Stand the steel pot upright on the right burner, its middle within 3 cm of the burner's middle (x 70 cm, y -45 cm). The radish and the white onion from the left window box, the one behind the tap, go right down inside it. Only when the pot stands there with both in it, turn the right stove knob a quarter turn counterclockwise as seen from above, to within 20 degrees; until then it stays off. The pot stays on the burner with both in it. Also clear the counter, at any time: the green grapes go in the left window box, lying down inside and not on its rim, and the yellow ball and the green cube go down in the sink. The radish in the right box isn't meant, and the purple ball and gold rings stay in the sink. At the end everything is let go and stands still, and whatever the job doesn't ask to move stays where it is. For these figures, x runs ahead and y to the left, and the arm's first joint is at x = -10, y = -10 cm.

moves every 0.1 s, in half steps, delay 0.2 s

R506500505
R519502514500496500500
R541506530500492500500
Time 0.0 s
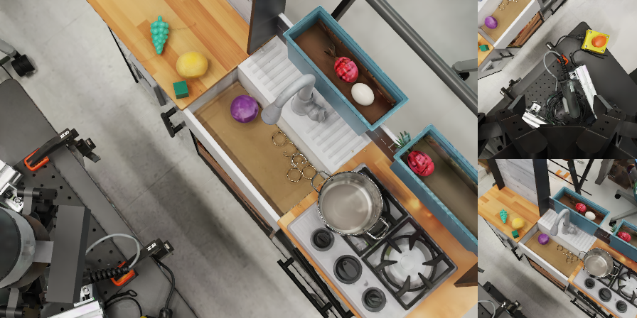C577 R445683262500600501494501400085

R563512551500486500500
R581522573500482500500
R595534594500478500500
R603552613500476500500
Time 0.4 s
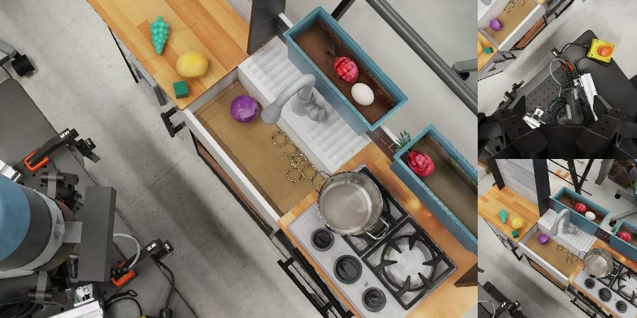C577 R453684268500600501499501400085

R609570636498472500500
R605594656498470502500
R597618673498468502500
R582642683500468502500
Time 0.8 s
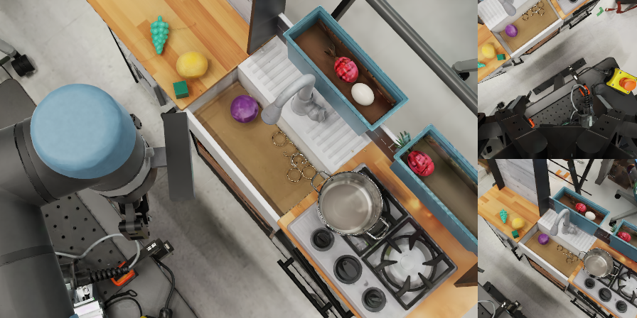C577 R474695293500600500517500401085

R562666693500468500500
R538686695500468500500
R514702692500468500500
R491710680500468500500
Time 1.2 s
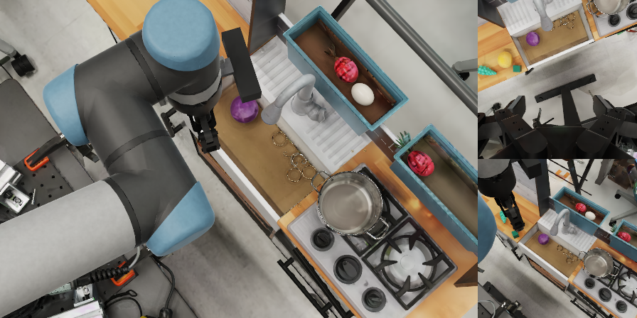C577 R487719322500600501533501406085

R471712664498470500500
R453708644498474502500
R443696623498476502500
R440674598500480502500
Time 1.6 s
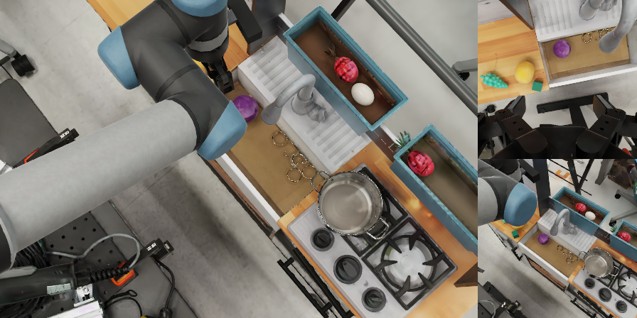C577 R486756354500600500550500414085

R442646574500482500500
R450612551500486500500
R467572531498490500500
R481534512
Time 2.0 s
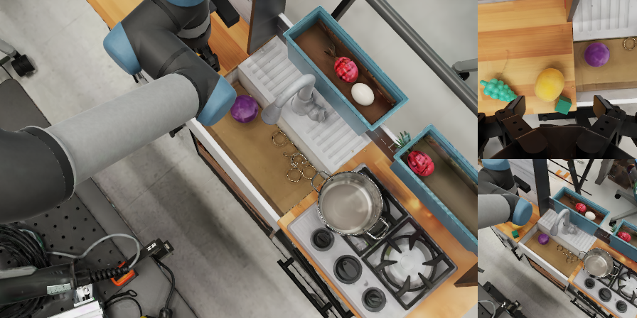C577 R477785371500600501560500420085

R492512503
R494504499
R494504499
R492504499
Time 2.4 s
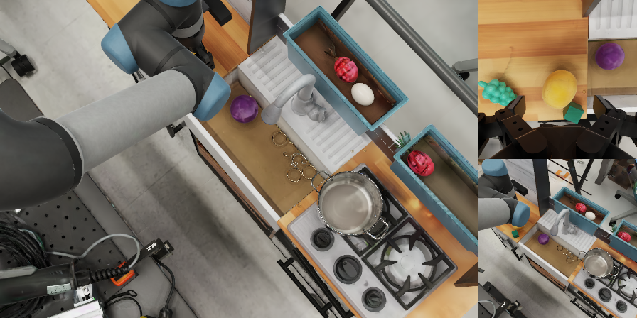C577 R474791373500600500562500422085

R494504499
R494504499
R496504498
R498502498
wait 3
R500510498
R503520494
R503528494
R505528494
R505528494
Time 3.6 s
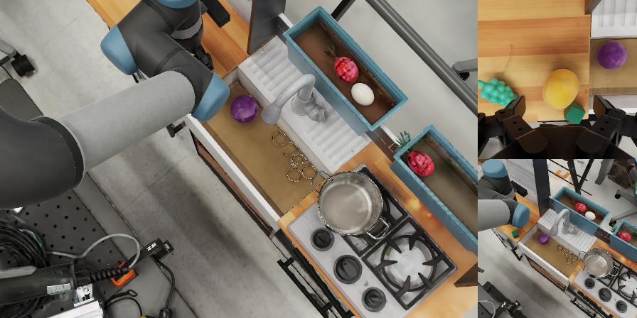C577 R474793373500600500563500422085

R506528497
R508528499
R508528499
R508526499
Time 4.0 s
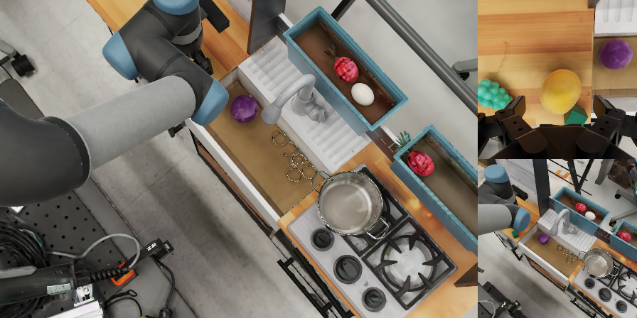C577 R473799373500600499563500422085

R508524499
R508522499
R508520499
R510514499
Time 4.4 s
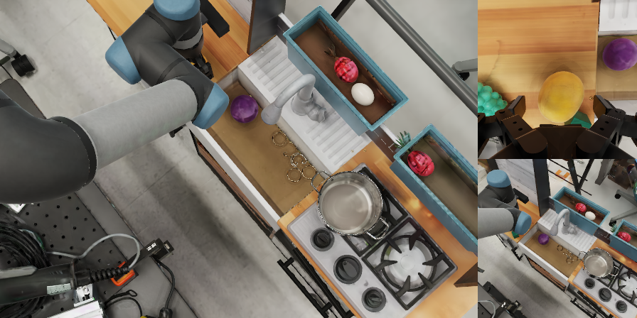C577 R473804372500600499563500422085

R510510501
R510502501
R510500501
R510498499502502500460
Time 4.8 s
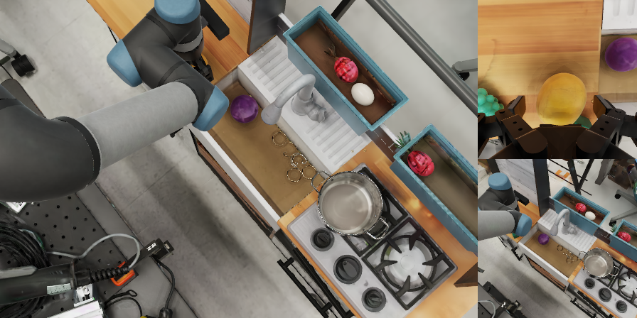C577 R473806372500600499563500422085

R510498499502502500460
R508498499502502500460
R508498499500502498460
R506498499500502500460
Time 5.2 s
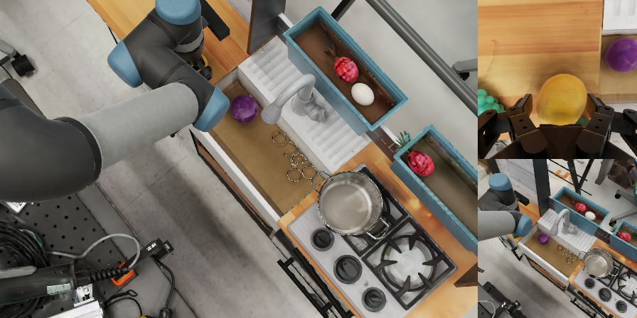C577 R473807373499600500563500422060

R506498499500500500460
R502500500500500500460
R502500500500500500460
hold
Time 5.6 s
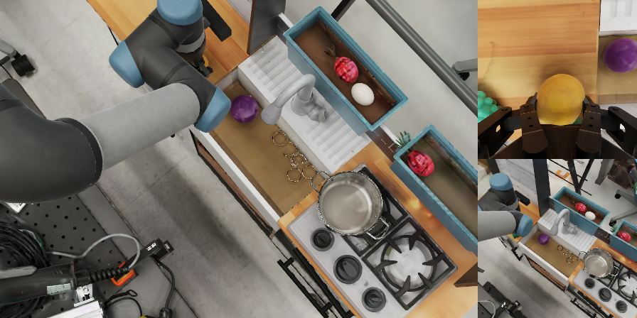C577 R474806372500600500563500422045

hold
R500494500
R500488500
R500476500
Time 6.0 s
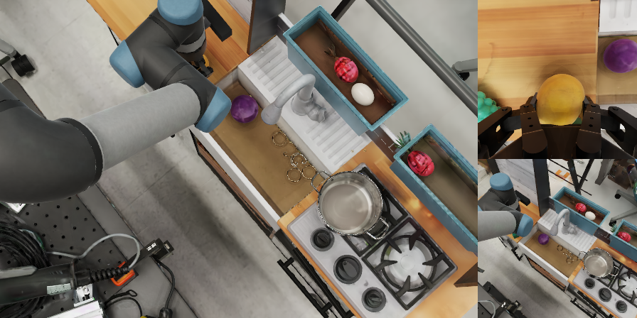C577 R474806372499600500562500422045

R500466500
R497456488
R493454471
R489450451
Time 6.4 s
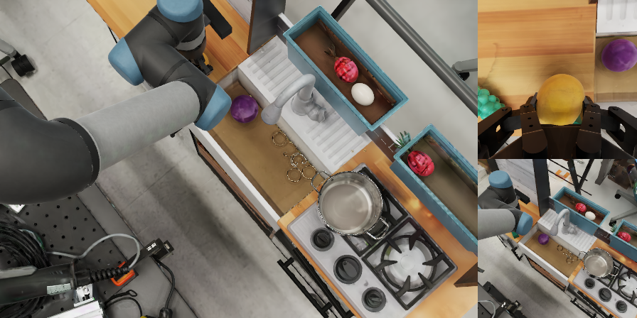C577 R474803372499600500562500422045

R488444440
R494460459
R500478482
R504494500
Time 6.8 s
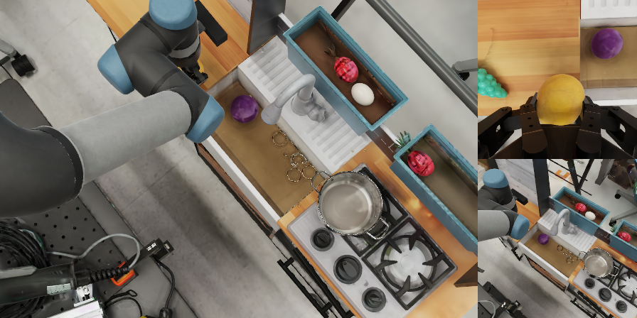C577 R472795364499600499562500422045

R502496498
R502494498
R502494498
R502496500
hold
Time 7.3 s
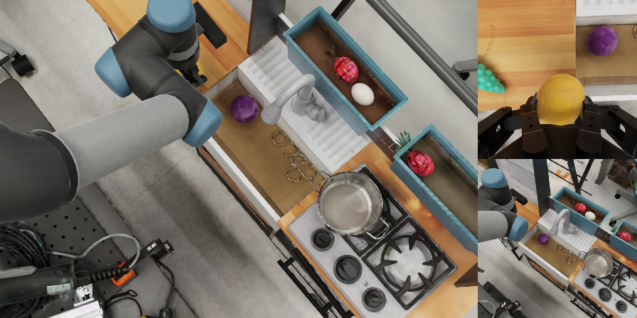C577 R472794363499600500562500422045

hold
R524496480
R584488424500498500490
R654478349500496498490
R695470285500494498490
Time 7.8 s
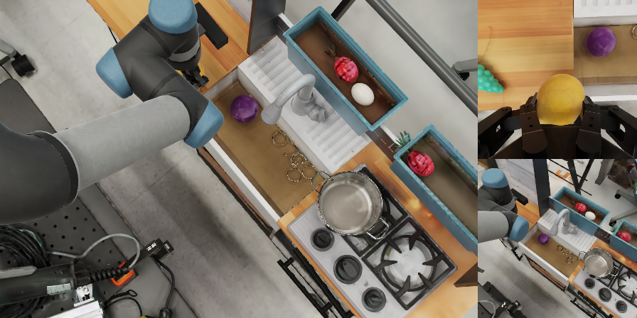C577 R475793361499600500563500422045

R632478347
R615480341500496500490
R596482347500496500490
R597482339
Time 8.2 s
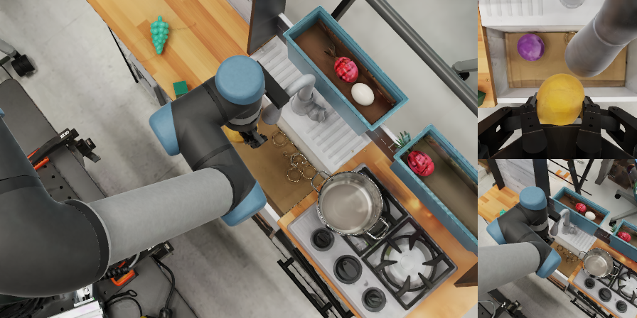C577 R502789331500600500565500424045

R544490422
R510496481
hold
hold
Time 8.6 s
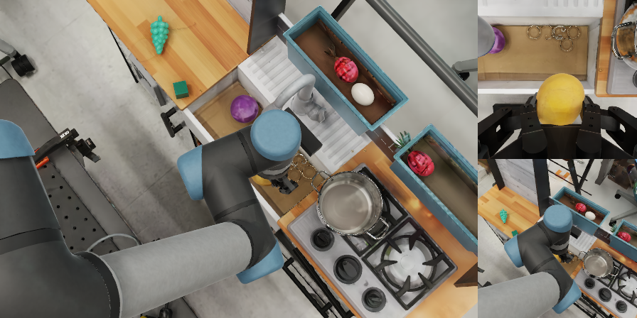C577 R515787309500600500566500425045

hold
R505520507
R517574514
R526642521
R524690525
R512692521
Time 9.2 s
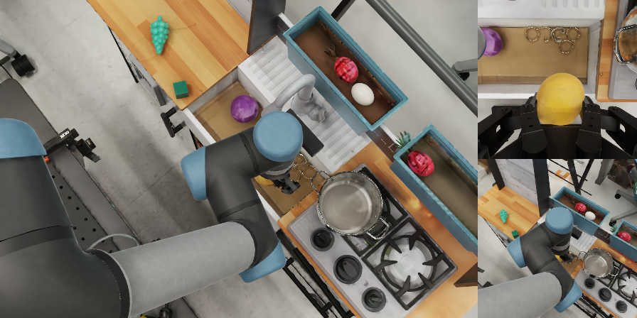C577 R517794310500600500566500425045

R502644516
R495574510
R495524508
R493508507
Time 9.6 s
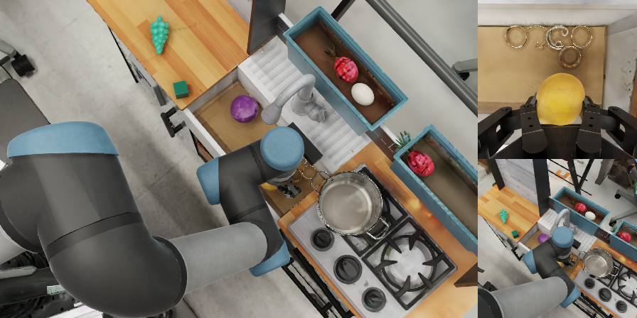C577 R520822312500600500566500425045

R493506507
R493508505
R493508505
R496506504
R498502504
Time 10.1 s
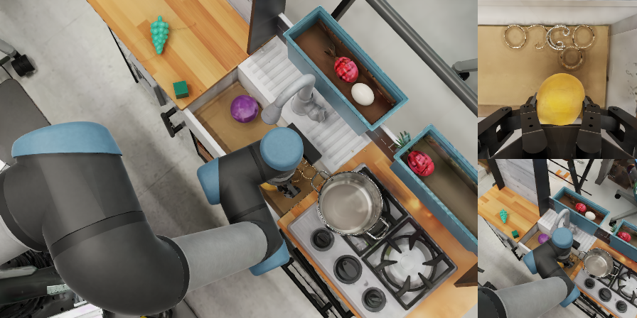C577 R520824313500600500566500425045

hold
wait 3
R508506499
R516510498
R514516497
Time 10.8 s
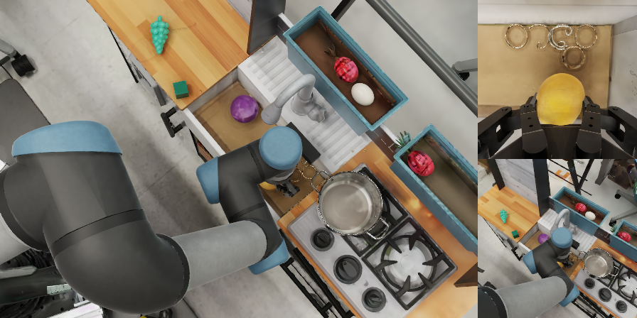C577 R520824313500600500566500425045

R509518495
R505516492
R507512495
R507506495
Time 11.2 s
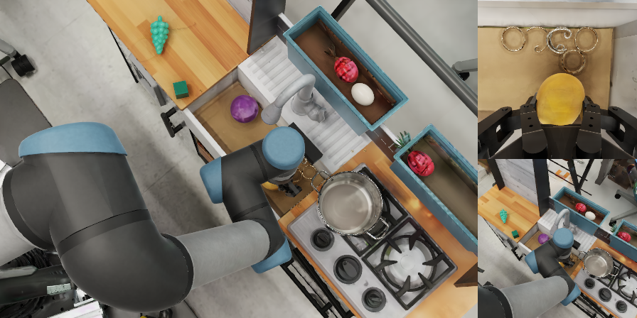C577 R521827314500600500566500425045

R505504494
R505500492500500500531
R505500492500500500531
R505502492500500500531
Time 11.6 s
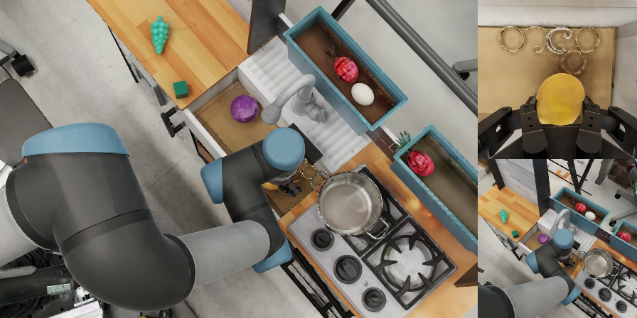C577 R521828314500600500566500425045

R505502492500500500523
R503502494500500500511
R502500496
R500492496
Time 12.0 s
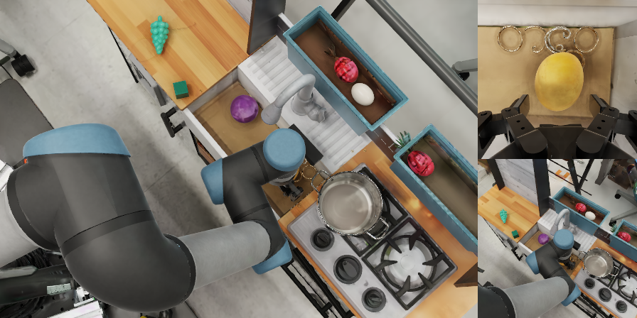C577 R522828313500600500567500425076

R498486496
R496472496
R496464496
R495448493
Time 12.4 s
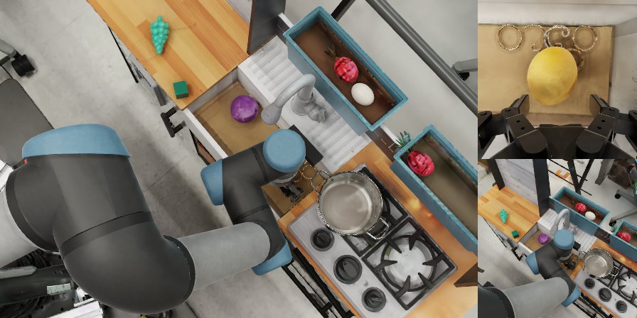C577 R521827313500600499566500425076

R495438493
R491420489
R485412486
R467414470502500500470
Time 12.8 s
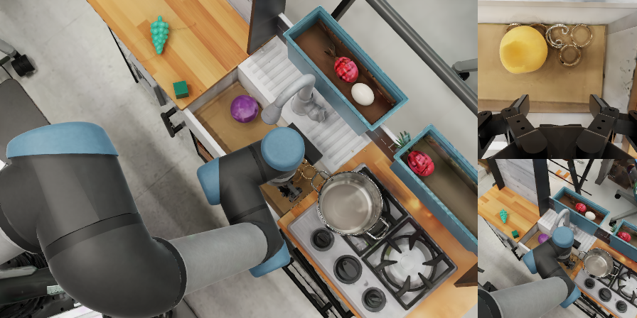C577 R520819312500600499566500425076

R450422457502500500470
R437428447500500500473
R437428447500500498488
R461452468
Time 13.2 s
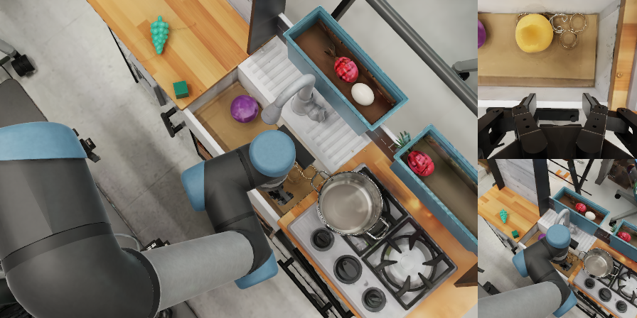C577 R513806306499600500566501425052

R486474484
R504494500
R502494500
R502494500
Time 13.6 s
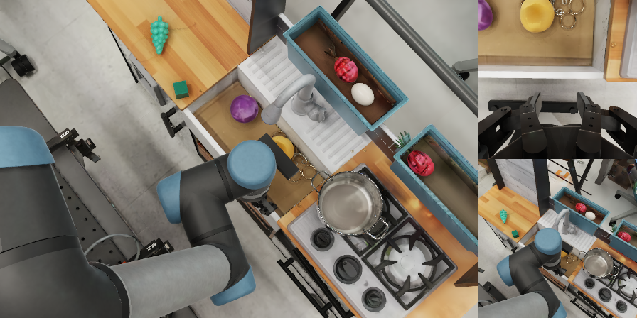C577 R506799301500600500566500425046

R502494500
hold
R494498517500492500500
R475500564500472500500
R446500629500444500500
R411502684500418500500
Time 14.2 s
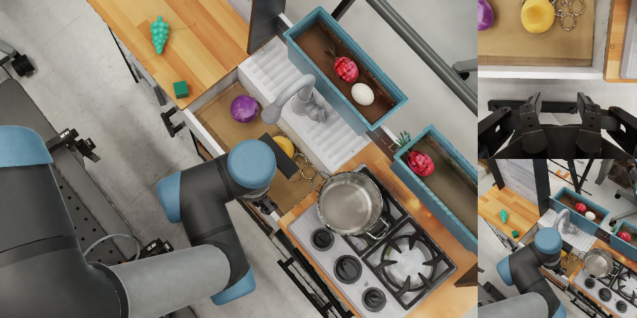C577 R506798302500600500568500427046

R377504715500404500500
R353506718500398500500
R347506699500406500500
R361504661498420500500
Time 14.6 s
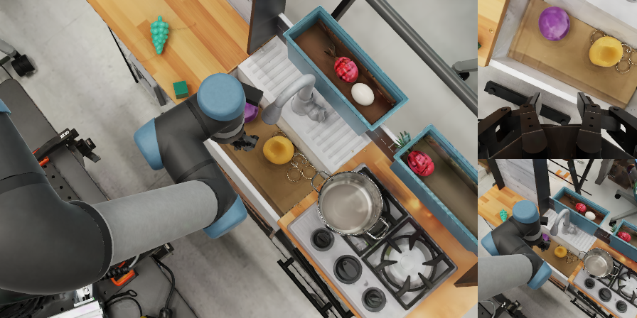C577 R491798333500600500595500468046

R399504606498448500500
R447506549498474502500
R478506514500492502500
R492506503
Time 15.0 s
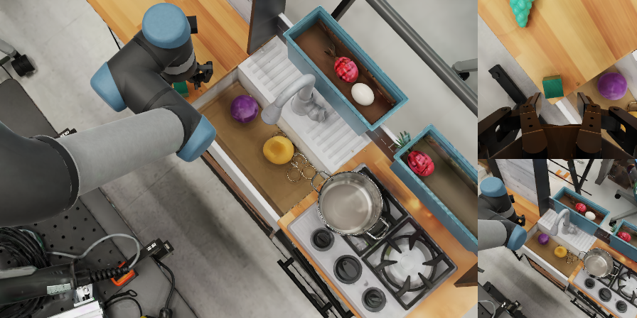C577 R470798359500600500599500511046

R494506503
R494504503
R494506503
R496504504
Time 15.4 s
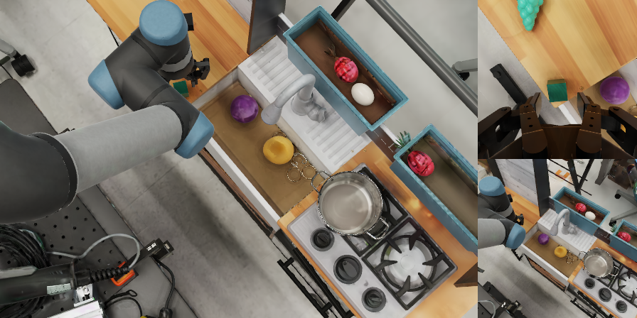C577 R469798359500600500599500513046

R496502502
R496500502
hold
hold
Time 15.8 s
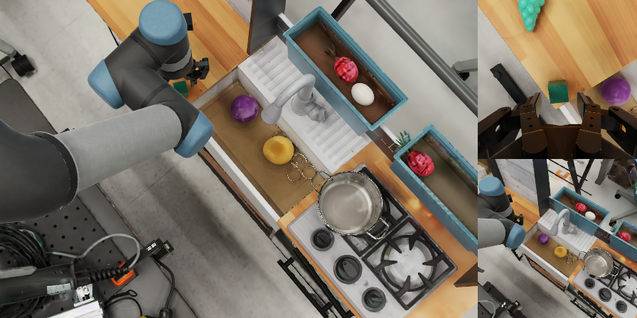C577 R468798360500600500599500513046

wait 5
R500510500500496500500
R502520498500490500500
R502530498500484500500
R502530498500484500500
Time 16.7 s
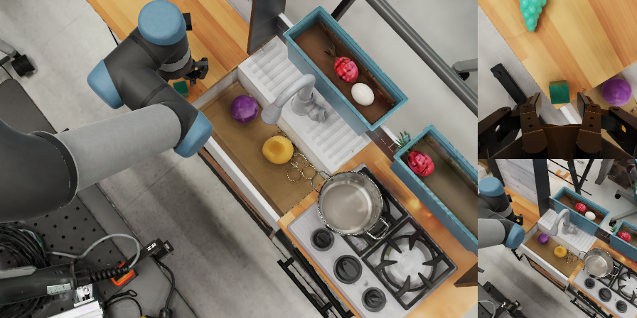C577 R468799360500600500599500514046

R502530498500490500500
R502530498
R502528500
R504524500
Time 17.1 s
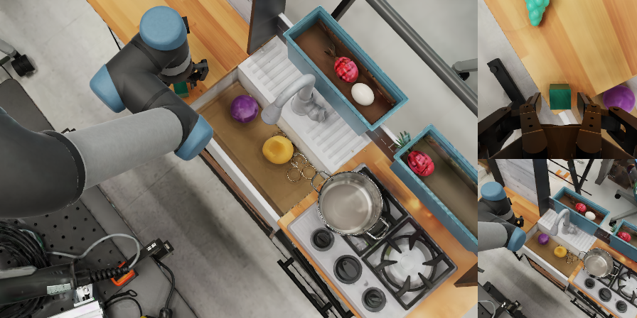C577 R468804360500600500597500522046

R502518500
R502514498
R502510498
R502506500
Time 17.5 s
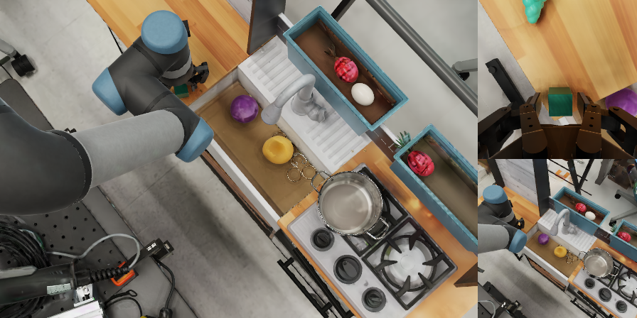C577 R468808360500600500597500523046

R502504500500500500460
R502504500500500500460
R502504498500500500460
R502504498500500500471
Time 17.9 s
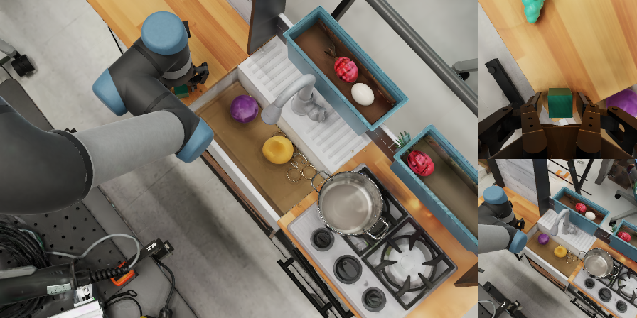C577 R468808360500600500597500523036

R502504498500500500473
R500504498500500500473
R500498496500500500473
R500492496
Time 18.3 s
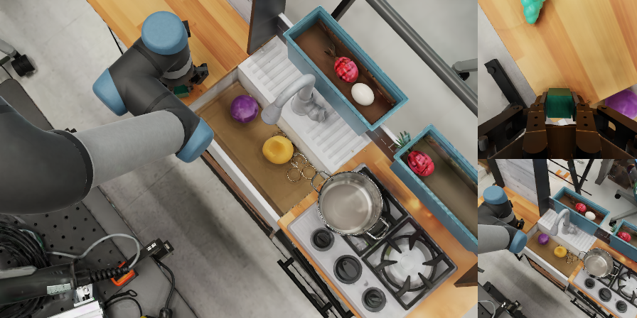C577 R468808360500600500597500523027

R500480496
R502470498
R516460502500518500490
R529456507500534500490
R549450511500546500490
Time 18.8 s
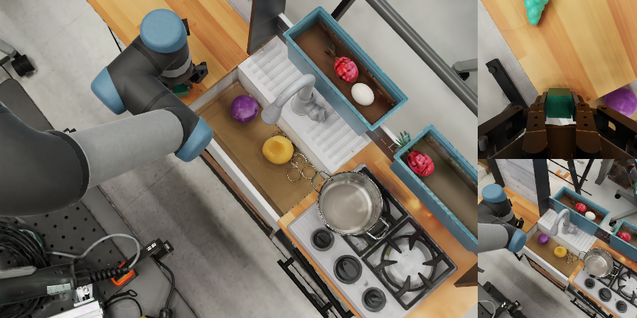C577 R468805360500600500598500522027

R563446515500546500490
R577440518500548500490
R583436519500548498490
R559454512500532498490
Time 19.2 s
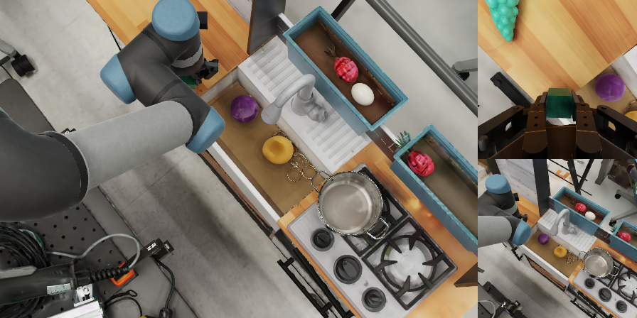C577 R475798362499600500600501497027

R532474503500514498490
R512492497
R513492495
R512492497
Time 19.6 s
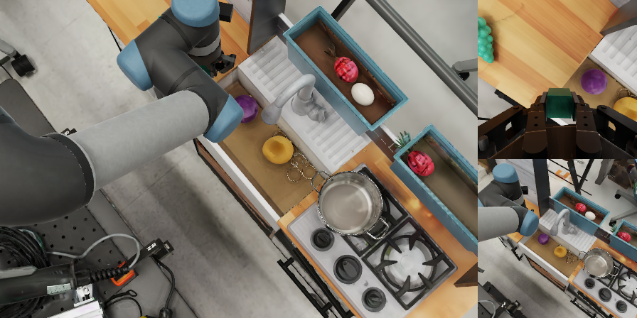C577 R482792365500600499598500480027

R511492495
R508494497
R504496496
hold
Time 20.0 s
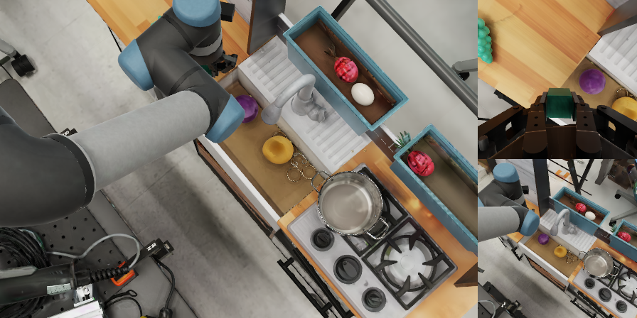C577 R483791365500600500598500480027

hold
R505510494500506500490
R514538481500518500490
R526576460500536500490
R532612441500552502490
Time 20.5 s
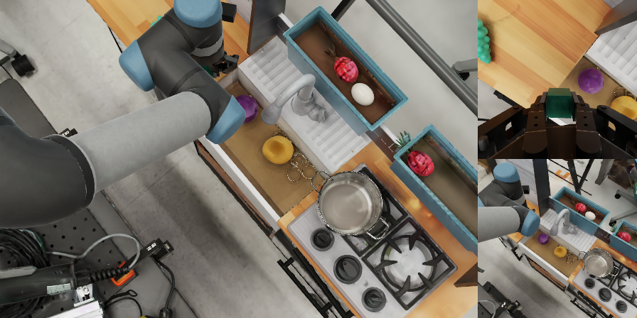C577 R484792364500600500597500477027

R532630427500564502490
R529636418500566502490
R520628420500562502490
R513606431500550502490
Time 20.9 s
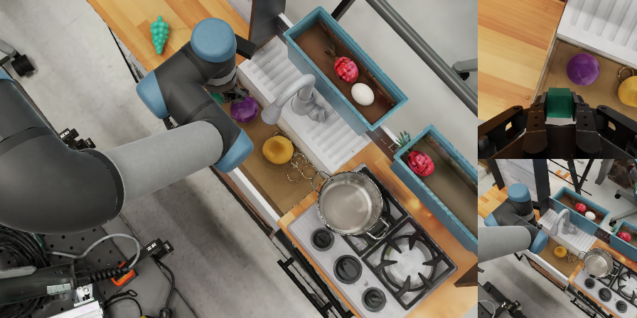C577 R490809354500600500585500448027

R503574452498534502490
R496540476498516502490
R493520491
R492510495
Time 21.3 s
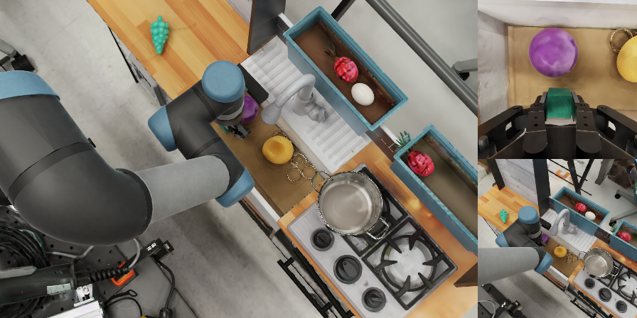C577 R494825344500600500567500426027

R492510495
R494510497
R496508498
R496506500
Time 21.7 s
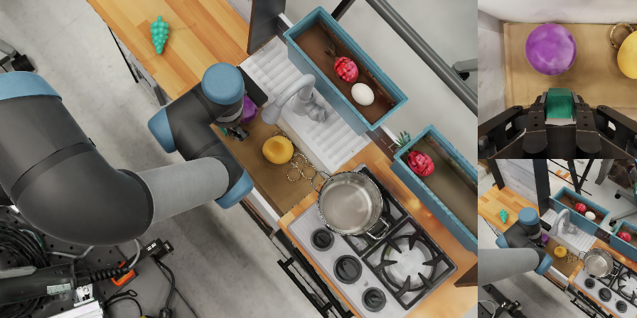C577 R493826343500600500566500425027

R496504500
hold
hold
hold
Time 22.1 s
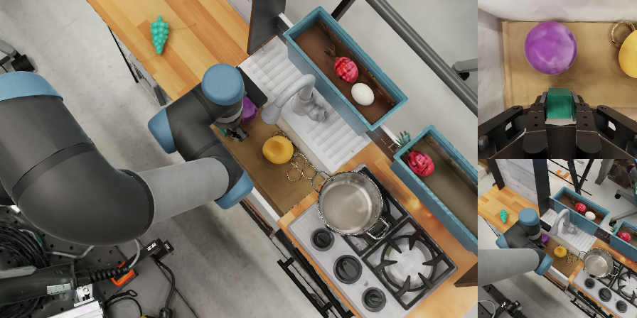C577 R493826343500600500566500425027

hold
R500508500
R500514500
R500518500
R500514502
R500512502
R502508502
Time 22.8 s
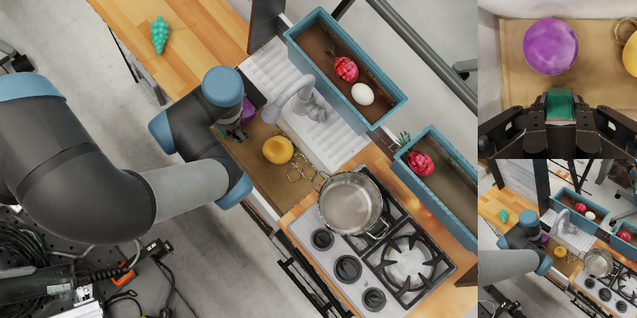C577 R493829343500600500566500425027

R502504502
R502502502
R500500502500500500515
R500500502500500500515
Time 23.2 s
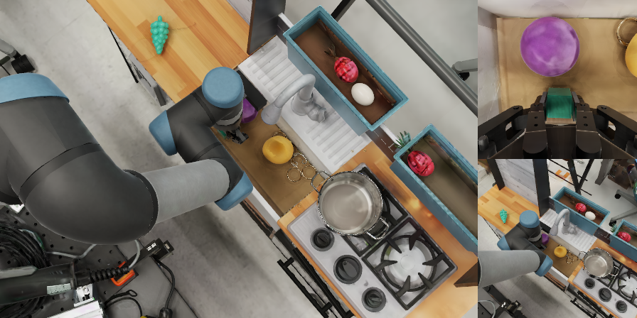C577 R493830343500600500566500425027

R500500502500500500515
R502500502500500498508
R500492502
R500484500
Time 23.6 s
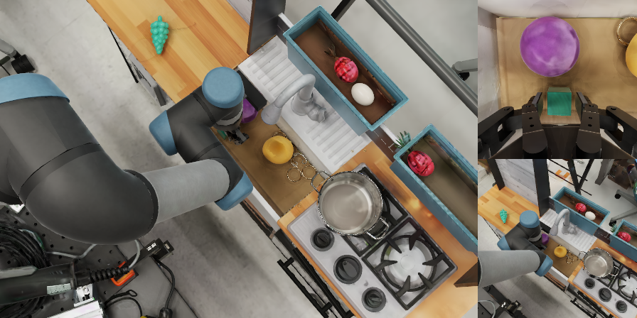C577 R493830343500600500566500425042

R498470500
R498460502
R498444502
R498432502
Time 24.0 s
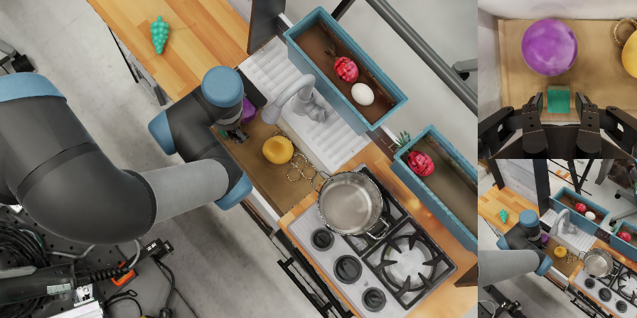C577 R493828343500600500566500425042

R496414500
R494404495
R480400476
R468400459
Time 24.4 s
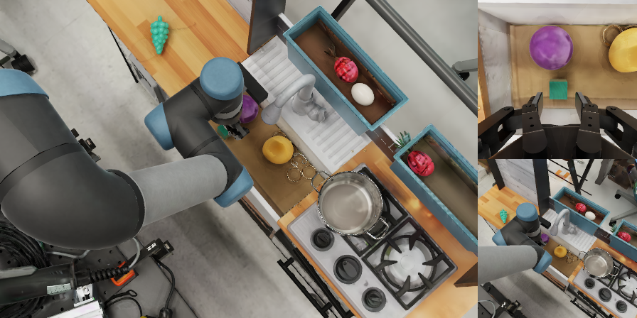C577 R493816343500600500566500425042

R456406441
R454410435
R453416431
R453416429
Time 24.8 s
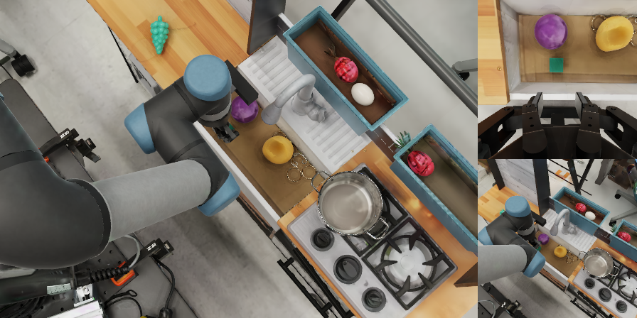C577 R485798334500600499566500425042

R472444455
R490472479
R506494499
R502496496
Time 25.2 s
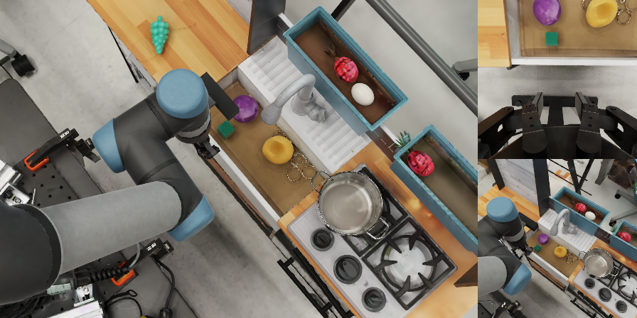C577 R479788326500600500566500425042

R502496496
R502498496
hold
hold
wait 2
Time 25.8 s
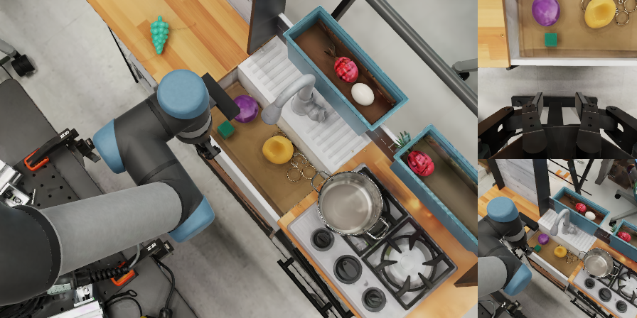C577 R479788325500600500566500425042

R523498494502506500500
R581496476504528502500
R660492446506556503500
R729490407508582503500
R761488364510596503500
R673494399508564503500
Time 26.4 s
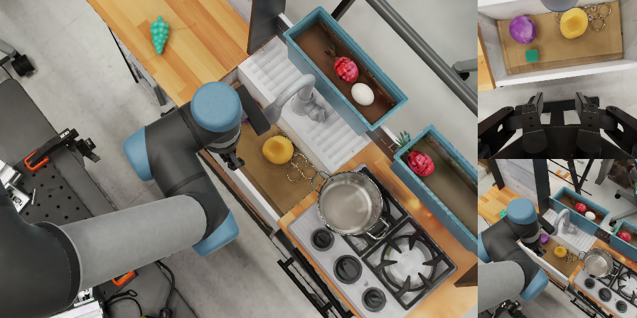C577 R498786319500600502548502413042

R663494382508564503500
R660492368508564503500
R688488332510578503500
R617494381506552503500
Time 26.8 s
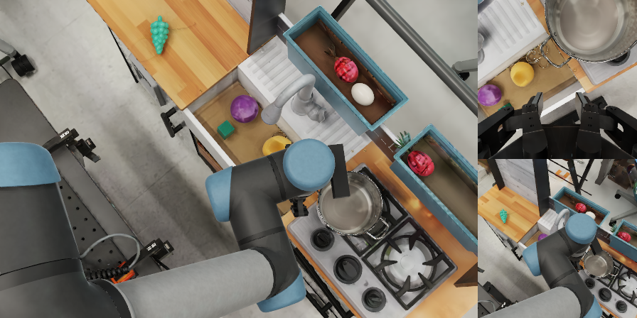C577 R533784298501600507505507400042

R550500445502524502500
R511506487500506502500
R498508502
R498508502
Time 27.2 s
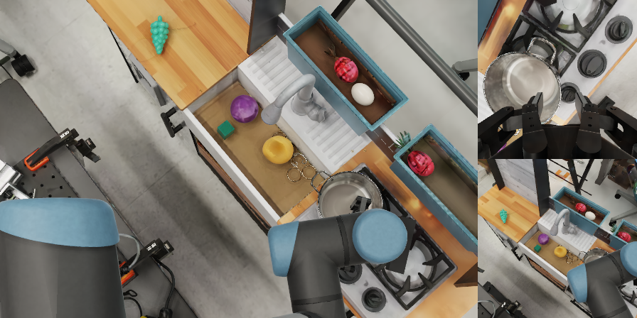C577 R553781279503599510476510404042

R498508502
R498508502
R500506502
hold
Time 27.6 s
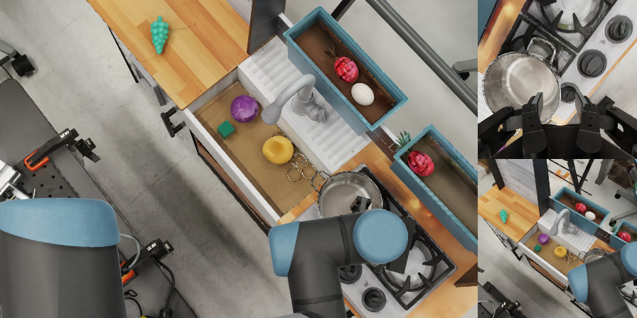C577 R553782279502599510476510404042

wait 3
R496510504
R494518503
R493526505
R495528506
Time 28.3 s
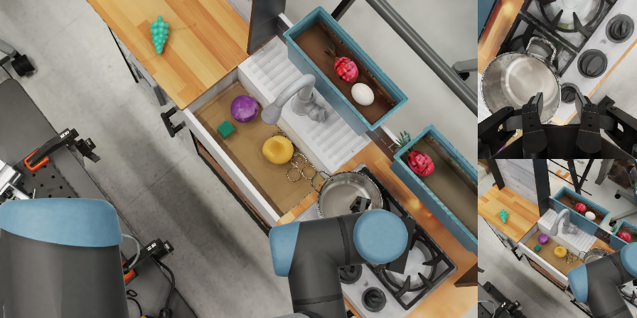C577 R553783279502599510475510404042

R495528508
R497528508
R497526510
R499528510
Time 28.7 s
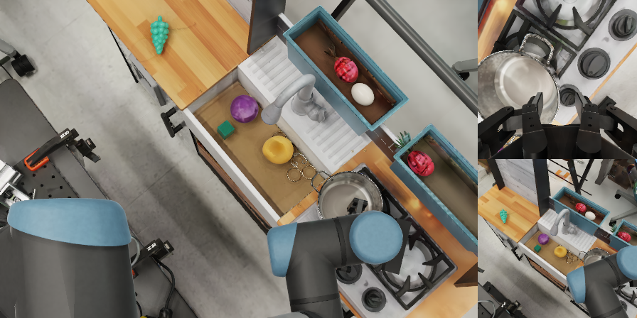C577 R553788279502599510475510404042

R499522510
R499520508
R499514508
R499512508
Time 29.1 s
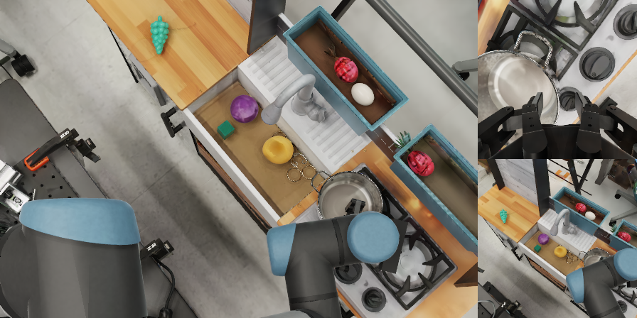C577 R553792279502599510475510404042

R499504508
R499502508
R499500508500500498460
R499500508500500498460
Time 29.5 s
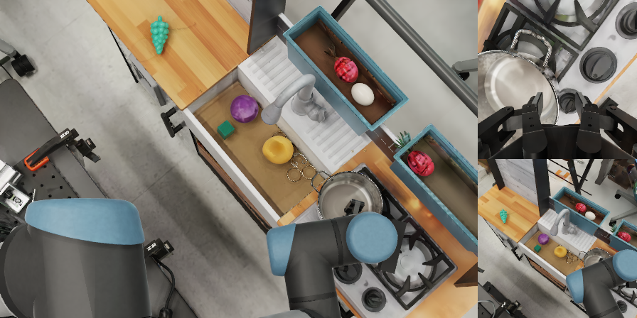C577 R553794279502599510475510404042

R497500508500500500460
R497498508500498500475
R497500506500498500490
R500500504500498498495
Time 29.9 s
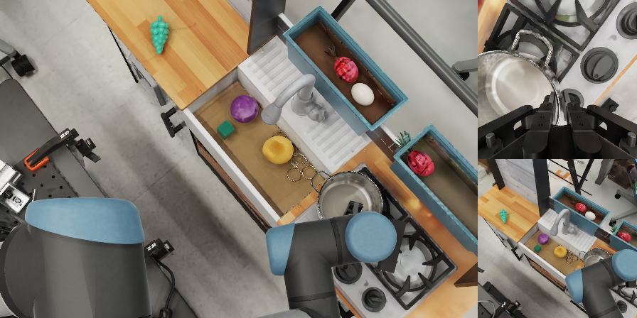C577 R553794280502599510475510404008

R500500502500500500495
R500500502500500500495
R498492500
R498484498
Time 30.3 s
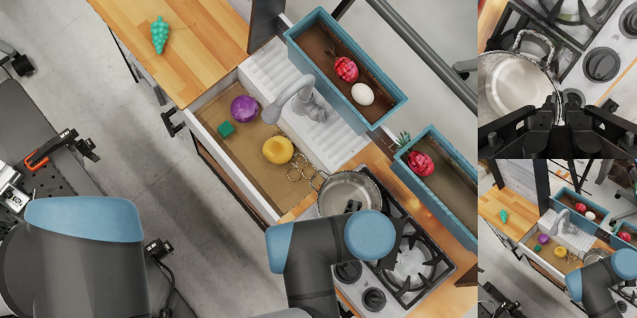C577 R553794281503599510475510404005

R496468496
R497456494
R517446492
R537444490
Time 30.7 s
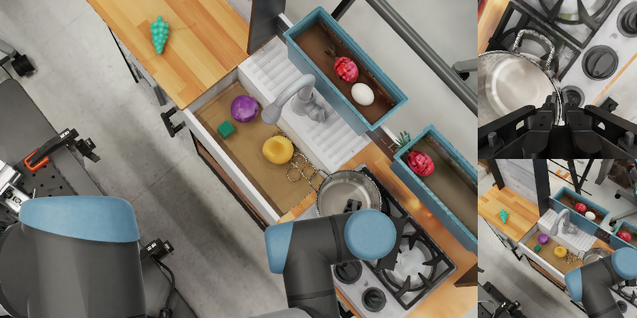C577 R552791280502599510475510404005

R537460490
R521478490
R507490491
R509492491
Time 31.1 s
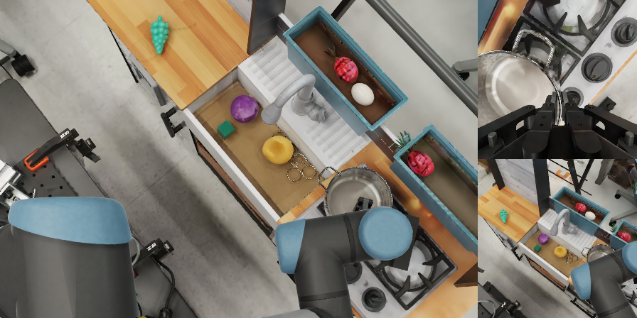C577 R555785280502600510476510403005

R507492491
R509492491
R505494492
R502496496
hold
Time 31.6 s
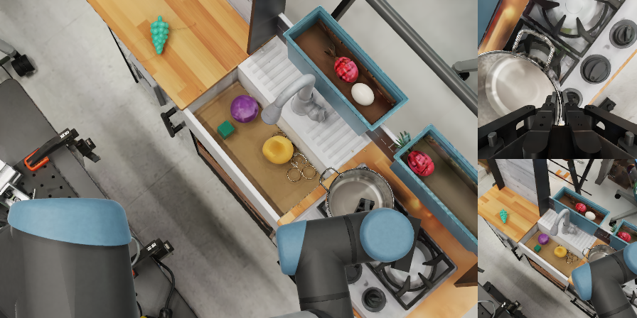C577 R556784280502599510476510404005

hold
hold
R515502489
R554508463
R602518428
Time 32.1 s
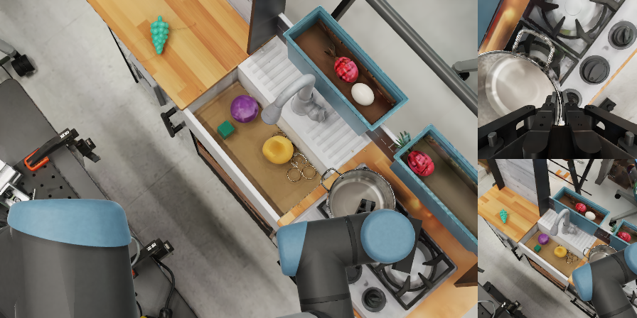C577 R557783279503599510475510404005

R631528397
R632532385
R610530391
R572524421
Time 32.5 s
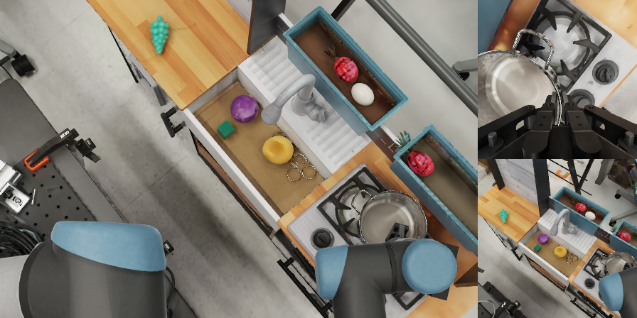C577 R574785266503599510475510404005

R530518461
R505514490
R496510502
R496510502
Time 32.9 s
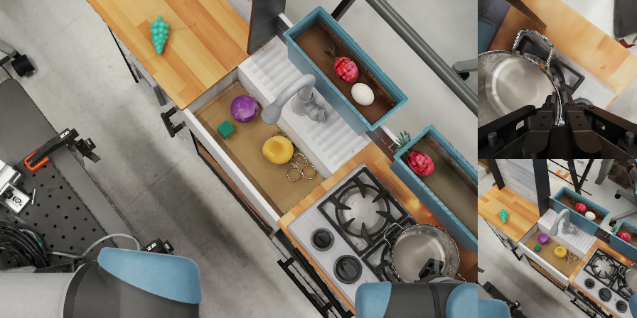C577 R587788253503599510475510404005

R496510502
R498508502
R498506502
hold
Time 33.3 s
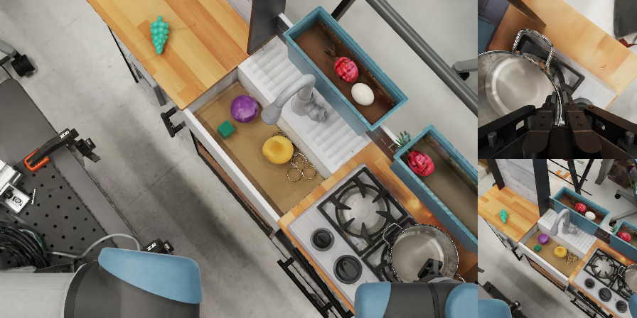C577 R587788253503599510475510404005

hold
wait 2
R502510502
R502520504
R504526504
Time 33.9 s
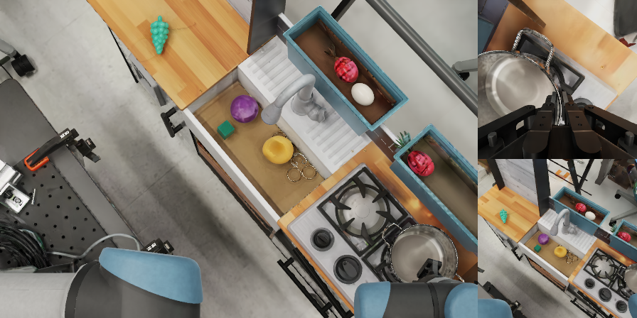C577 R586789253503599510475510404005

R504522504
R503514506
R503510506
R503504506
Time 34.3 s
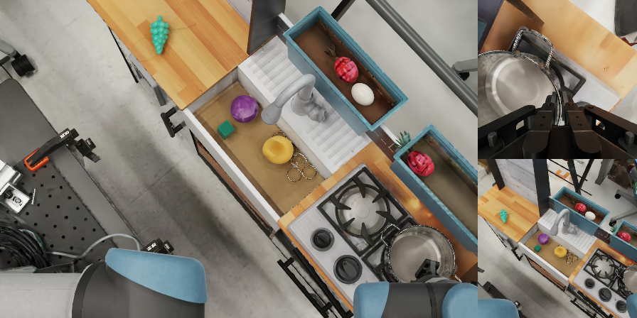C577 R587794253502599510475510404005

R503502506
R501500506500500500530
R499500506500500500530
R500500504500500500530
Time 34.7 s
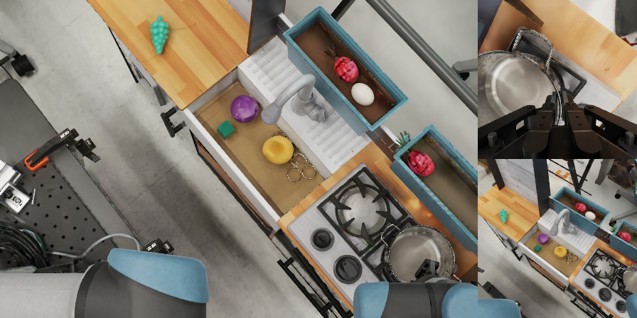C577 R587794254502599510475510404006

R500500502500500500518
R500500502500500500506
hold
R500492500
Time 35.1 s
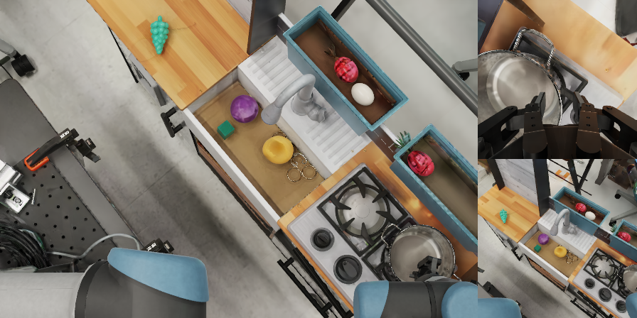C577 R587794254502599510475510404036

R498486500
R498470498
R498460496
R500442498497488488500
R500434500496476476500
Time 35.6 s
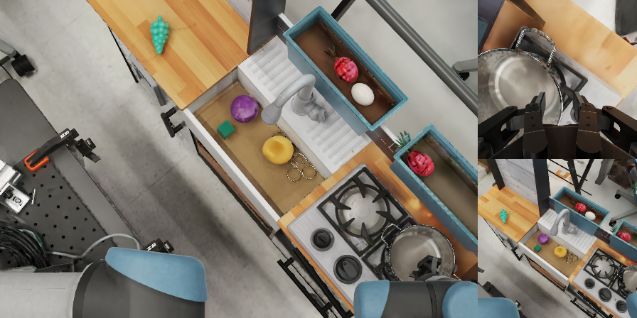C577 R587792254502599510475510404036

R493428525493466467522
R487426551493466467522
R480424576493466467521
R477422582493468467509
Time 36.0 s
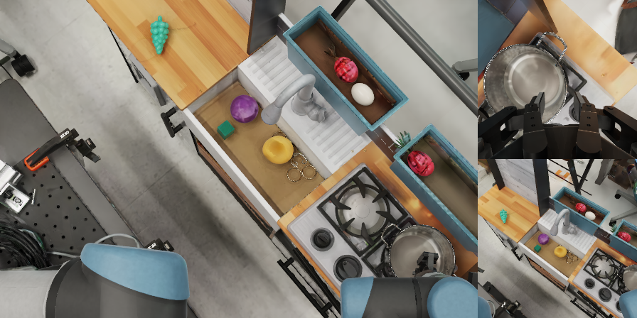C577 R586782257514599509490510401043

R477422586493468467500
R475420588493468467500
R484446555496478479500
R494470523499490492500
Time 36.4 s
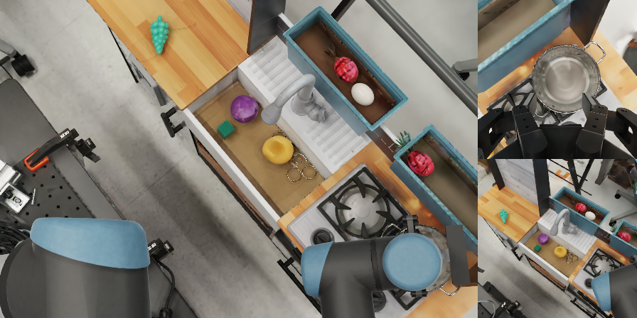C577 R582770271532594510512506401058

R502492498
R502492496
R502492496
R502492496
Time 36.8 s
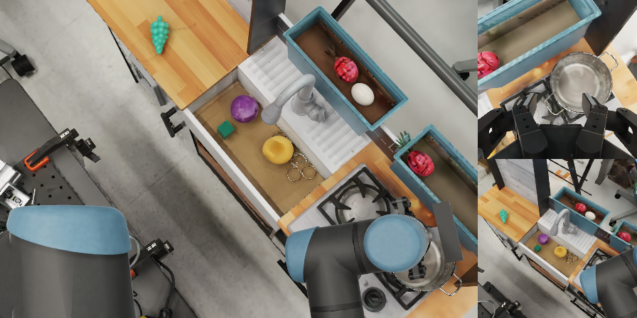C577 R580766277536592511520504402058

R502494496
R500496496
R500498496
R500498496
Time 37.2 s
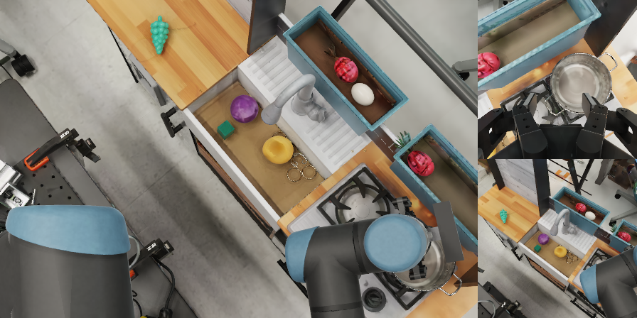C577 R580765277537592511520504402058

R502498496
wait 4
R498500536498498498500
R486500633496496496500
R457502761497492494500
R460506717498494496500
R427506758499492494500
R394506787499490492500
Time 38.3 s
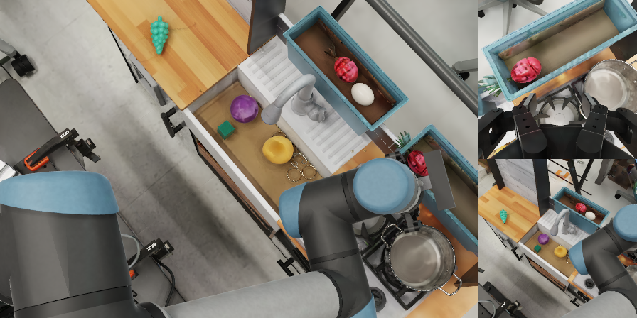C577 R576764309540591511523502403058

R401508755499490494500
R398512707500492496500
R421512639500494498500
R431512620
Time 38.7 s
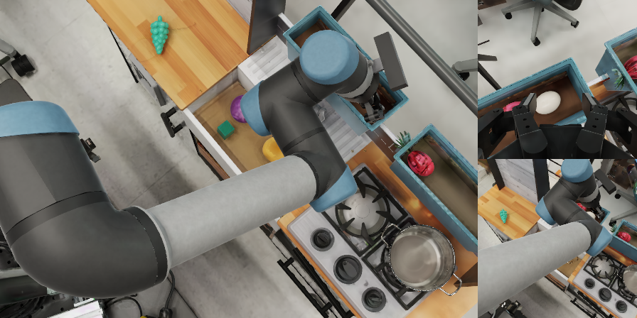C577 R563763344543589512527500404058

R472512537
R489514509
R489514509
R493510507
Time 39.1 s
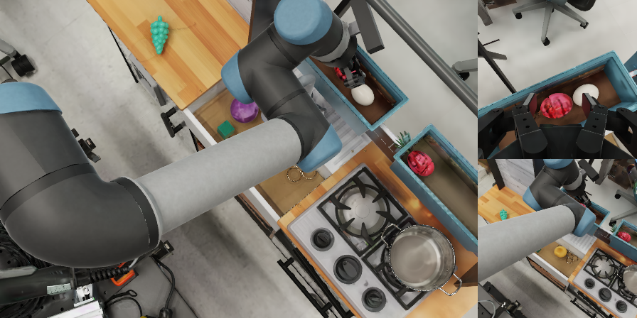C577 R555763360544589513529500404058

R495504506
R498502502
hold
hold
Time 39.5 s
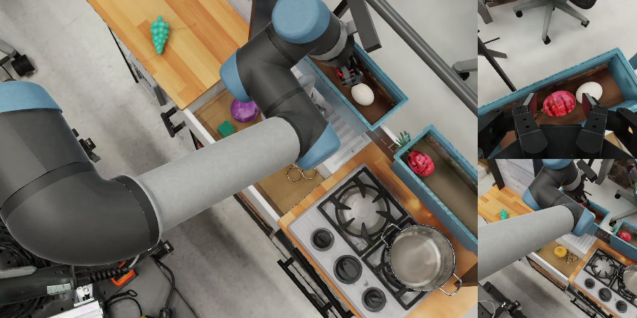C577 R555764360544589513529500404058

hold
R496510500498496504500
R494520497497492508500
R496528498497490510500
R500528496497490510500
R505528494497494506500
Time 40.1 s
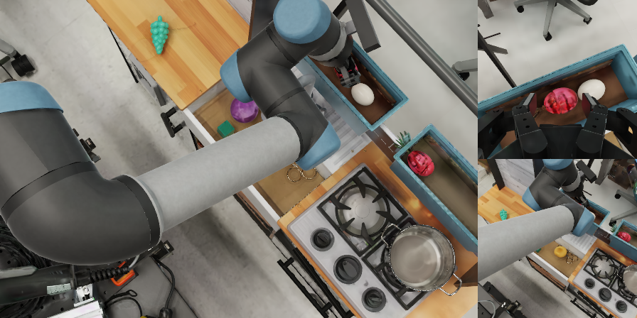C577 R553766361541590514532500405058

R507528493
R509528491
R509528491
R509524491
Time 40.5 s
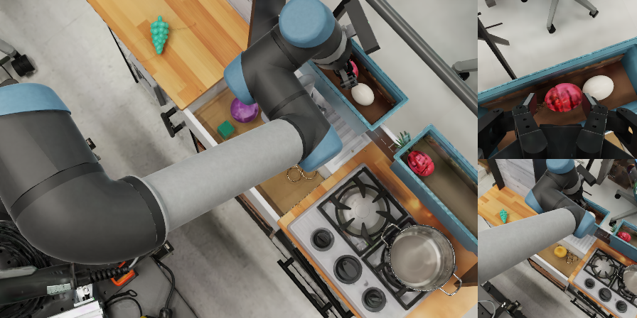C577 R552771361537592514536500407058

R509520491
R509514491
R511510493
R511506493
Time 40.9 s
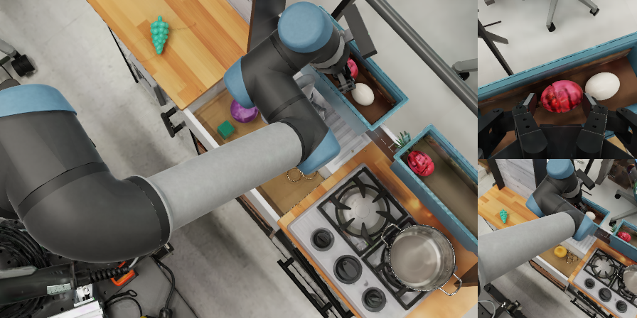C577 R552776361537592514536500407058

R511502491
R509500491500502500460
R509500491500502500460
R509500491500502500460
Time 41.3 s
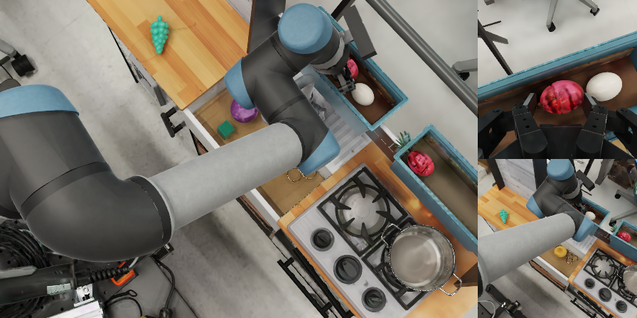C577 R552777361537592514536500407057

R507500491500500500460
R507500491500500500460
R505502492500500500460
R505494494
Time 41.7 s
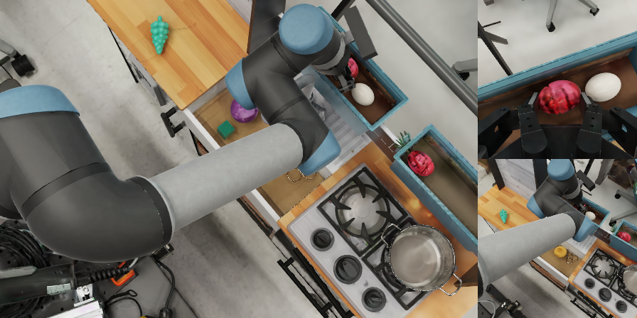C577 R553777361537592514536500407048

R505486494500502496490
R502470496503500494490
R502456498503500492490
R502436502505500490490
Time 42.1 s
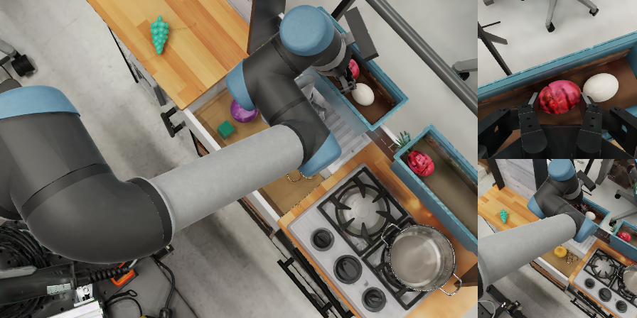C577 R553776360538591514535500406048

R504424500505500486490
R500418476505500488490
R495420447501500494490
R492420421
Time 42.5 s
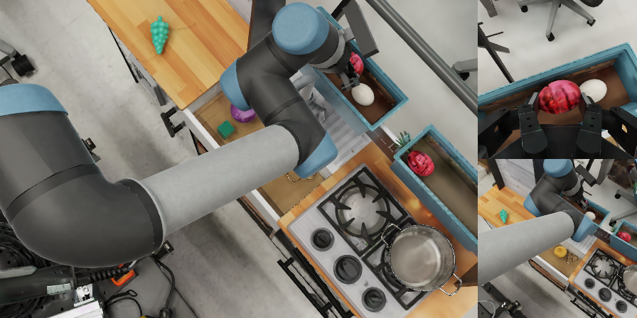C577 R554766359544588517535500406048

R495416411
R496414407
R496416405
R496416405
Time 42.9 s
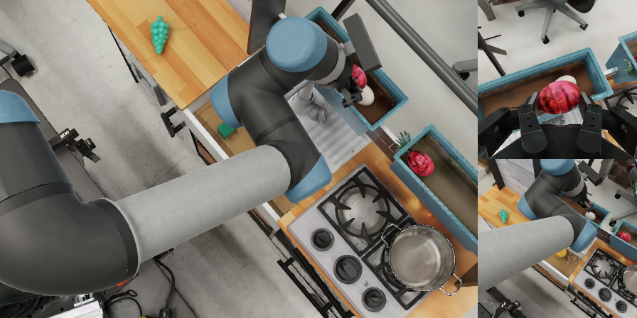C577 R552755346544588516535499406048

R496416403
R498442438
R499470472
R502490500
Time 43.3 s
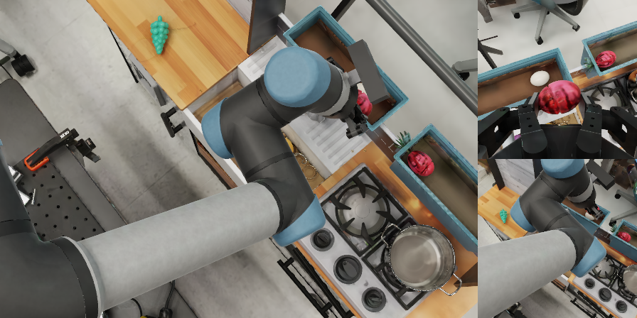C577 R551742330544588516535499406048

R502492500
R502494500
R502496500
R502496500
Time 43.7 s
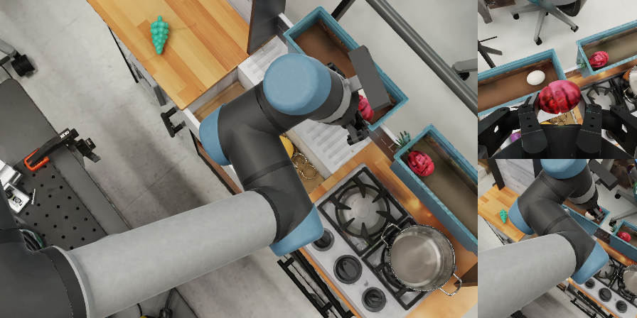C577 R551740328544588516535500406048

R502496500
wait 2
R535516471500502502490
R615560397497510506490
R702618296497520512490
R656600331497516510490
R654618295497518512490
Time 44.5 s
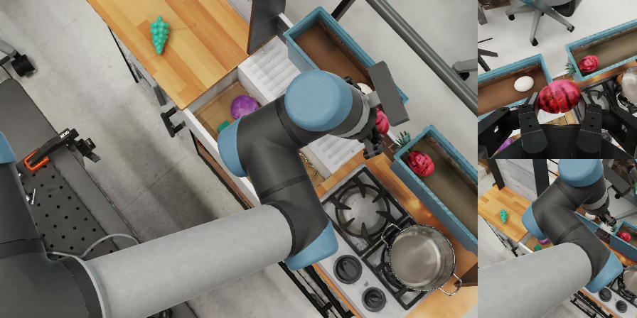C577 R563745318543589514532500405048

R633622282497516514490
R616608309497514512490
R556570383499508508490
R514532461
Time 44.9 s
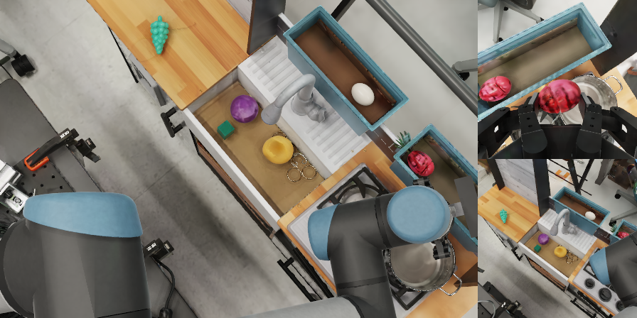C577 R595767274538592507520500402048

R511528469
R494512499
R496512502
R496512502
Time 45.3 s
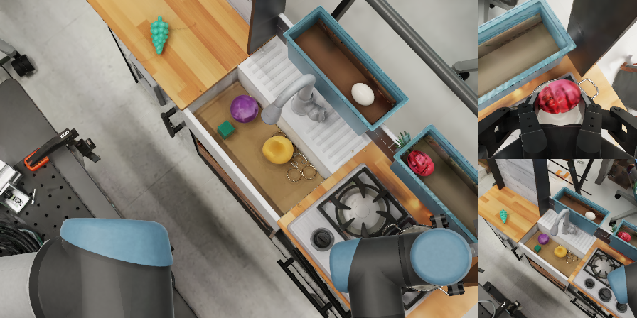C577 R597769270537593507518500402048

R498508502
R498504502
R498504502
R498504502
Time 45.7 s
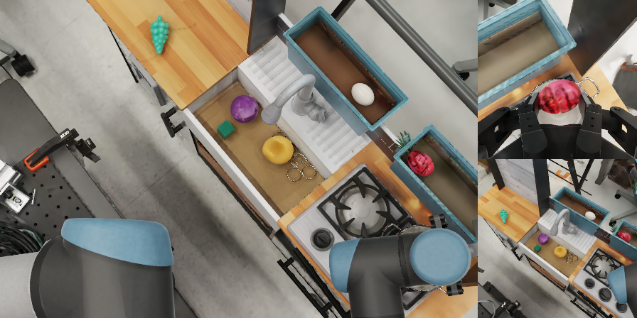C577 R597771269537593507518500402048

R498504502
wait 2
R498512500
R498524500
R498532500
R498532500
R500530500
R500530500
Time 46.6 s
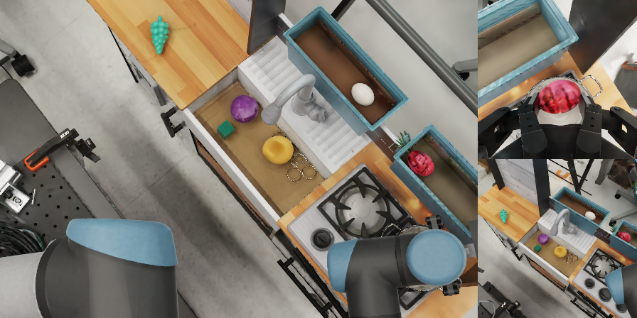C577 R596775269536593507518500402048

R500532500
R502530500
R502530500
R504526500
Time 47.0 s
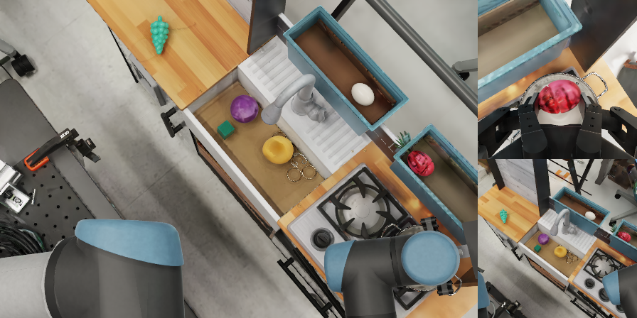C577 R596781269536593507518500402048

R504526500
R504526500
R504528500
R504526500
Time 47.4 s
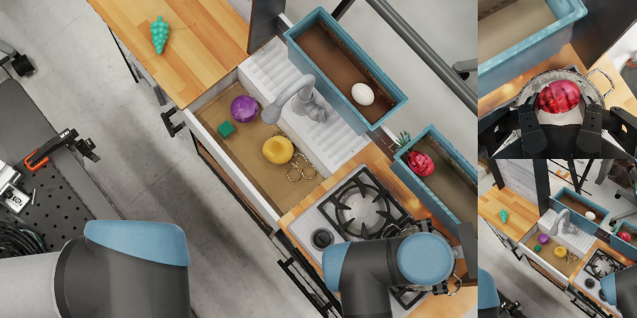C577 R596786269536593507518500402048

R504526500
R504526500
R504524500
R506520501
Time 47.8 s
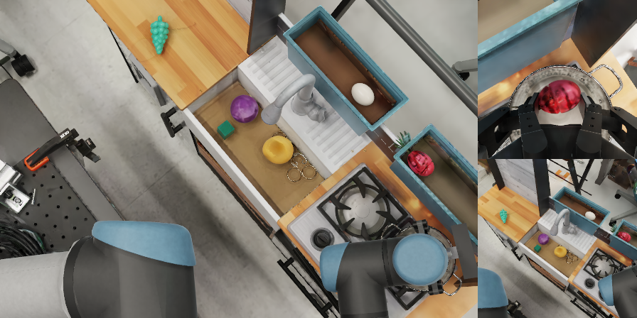C577 R596792269536593507519500402048

R504512500
R504508500
R504502500
R504502500
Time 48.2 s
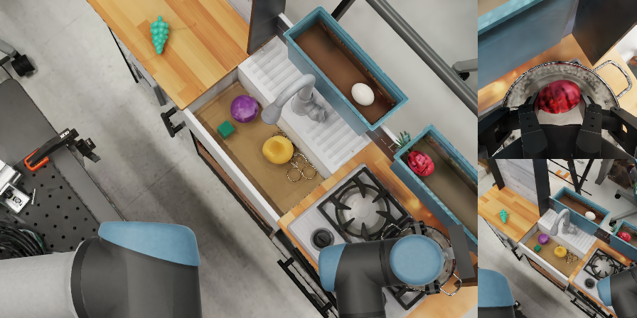C577 R596796269536593507519500402048

R504498500500500498514
R504498500500500498507
R504498500500500498507
hold
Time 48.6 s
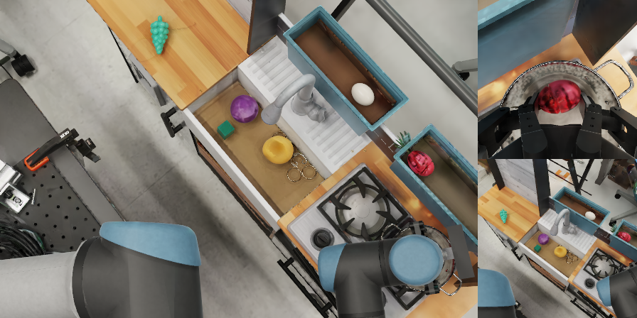C577 R596796269536593507519500402051

R502490500
R502484500
R502468500
R502458500
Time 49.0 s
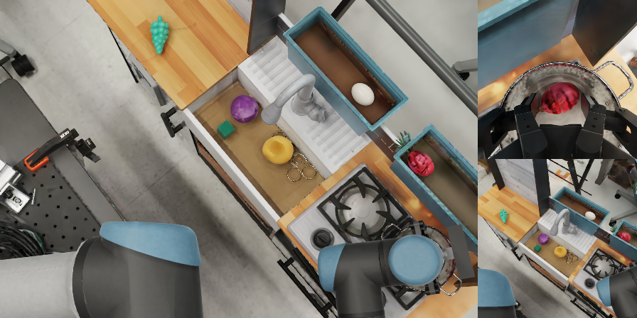C577 R596796269537593507519500402055

R500438502
R500428502
R481422524
R465426547
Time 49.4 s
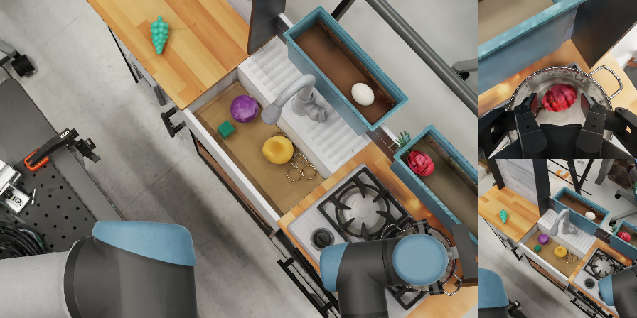C577 R596788269536593507518500402055

R449424569
R448420575
R444418579
R444420579
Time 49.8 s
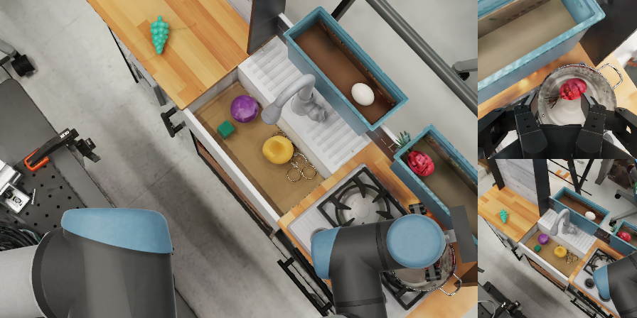C577 R589776279536593507518500402055

R442420578
R442420578
R460446552
R483472524
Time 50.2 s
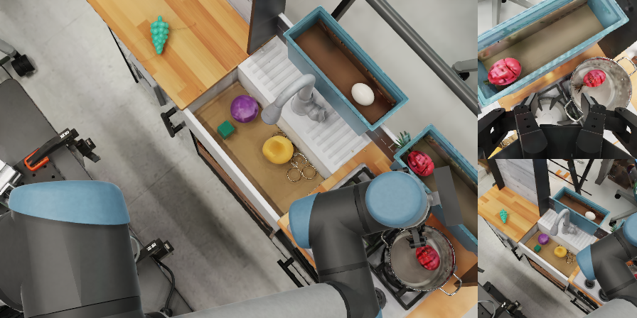C577 R580765290536593507518500402055

R498492504
R498492504
R498492502
R500492504
R500494502
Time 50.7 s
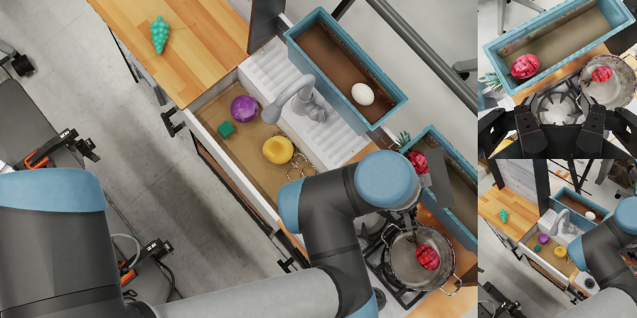C577 R577761295536593507518500402055

R500496502
hold
hold
hold
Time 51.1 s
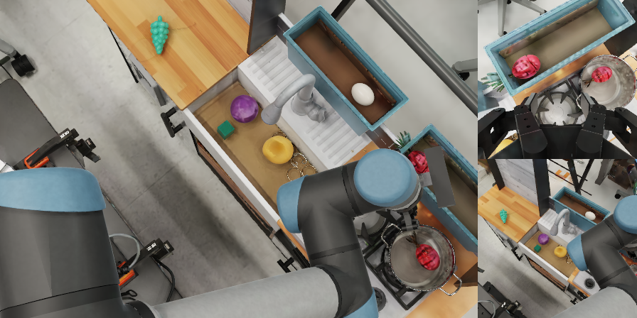C577 R576760295537593507518500402055

hold
R493506570502486498500
R465522720505456490500
R465522703503460490500
R430534766503446486500
R428532716503456490500
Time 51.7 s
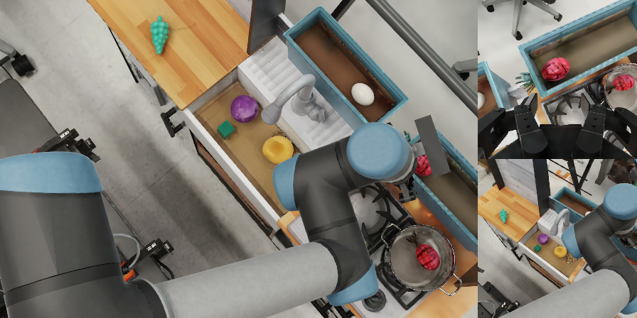C577 R574761315538591514532501405055

R439528685505462492500
R479516552502488500500
R500510500
R500508498
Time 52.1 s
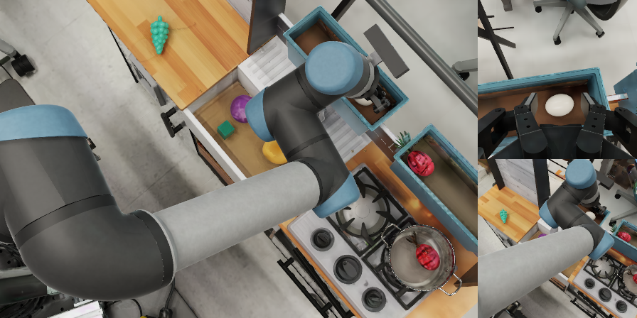C577 R563764350539589525554500416055

R502508496
R502508496
R502508496
R502504496
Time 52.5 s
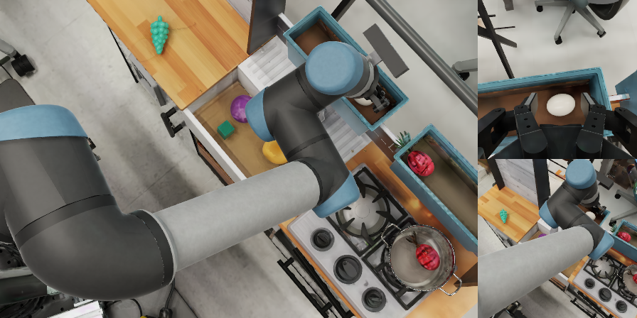C577 R563765350539589525554500416055

R502502496
R502502496
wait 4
R500510498498496502500
R500520498495492506500
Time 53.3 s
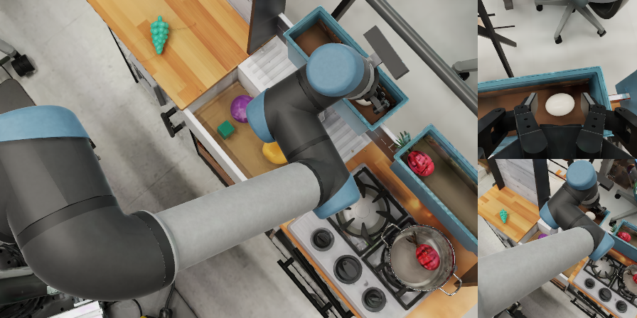C577 R563766349538589525554500416055

R500526498493490509500
R500528498493490509500
R500528498495494506500
R500528498
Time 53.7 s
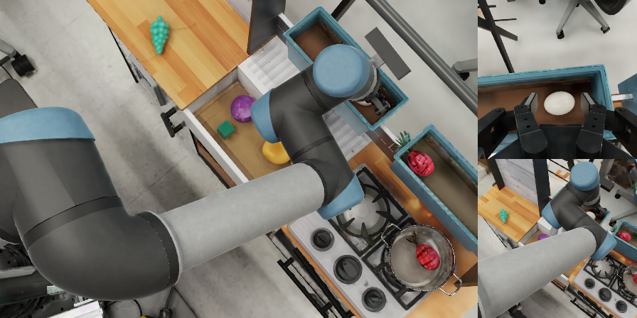C577 R563769349534591524558500419055

R500528500
R502528500
R502524500
R500520500
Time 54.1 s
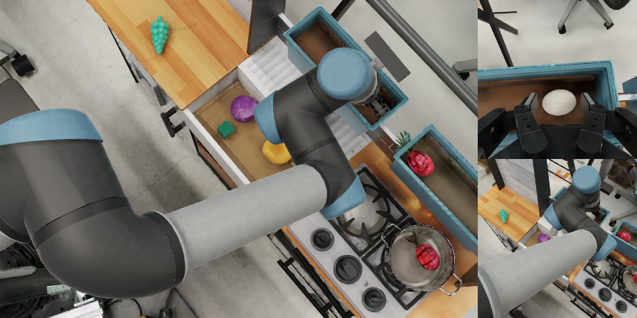C577 R563774349532592524560500420055

R500514500
R500512500
R500508500
R500504500
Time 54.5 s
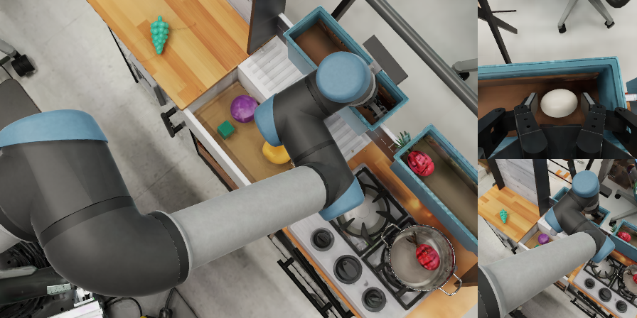C577 R563777349532592524560500420055

R500502500500500500460
R500502500500500500460
R500502500500500500460
R500502500500500500460
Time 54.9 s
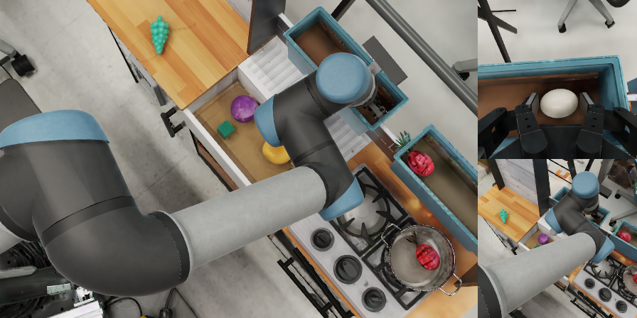C577 R563778349532592524560500420049

R500502500500500500460
R500502500500500500460
R500494500
R500484500502500498490
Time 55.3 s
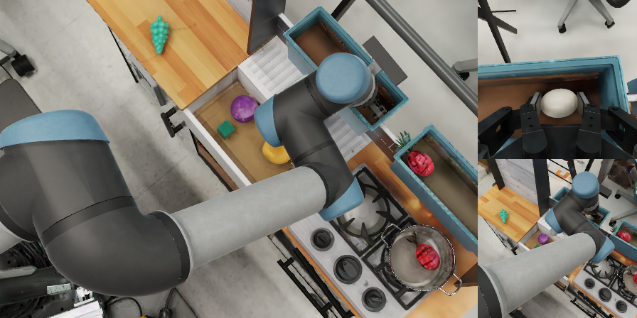C577 R563778349532592524560500420045

R500468500505500494490
R500454500507500493490
R500432500507500491490
R502418500507500491490
R496404478505500492490
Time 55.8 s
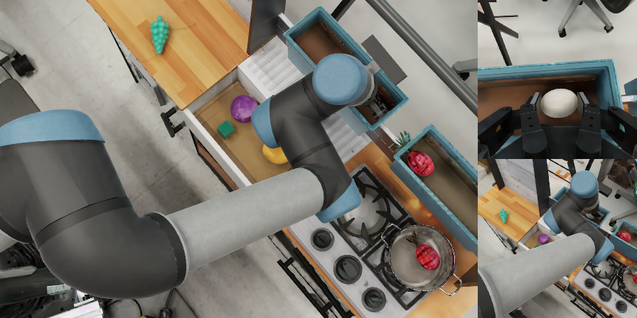C577 R563774349535590526560500420045

R492400457
R485396430
R484396420
R481398408
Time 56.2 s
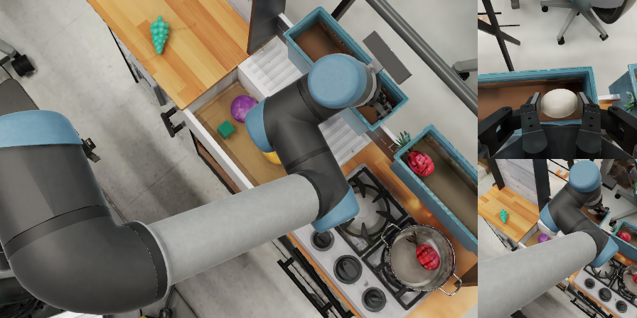C577 R562759344537588528560500420045

R480402405
R486434440
R493466473
R500490500
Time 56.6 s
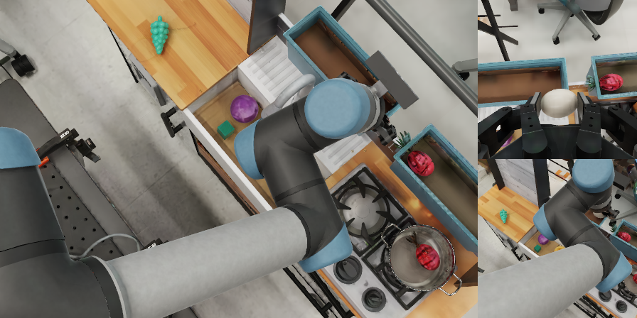C577 R559743329538588528560500420045

R498494500
R498492502
R498492502
R498494502
R498496502
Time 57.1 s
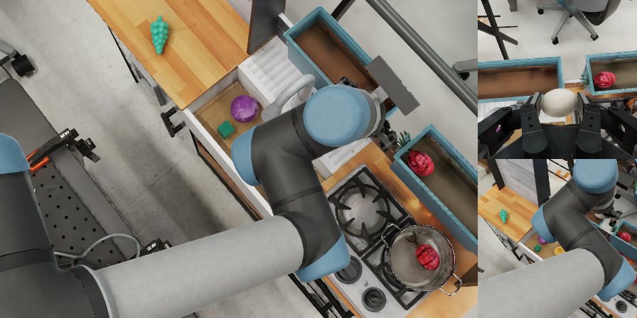C577 R559741327538588528560500420045

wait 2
R511508489500504502490
R540536460495512510490
R577572413490522521490
R606608366485532533490
R616632327482538540490
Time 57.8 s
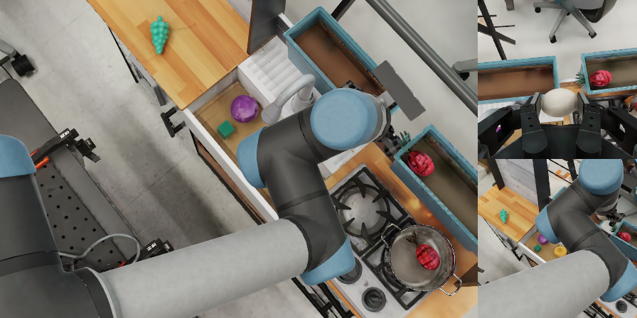C577 R564745321535591524555501416045

R606640306482542542490
R587638300482542542490
R560624311484538539490
R538600345487530531490
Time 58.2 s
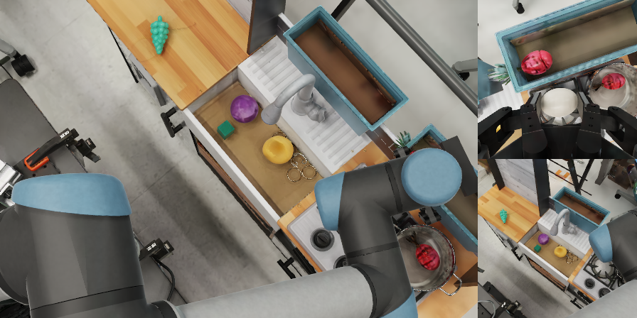C577 R581765294517598509536502407045

R519566395492520519490
R507534450495510510490
R502516482
R501510494
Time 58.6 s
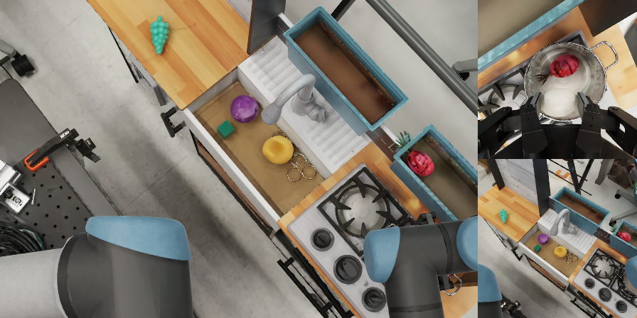C577 R588780269500600500519500402045

R500510496
R500508496
R500508496
R500506498
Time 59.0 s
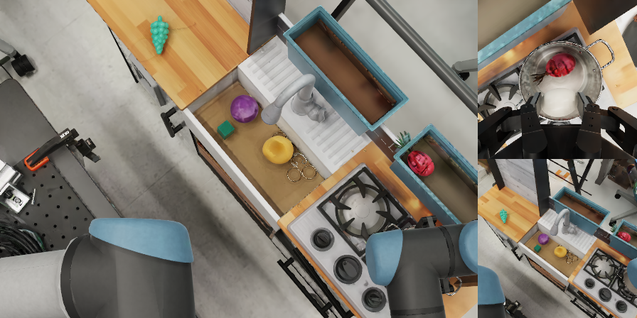C577 R588781268500600500519500402045

R500504498
hold
hold
hold
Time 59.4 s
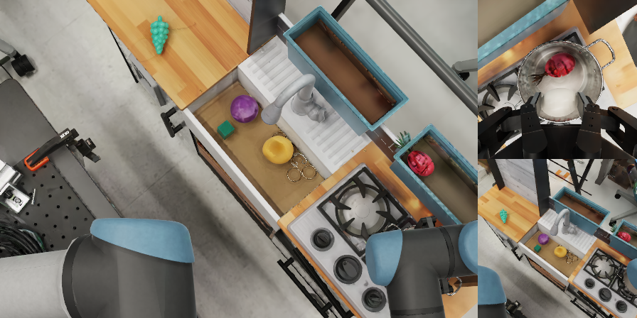C577 R588781268500600500518500402045

R500512498
R500522498
R500530498
R498530498
R500530498
R500530498
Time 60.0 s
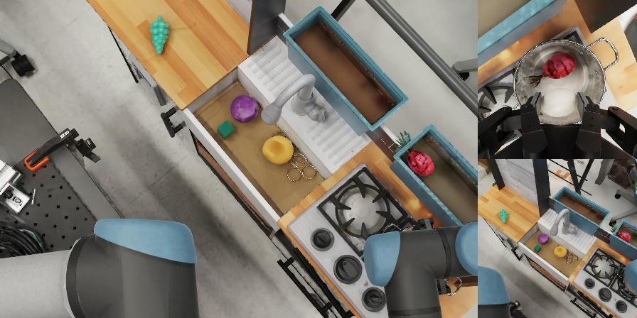C577 R588785268500600500518500402045

R500532500
R498532500
R500526500
R500522500
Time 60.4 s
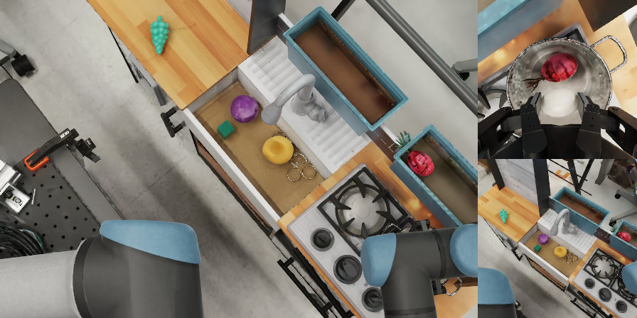C577 R588791268500600500518500402045

R500518500
R500514500
R500508500
hold
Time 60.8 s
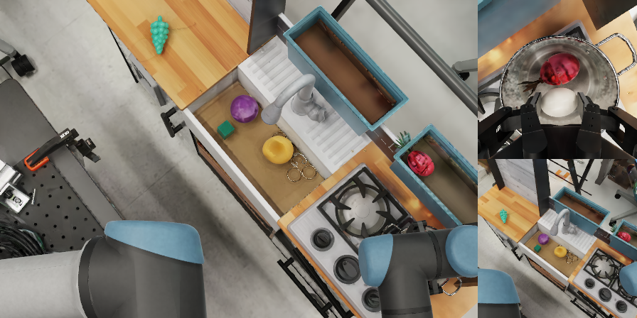C577 R588794268499600500518500402045

R500502500500500500514
R500502500500500500508
R500502500500500500508
hold
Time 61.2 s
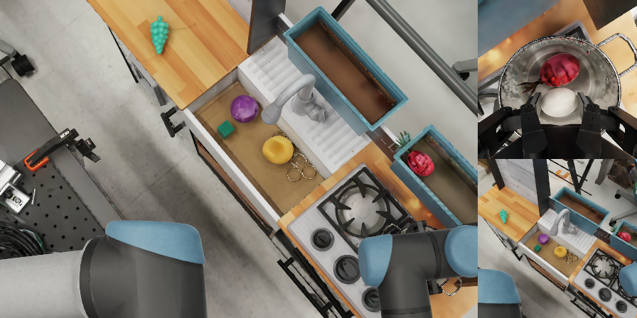C577 R588795268500600500518500402047

R498494500
R498486500
R500470500
R502458500
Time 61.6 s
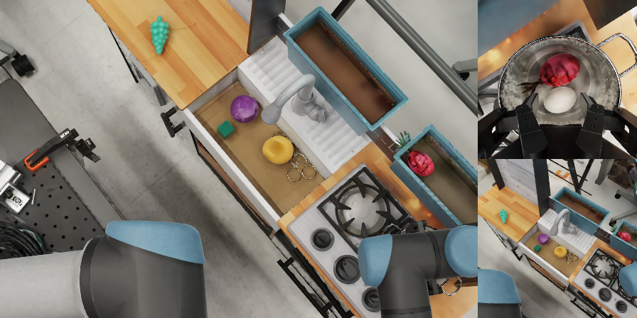C577 R588795268500600500518500402052

R500440498
R498428496
R480420476502516498479
R464424456502532498479
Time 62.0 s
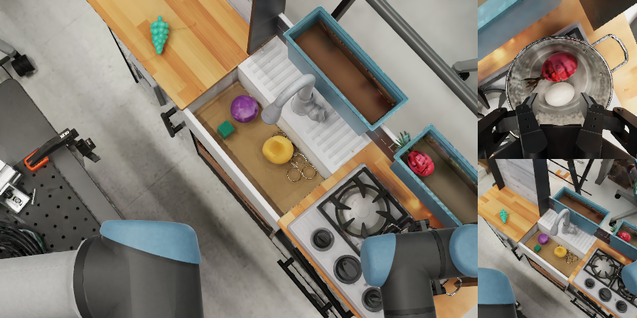C577 R587789267499600500518500402052

R446422438502536498480
R444420434500526498495
R441418432500512498500
R441418430
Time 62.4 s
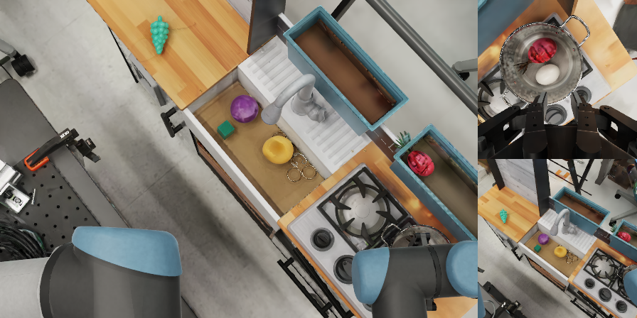C577 R580777260499600500502500400031

R462444456
R486470480
R502490500
R502492502
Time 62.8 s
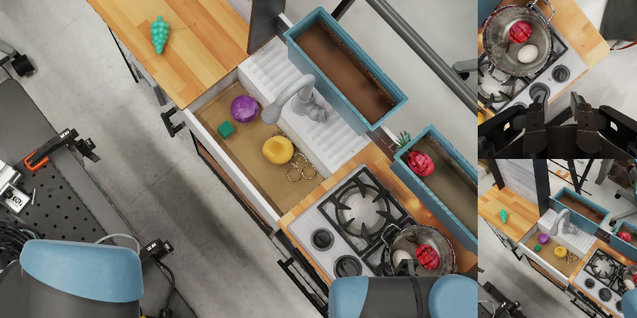C577 R571766249500600500498500400030

R502494502
R502492502
R500494502
R500496502
hold
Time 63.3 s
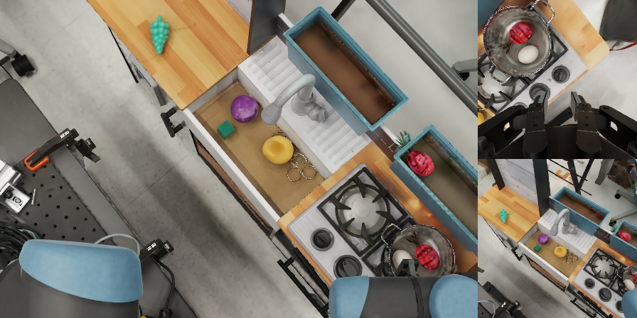C577 R572765249500600500498500400030

hold
R502542500
R502636496
R495722493
R485714490
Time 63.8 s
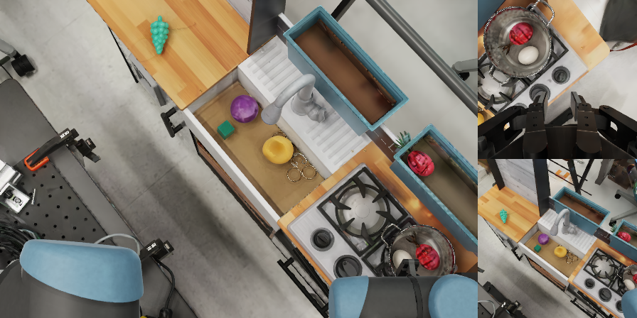C577 R572772249501600500498501400030

R485622492
R490542495
R494510497
R496510498
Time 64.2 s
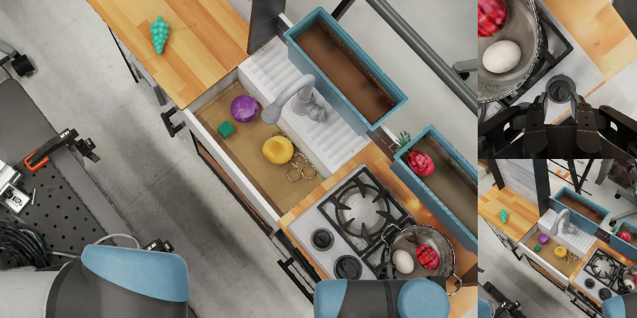C577 R571798248501600500498501400030

R496508498
R498506498
hold
hold
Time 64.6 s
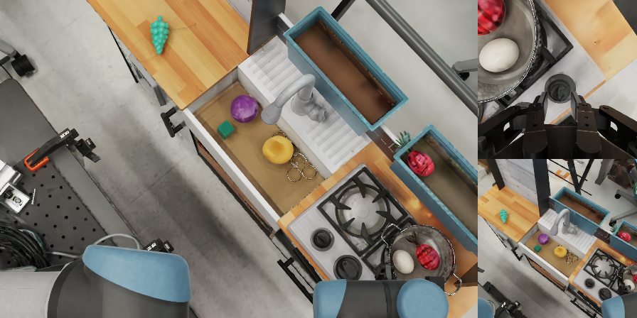C577 R570799248500600501498501400030

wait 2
R502508500
R502518500
R502522500
R502520500
R502514500
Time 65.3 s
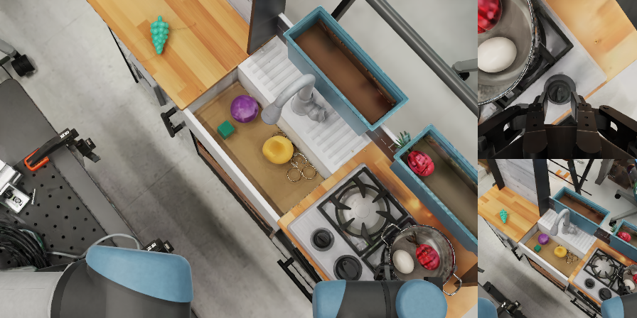C577 R570802248500600501498500400030

R502512500
R502508500
R502506500
hold
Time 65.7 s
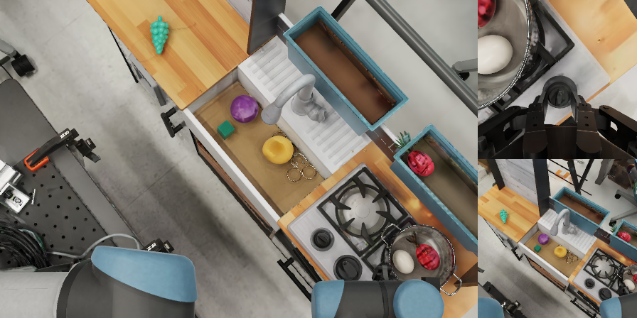C577 R570804248500600501498500400030

hold
hold
R502502500
hold
R502504500
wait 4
R500504500500492500500
R500504500500482500500
R500504500500468500500
R500504500500458500500
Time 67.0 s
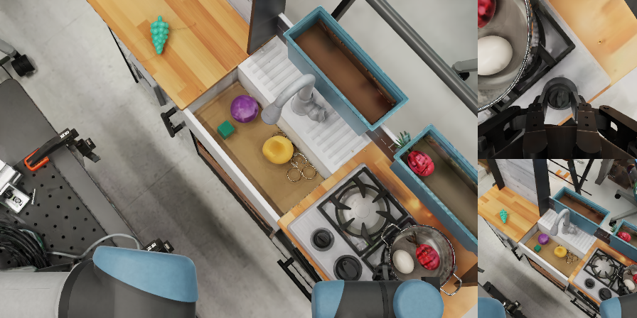C577 R571804248500600501503501400031

R500504500500440500500
R500504500500428500500
R500504500500420500500
R500504500500420498500
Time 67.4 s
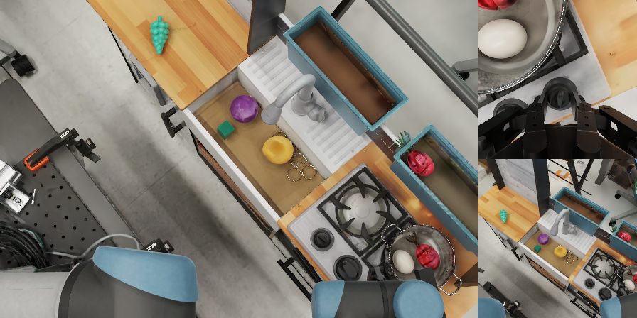C577 R571804248500600501530501405031

R500504500500420498500
R498504500500420500500
R498504500500420502500
R498504500500420502500
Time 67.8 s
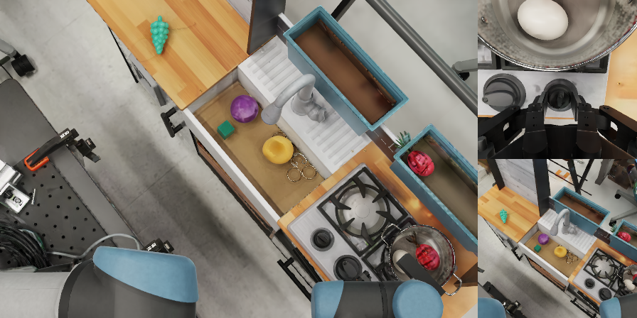C577 R571804248501600501572500431031

R498504500500420500500
R496506500500422500500
R496506500500432500500
R496504500500444502500
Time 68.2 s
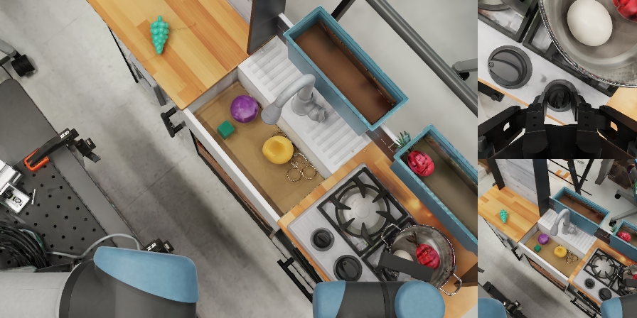C577 R571804248500600501597500475031

R496504500500468502500
R496504500500488502500
R496506500
R496506500
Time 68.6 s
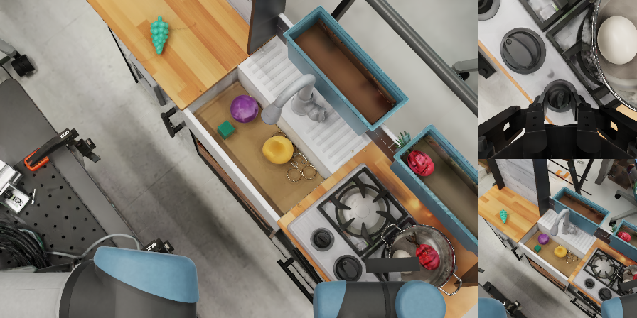C577 R571804248500600501600500505031

R496496500
R496484500
R496470500
R498460500
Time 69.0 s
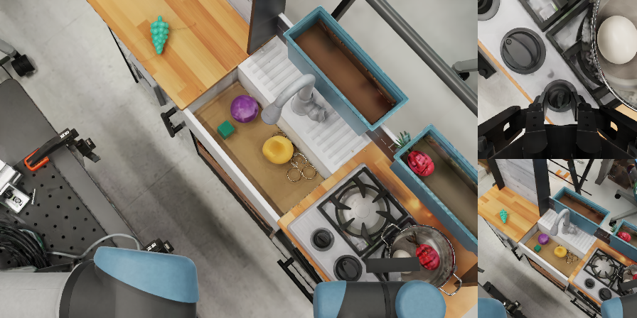C577 R571804248499600501600501505031

R496448498
R496440496
R491430491500500500529
R489424489500500498529
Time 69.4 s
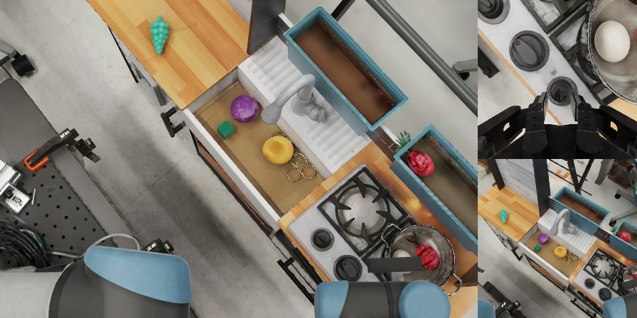C577 R570797248499600501600501505030

R491446491500500498527
R496472496500500498515
R502492500
R502492500
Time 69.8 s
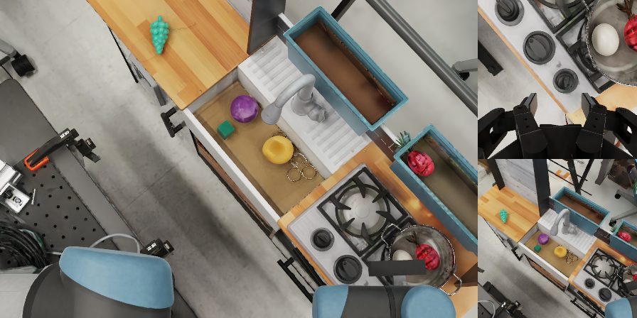C577 R568788246499600501600501505059

R500500500
hold
hold
hold
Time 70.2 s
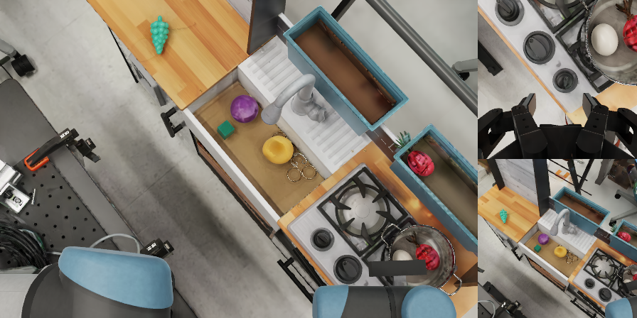C577 R568788246499600501600501505059

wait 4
R491492525
R466470593
R427438685500502500500
R378410767
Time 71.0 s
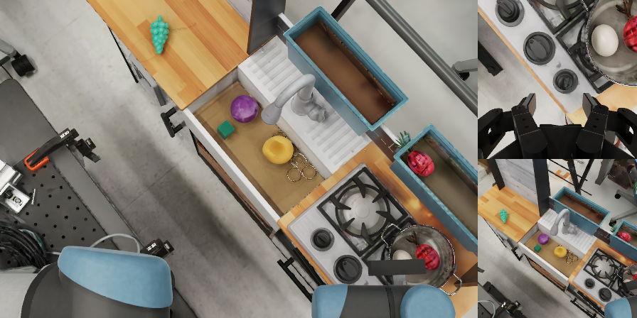C577 R567787248499600501600501505059

R406434693
R372428706498502500500
R330418724
R347426699
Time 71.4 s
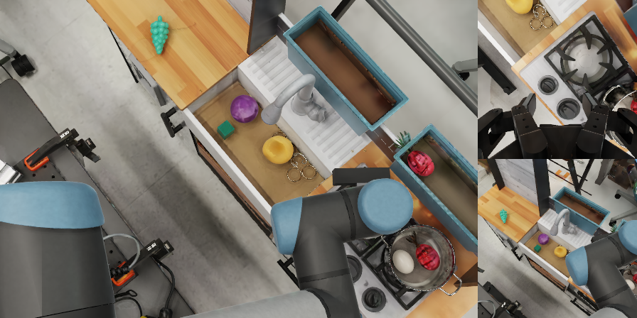C577 R551776284499600501600501503059

R339430674500502500500
R329436655
R347444637
R378456596
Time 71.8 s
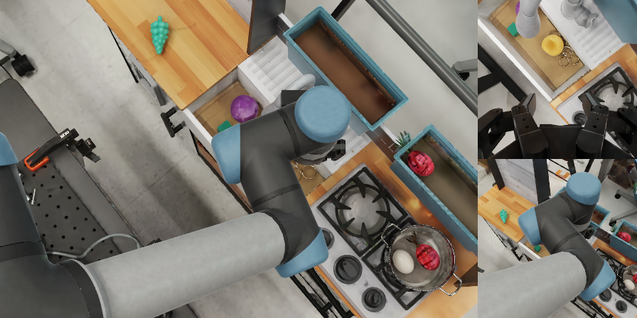C577 R523763317499600500600501501059

R419472560
R428476551
R478492518
R491496507
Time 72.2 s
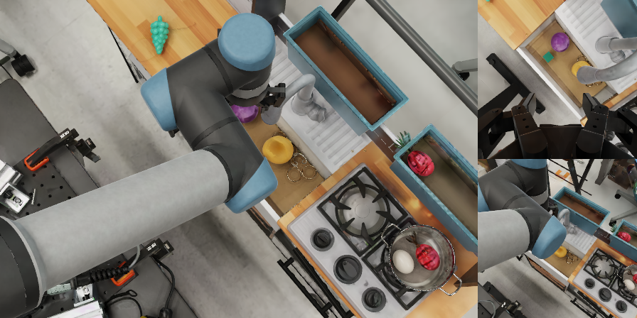C577 R502756334499600500600501501059

R493496507
R493496507
R493496509
R495496508
R498496504
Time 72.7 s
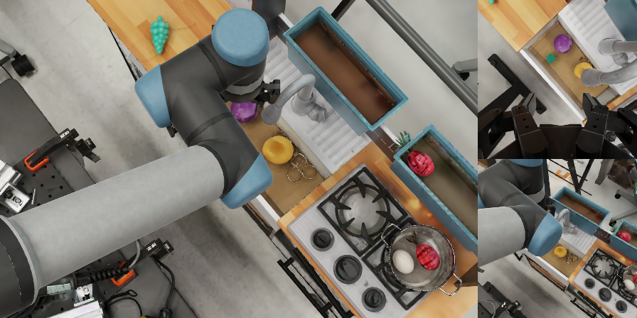C577 R500756335499600500600501501059

hold
hold
hold
R491514531
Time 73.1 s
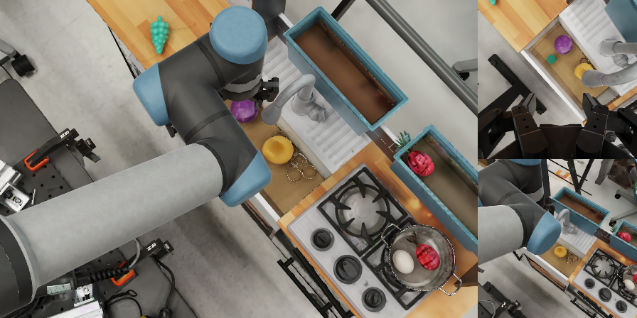C577 R500755335499600500600501501059

R457556608500502498500
R401614703500504498500
R415598662
R377622680
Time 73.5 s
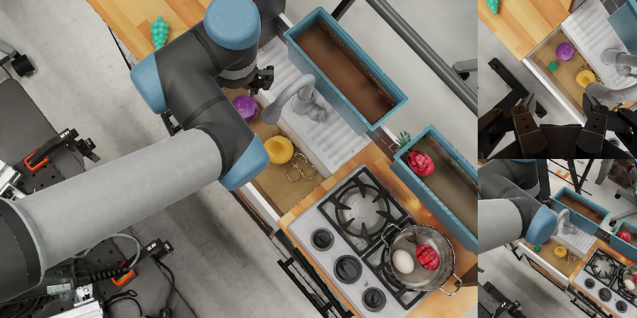C577 R496760347500600501600500500059

R336644688498502502500
R352628664
R359614622498504500500
R400582574
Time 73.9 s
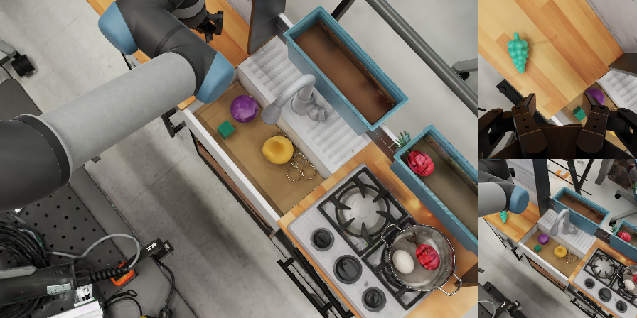C577 R471782382500600500600500499059

R415570564
R477526512
R500508496
R500508496
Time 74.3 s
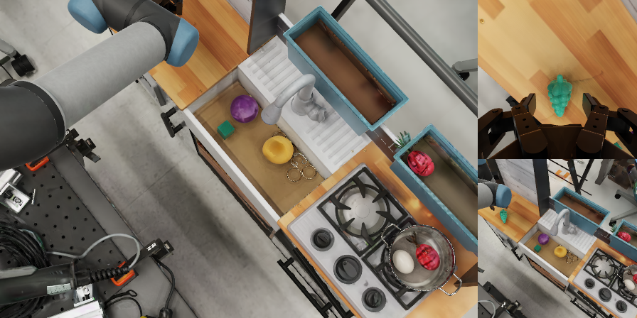C577 R454795396500600500600500498059

R500508496
R500506496
R500504496
hold
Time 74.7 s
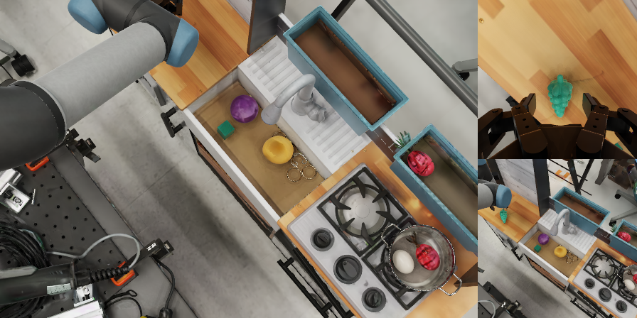C577 R454795396500600500600500498059

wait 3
R502512498
R504522496
R504532496
R506530499
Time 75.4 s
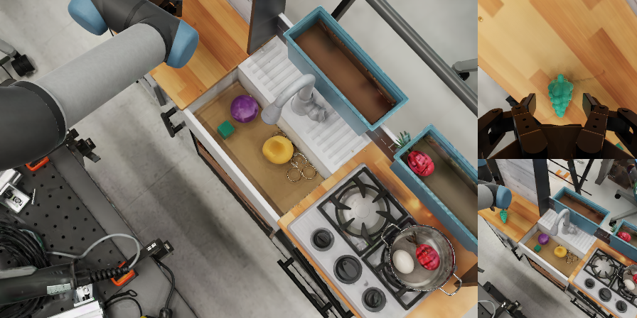C577 R454797395500600500600500498059

R506530499
R506530501
R508526501
R508522503
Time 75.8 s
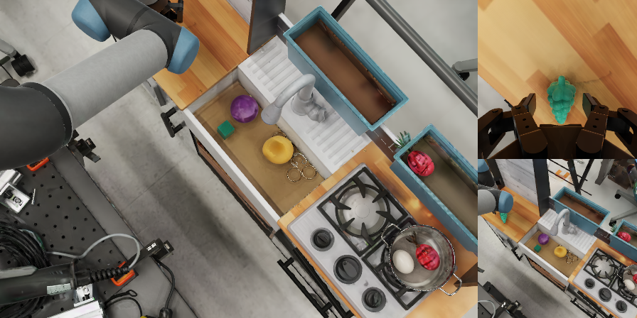C577 R454803394500600499600500498059

R508514501
R506510501
R506504501
R506502501
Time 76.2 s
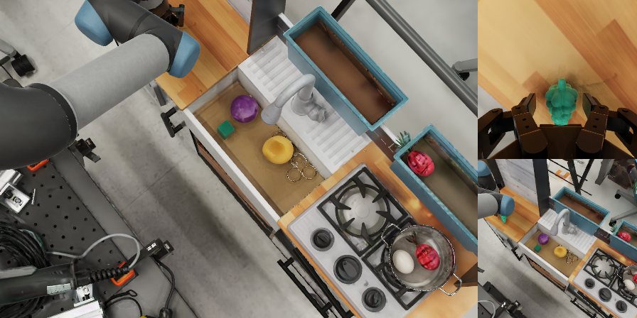C577 R454807394500600500600500498059

R506500501500500500460
R506500503500500500460
R504500500500500500460
R504500500500500500460
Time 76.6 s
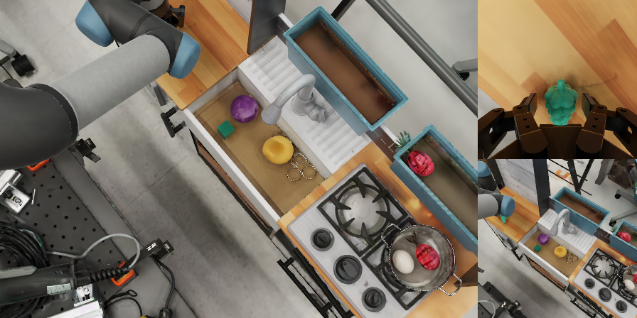C577 R454807395500600500600500498042

R502500500500500500462
R500500500500500500462
R500492498500500500462
R500484500
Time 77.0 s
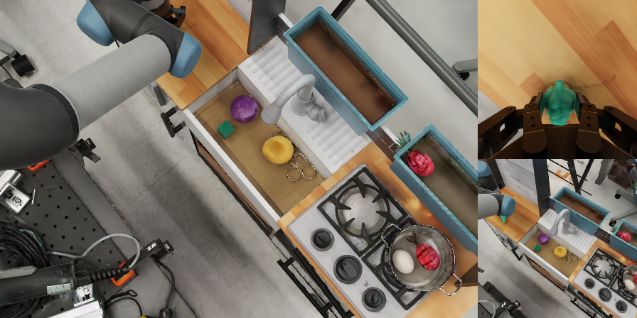C577 R455807395500600500600500498038

R502468500513506491490
R506456501526510481490
R525444493535514471490
R542438484535512471490
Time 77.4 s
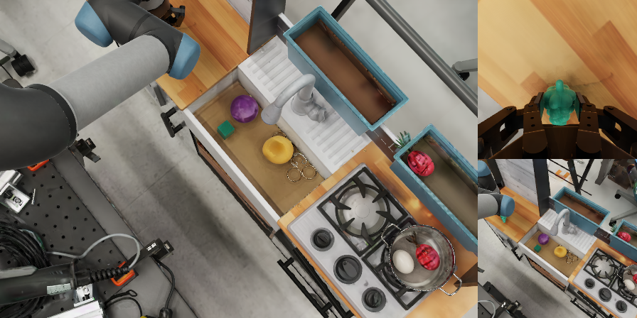C577 R455805394503600503600497496038

R561430472533512471490
R570424465535512471490
R583416460527510477490
R587412455520508484490
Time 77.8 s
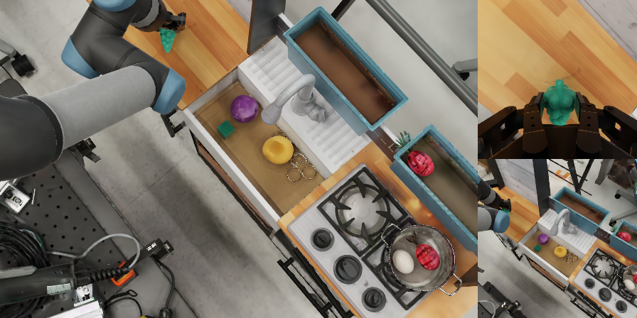C577 R463795391521595523597482486038

R591410453509504493490
R590412451506502497490
R590412451
R590412451
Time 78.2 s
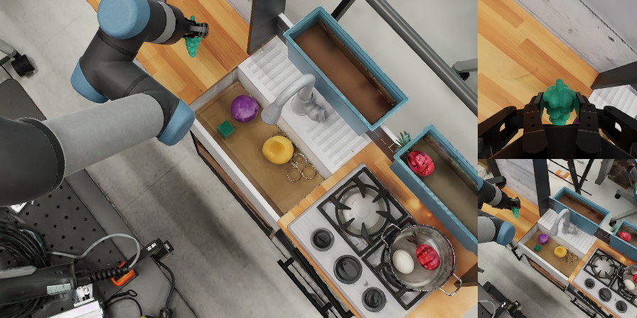C577 R478782382531590532595475479038

R590414451
R590414451
R590414451
R590410451
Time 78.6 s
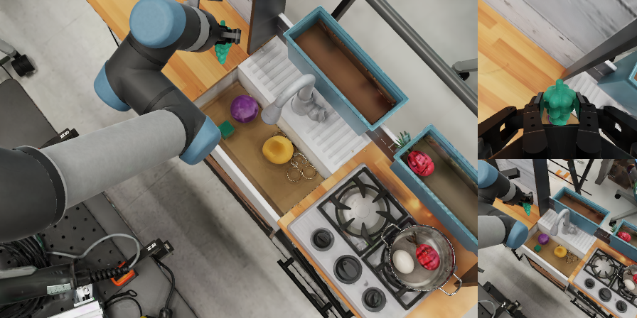C577 R494768373531589533595475479038

R590410451
R591410451
R591410453
R591410453
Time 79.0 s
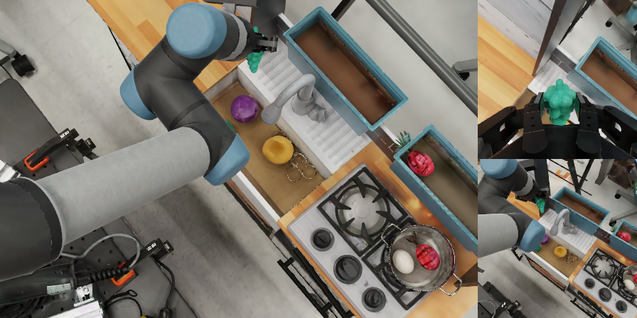C577 R510754364531589532595475479038

R557436472
R527464489
R502486502
R502486504
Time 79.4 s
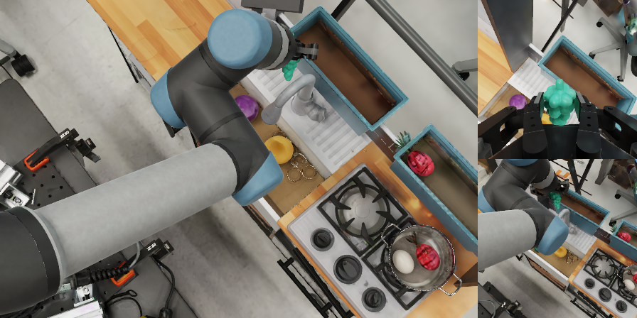C577 R523743356531589533595475479038

R502490502
R500494502
hold
hold
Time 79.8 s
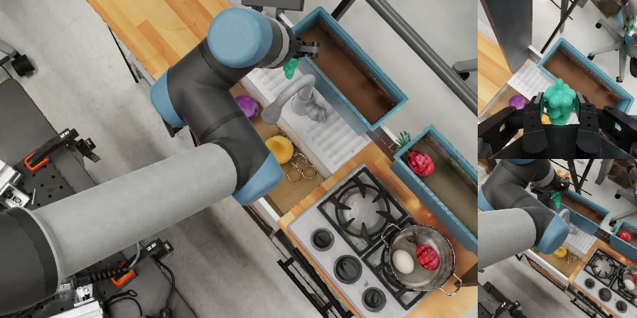C577 R523742356531589533595475479038

R511508509
R539532528
R573564552
R594594566
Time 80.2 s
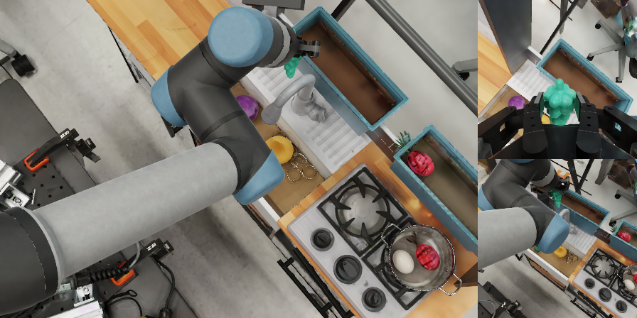C577 R525742357531589533594475479038

R594608568
R577606556
R548582537
R518546518
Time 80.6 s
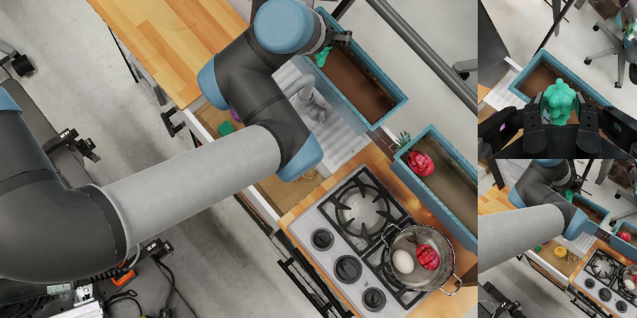C577 R541756368532589534594474479038

R499522506
R494512501
R494512501
R494512501
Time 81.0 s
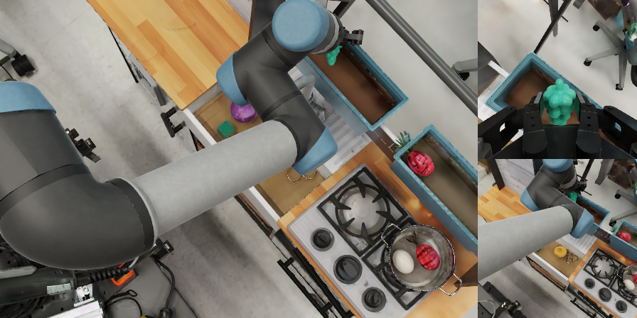C577 R546762371532589534594474479038

R494512501
R496510502
R496508502
R496506502
hold
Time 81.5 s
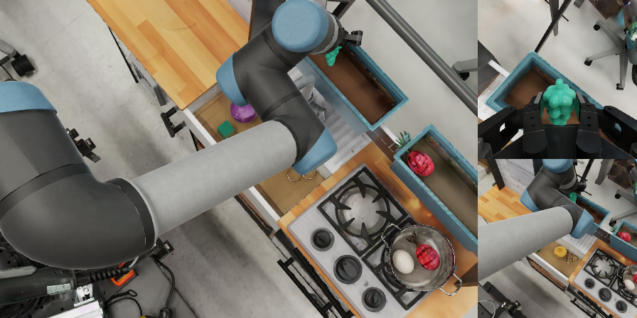C577 R545763371531589533594475479038

hold
R496512504491500507490
R494522503484500514490
R496528504487500513490
R500528502495500506490
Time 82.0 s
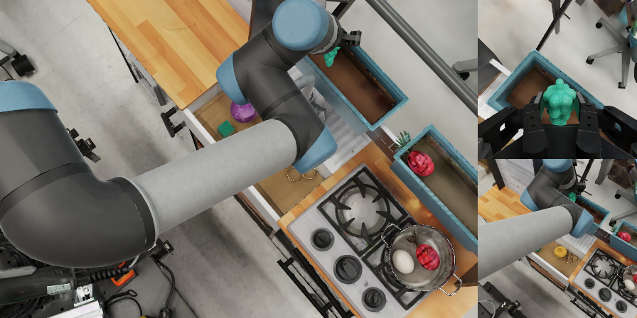C577 R544765372527592529595478480038

R502524502
R502520502
R502514502
R502510502
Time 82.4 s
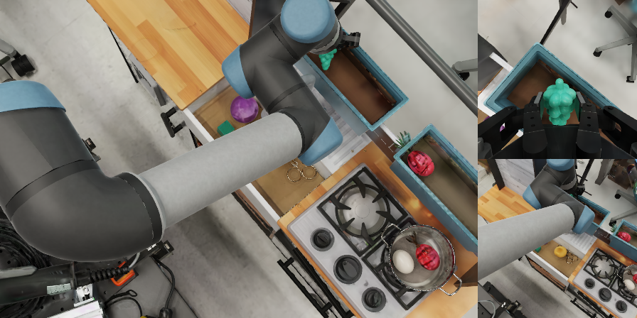C577 R544770372525593527596480481038

R502504502
hold
R502498502500500498514
R502498502500500498510
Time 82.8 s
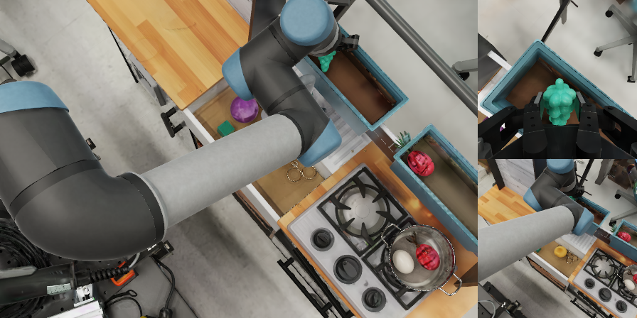C577 R544772372525593527596480481038

R502500502500500498510
R500502500500500500505
R500494500
R500484500502500498500
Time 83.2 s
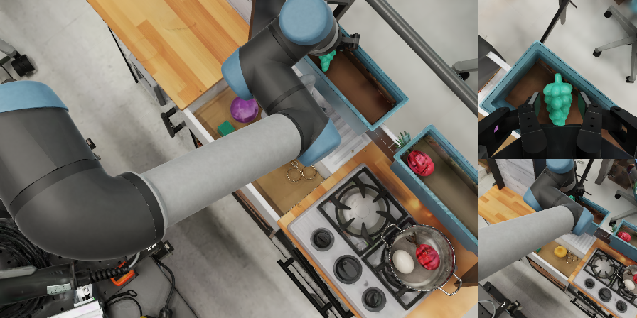C577 R544772372526593527596479481048

R500472500507500495500
R502460500509500493500
R500446498509500491500
R501436492509500491500
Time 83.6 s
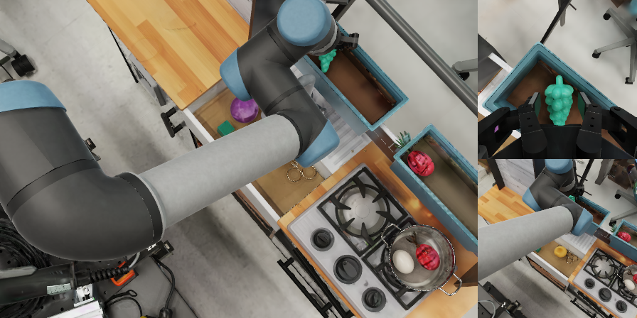C577 R544770372527592529596478480048

R482430476507500495537
R470428463502500496537
R455424449500502498535
R454424443500502498523
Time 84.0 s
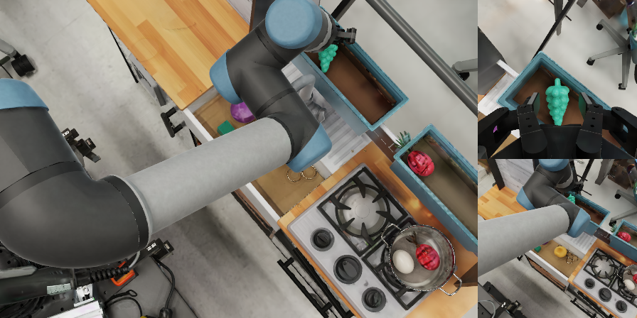C577 R541761371530589533595475480056

R448424440502502500511
R448426438
R470450457
R493472475
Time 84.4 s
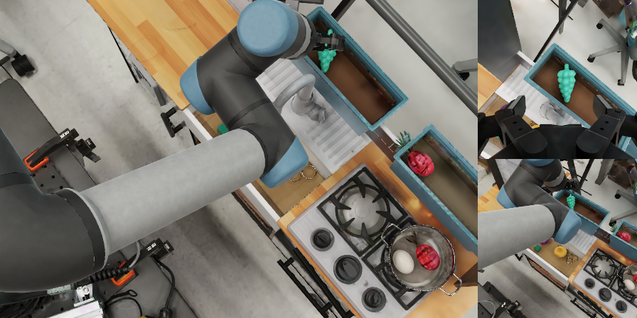C577 R531749363530590533595476480085

R509490491
R509492491
R509492491
R509492493
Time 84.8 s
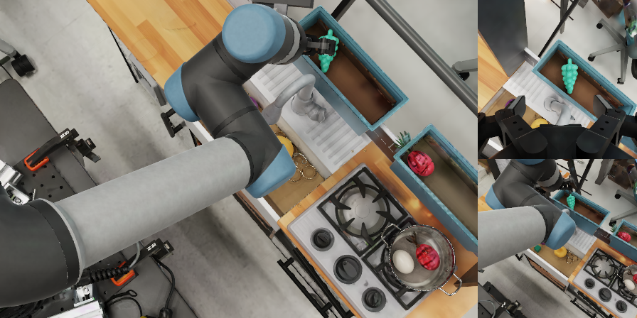C577 R527745359530589533595476480085

R505494494
R502496496
R502496498
hold
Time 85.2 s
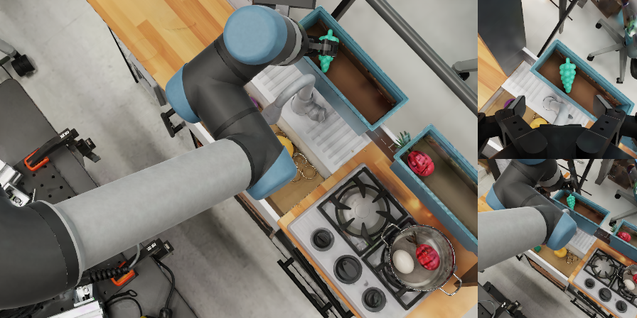C577 R528745359531589533595475479085

hold
hold
hold
hold
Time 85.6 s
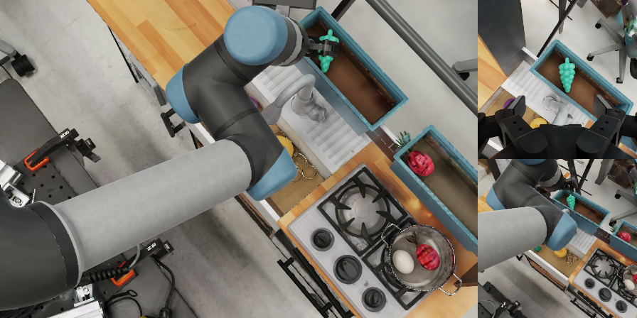C577 R528744358531589533595475479085

hold
hold
hold
hold
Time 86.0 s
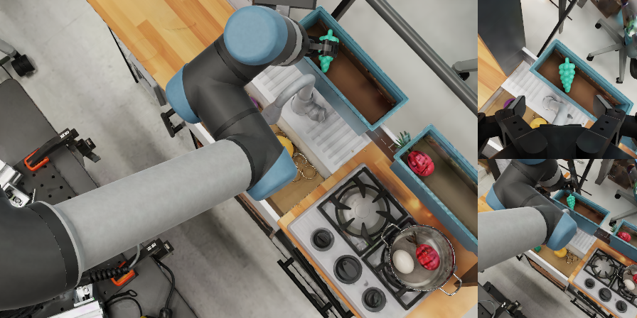C577 R528744358531589533595475479085

hold
hold
hold
hold
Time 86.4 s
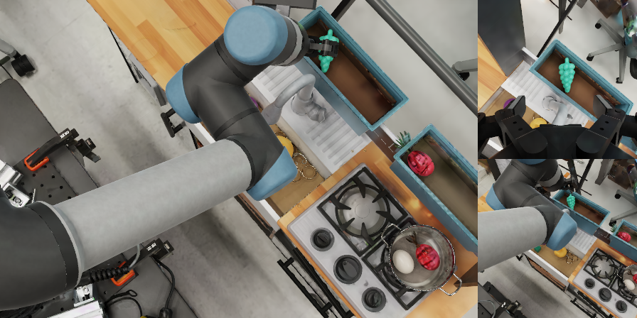C577 R528744358531589533595475479085

done
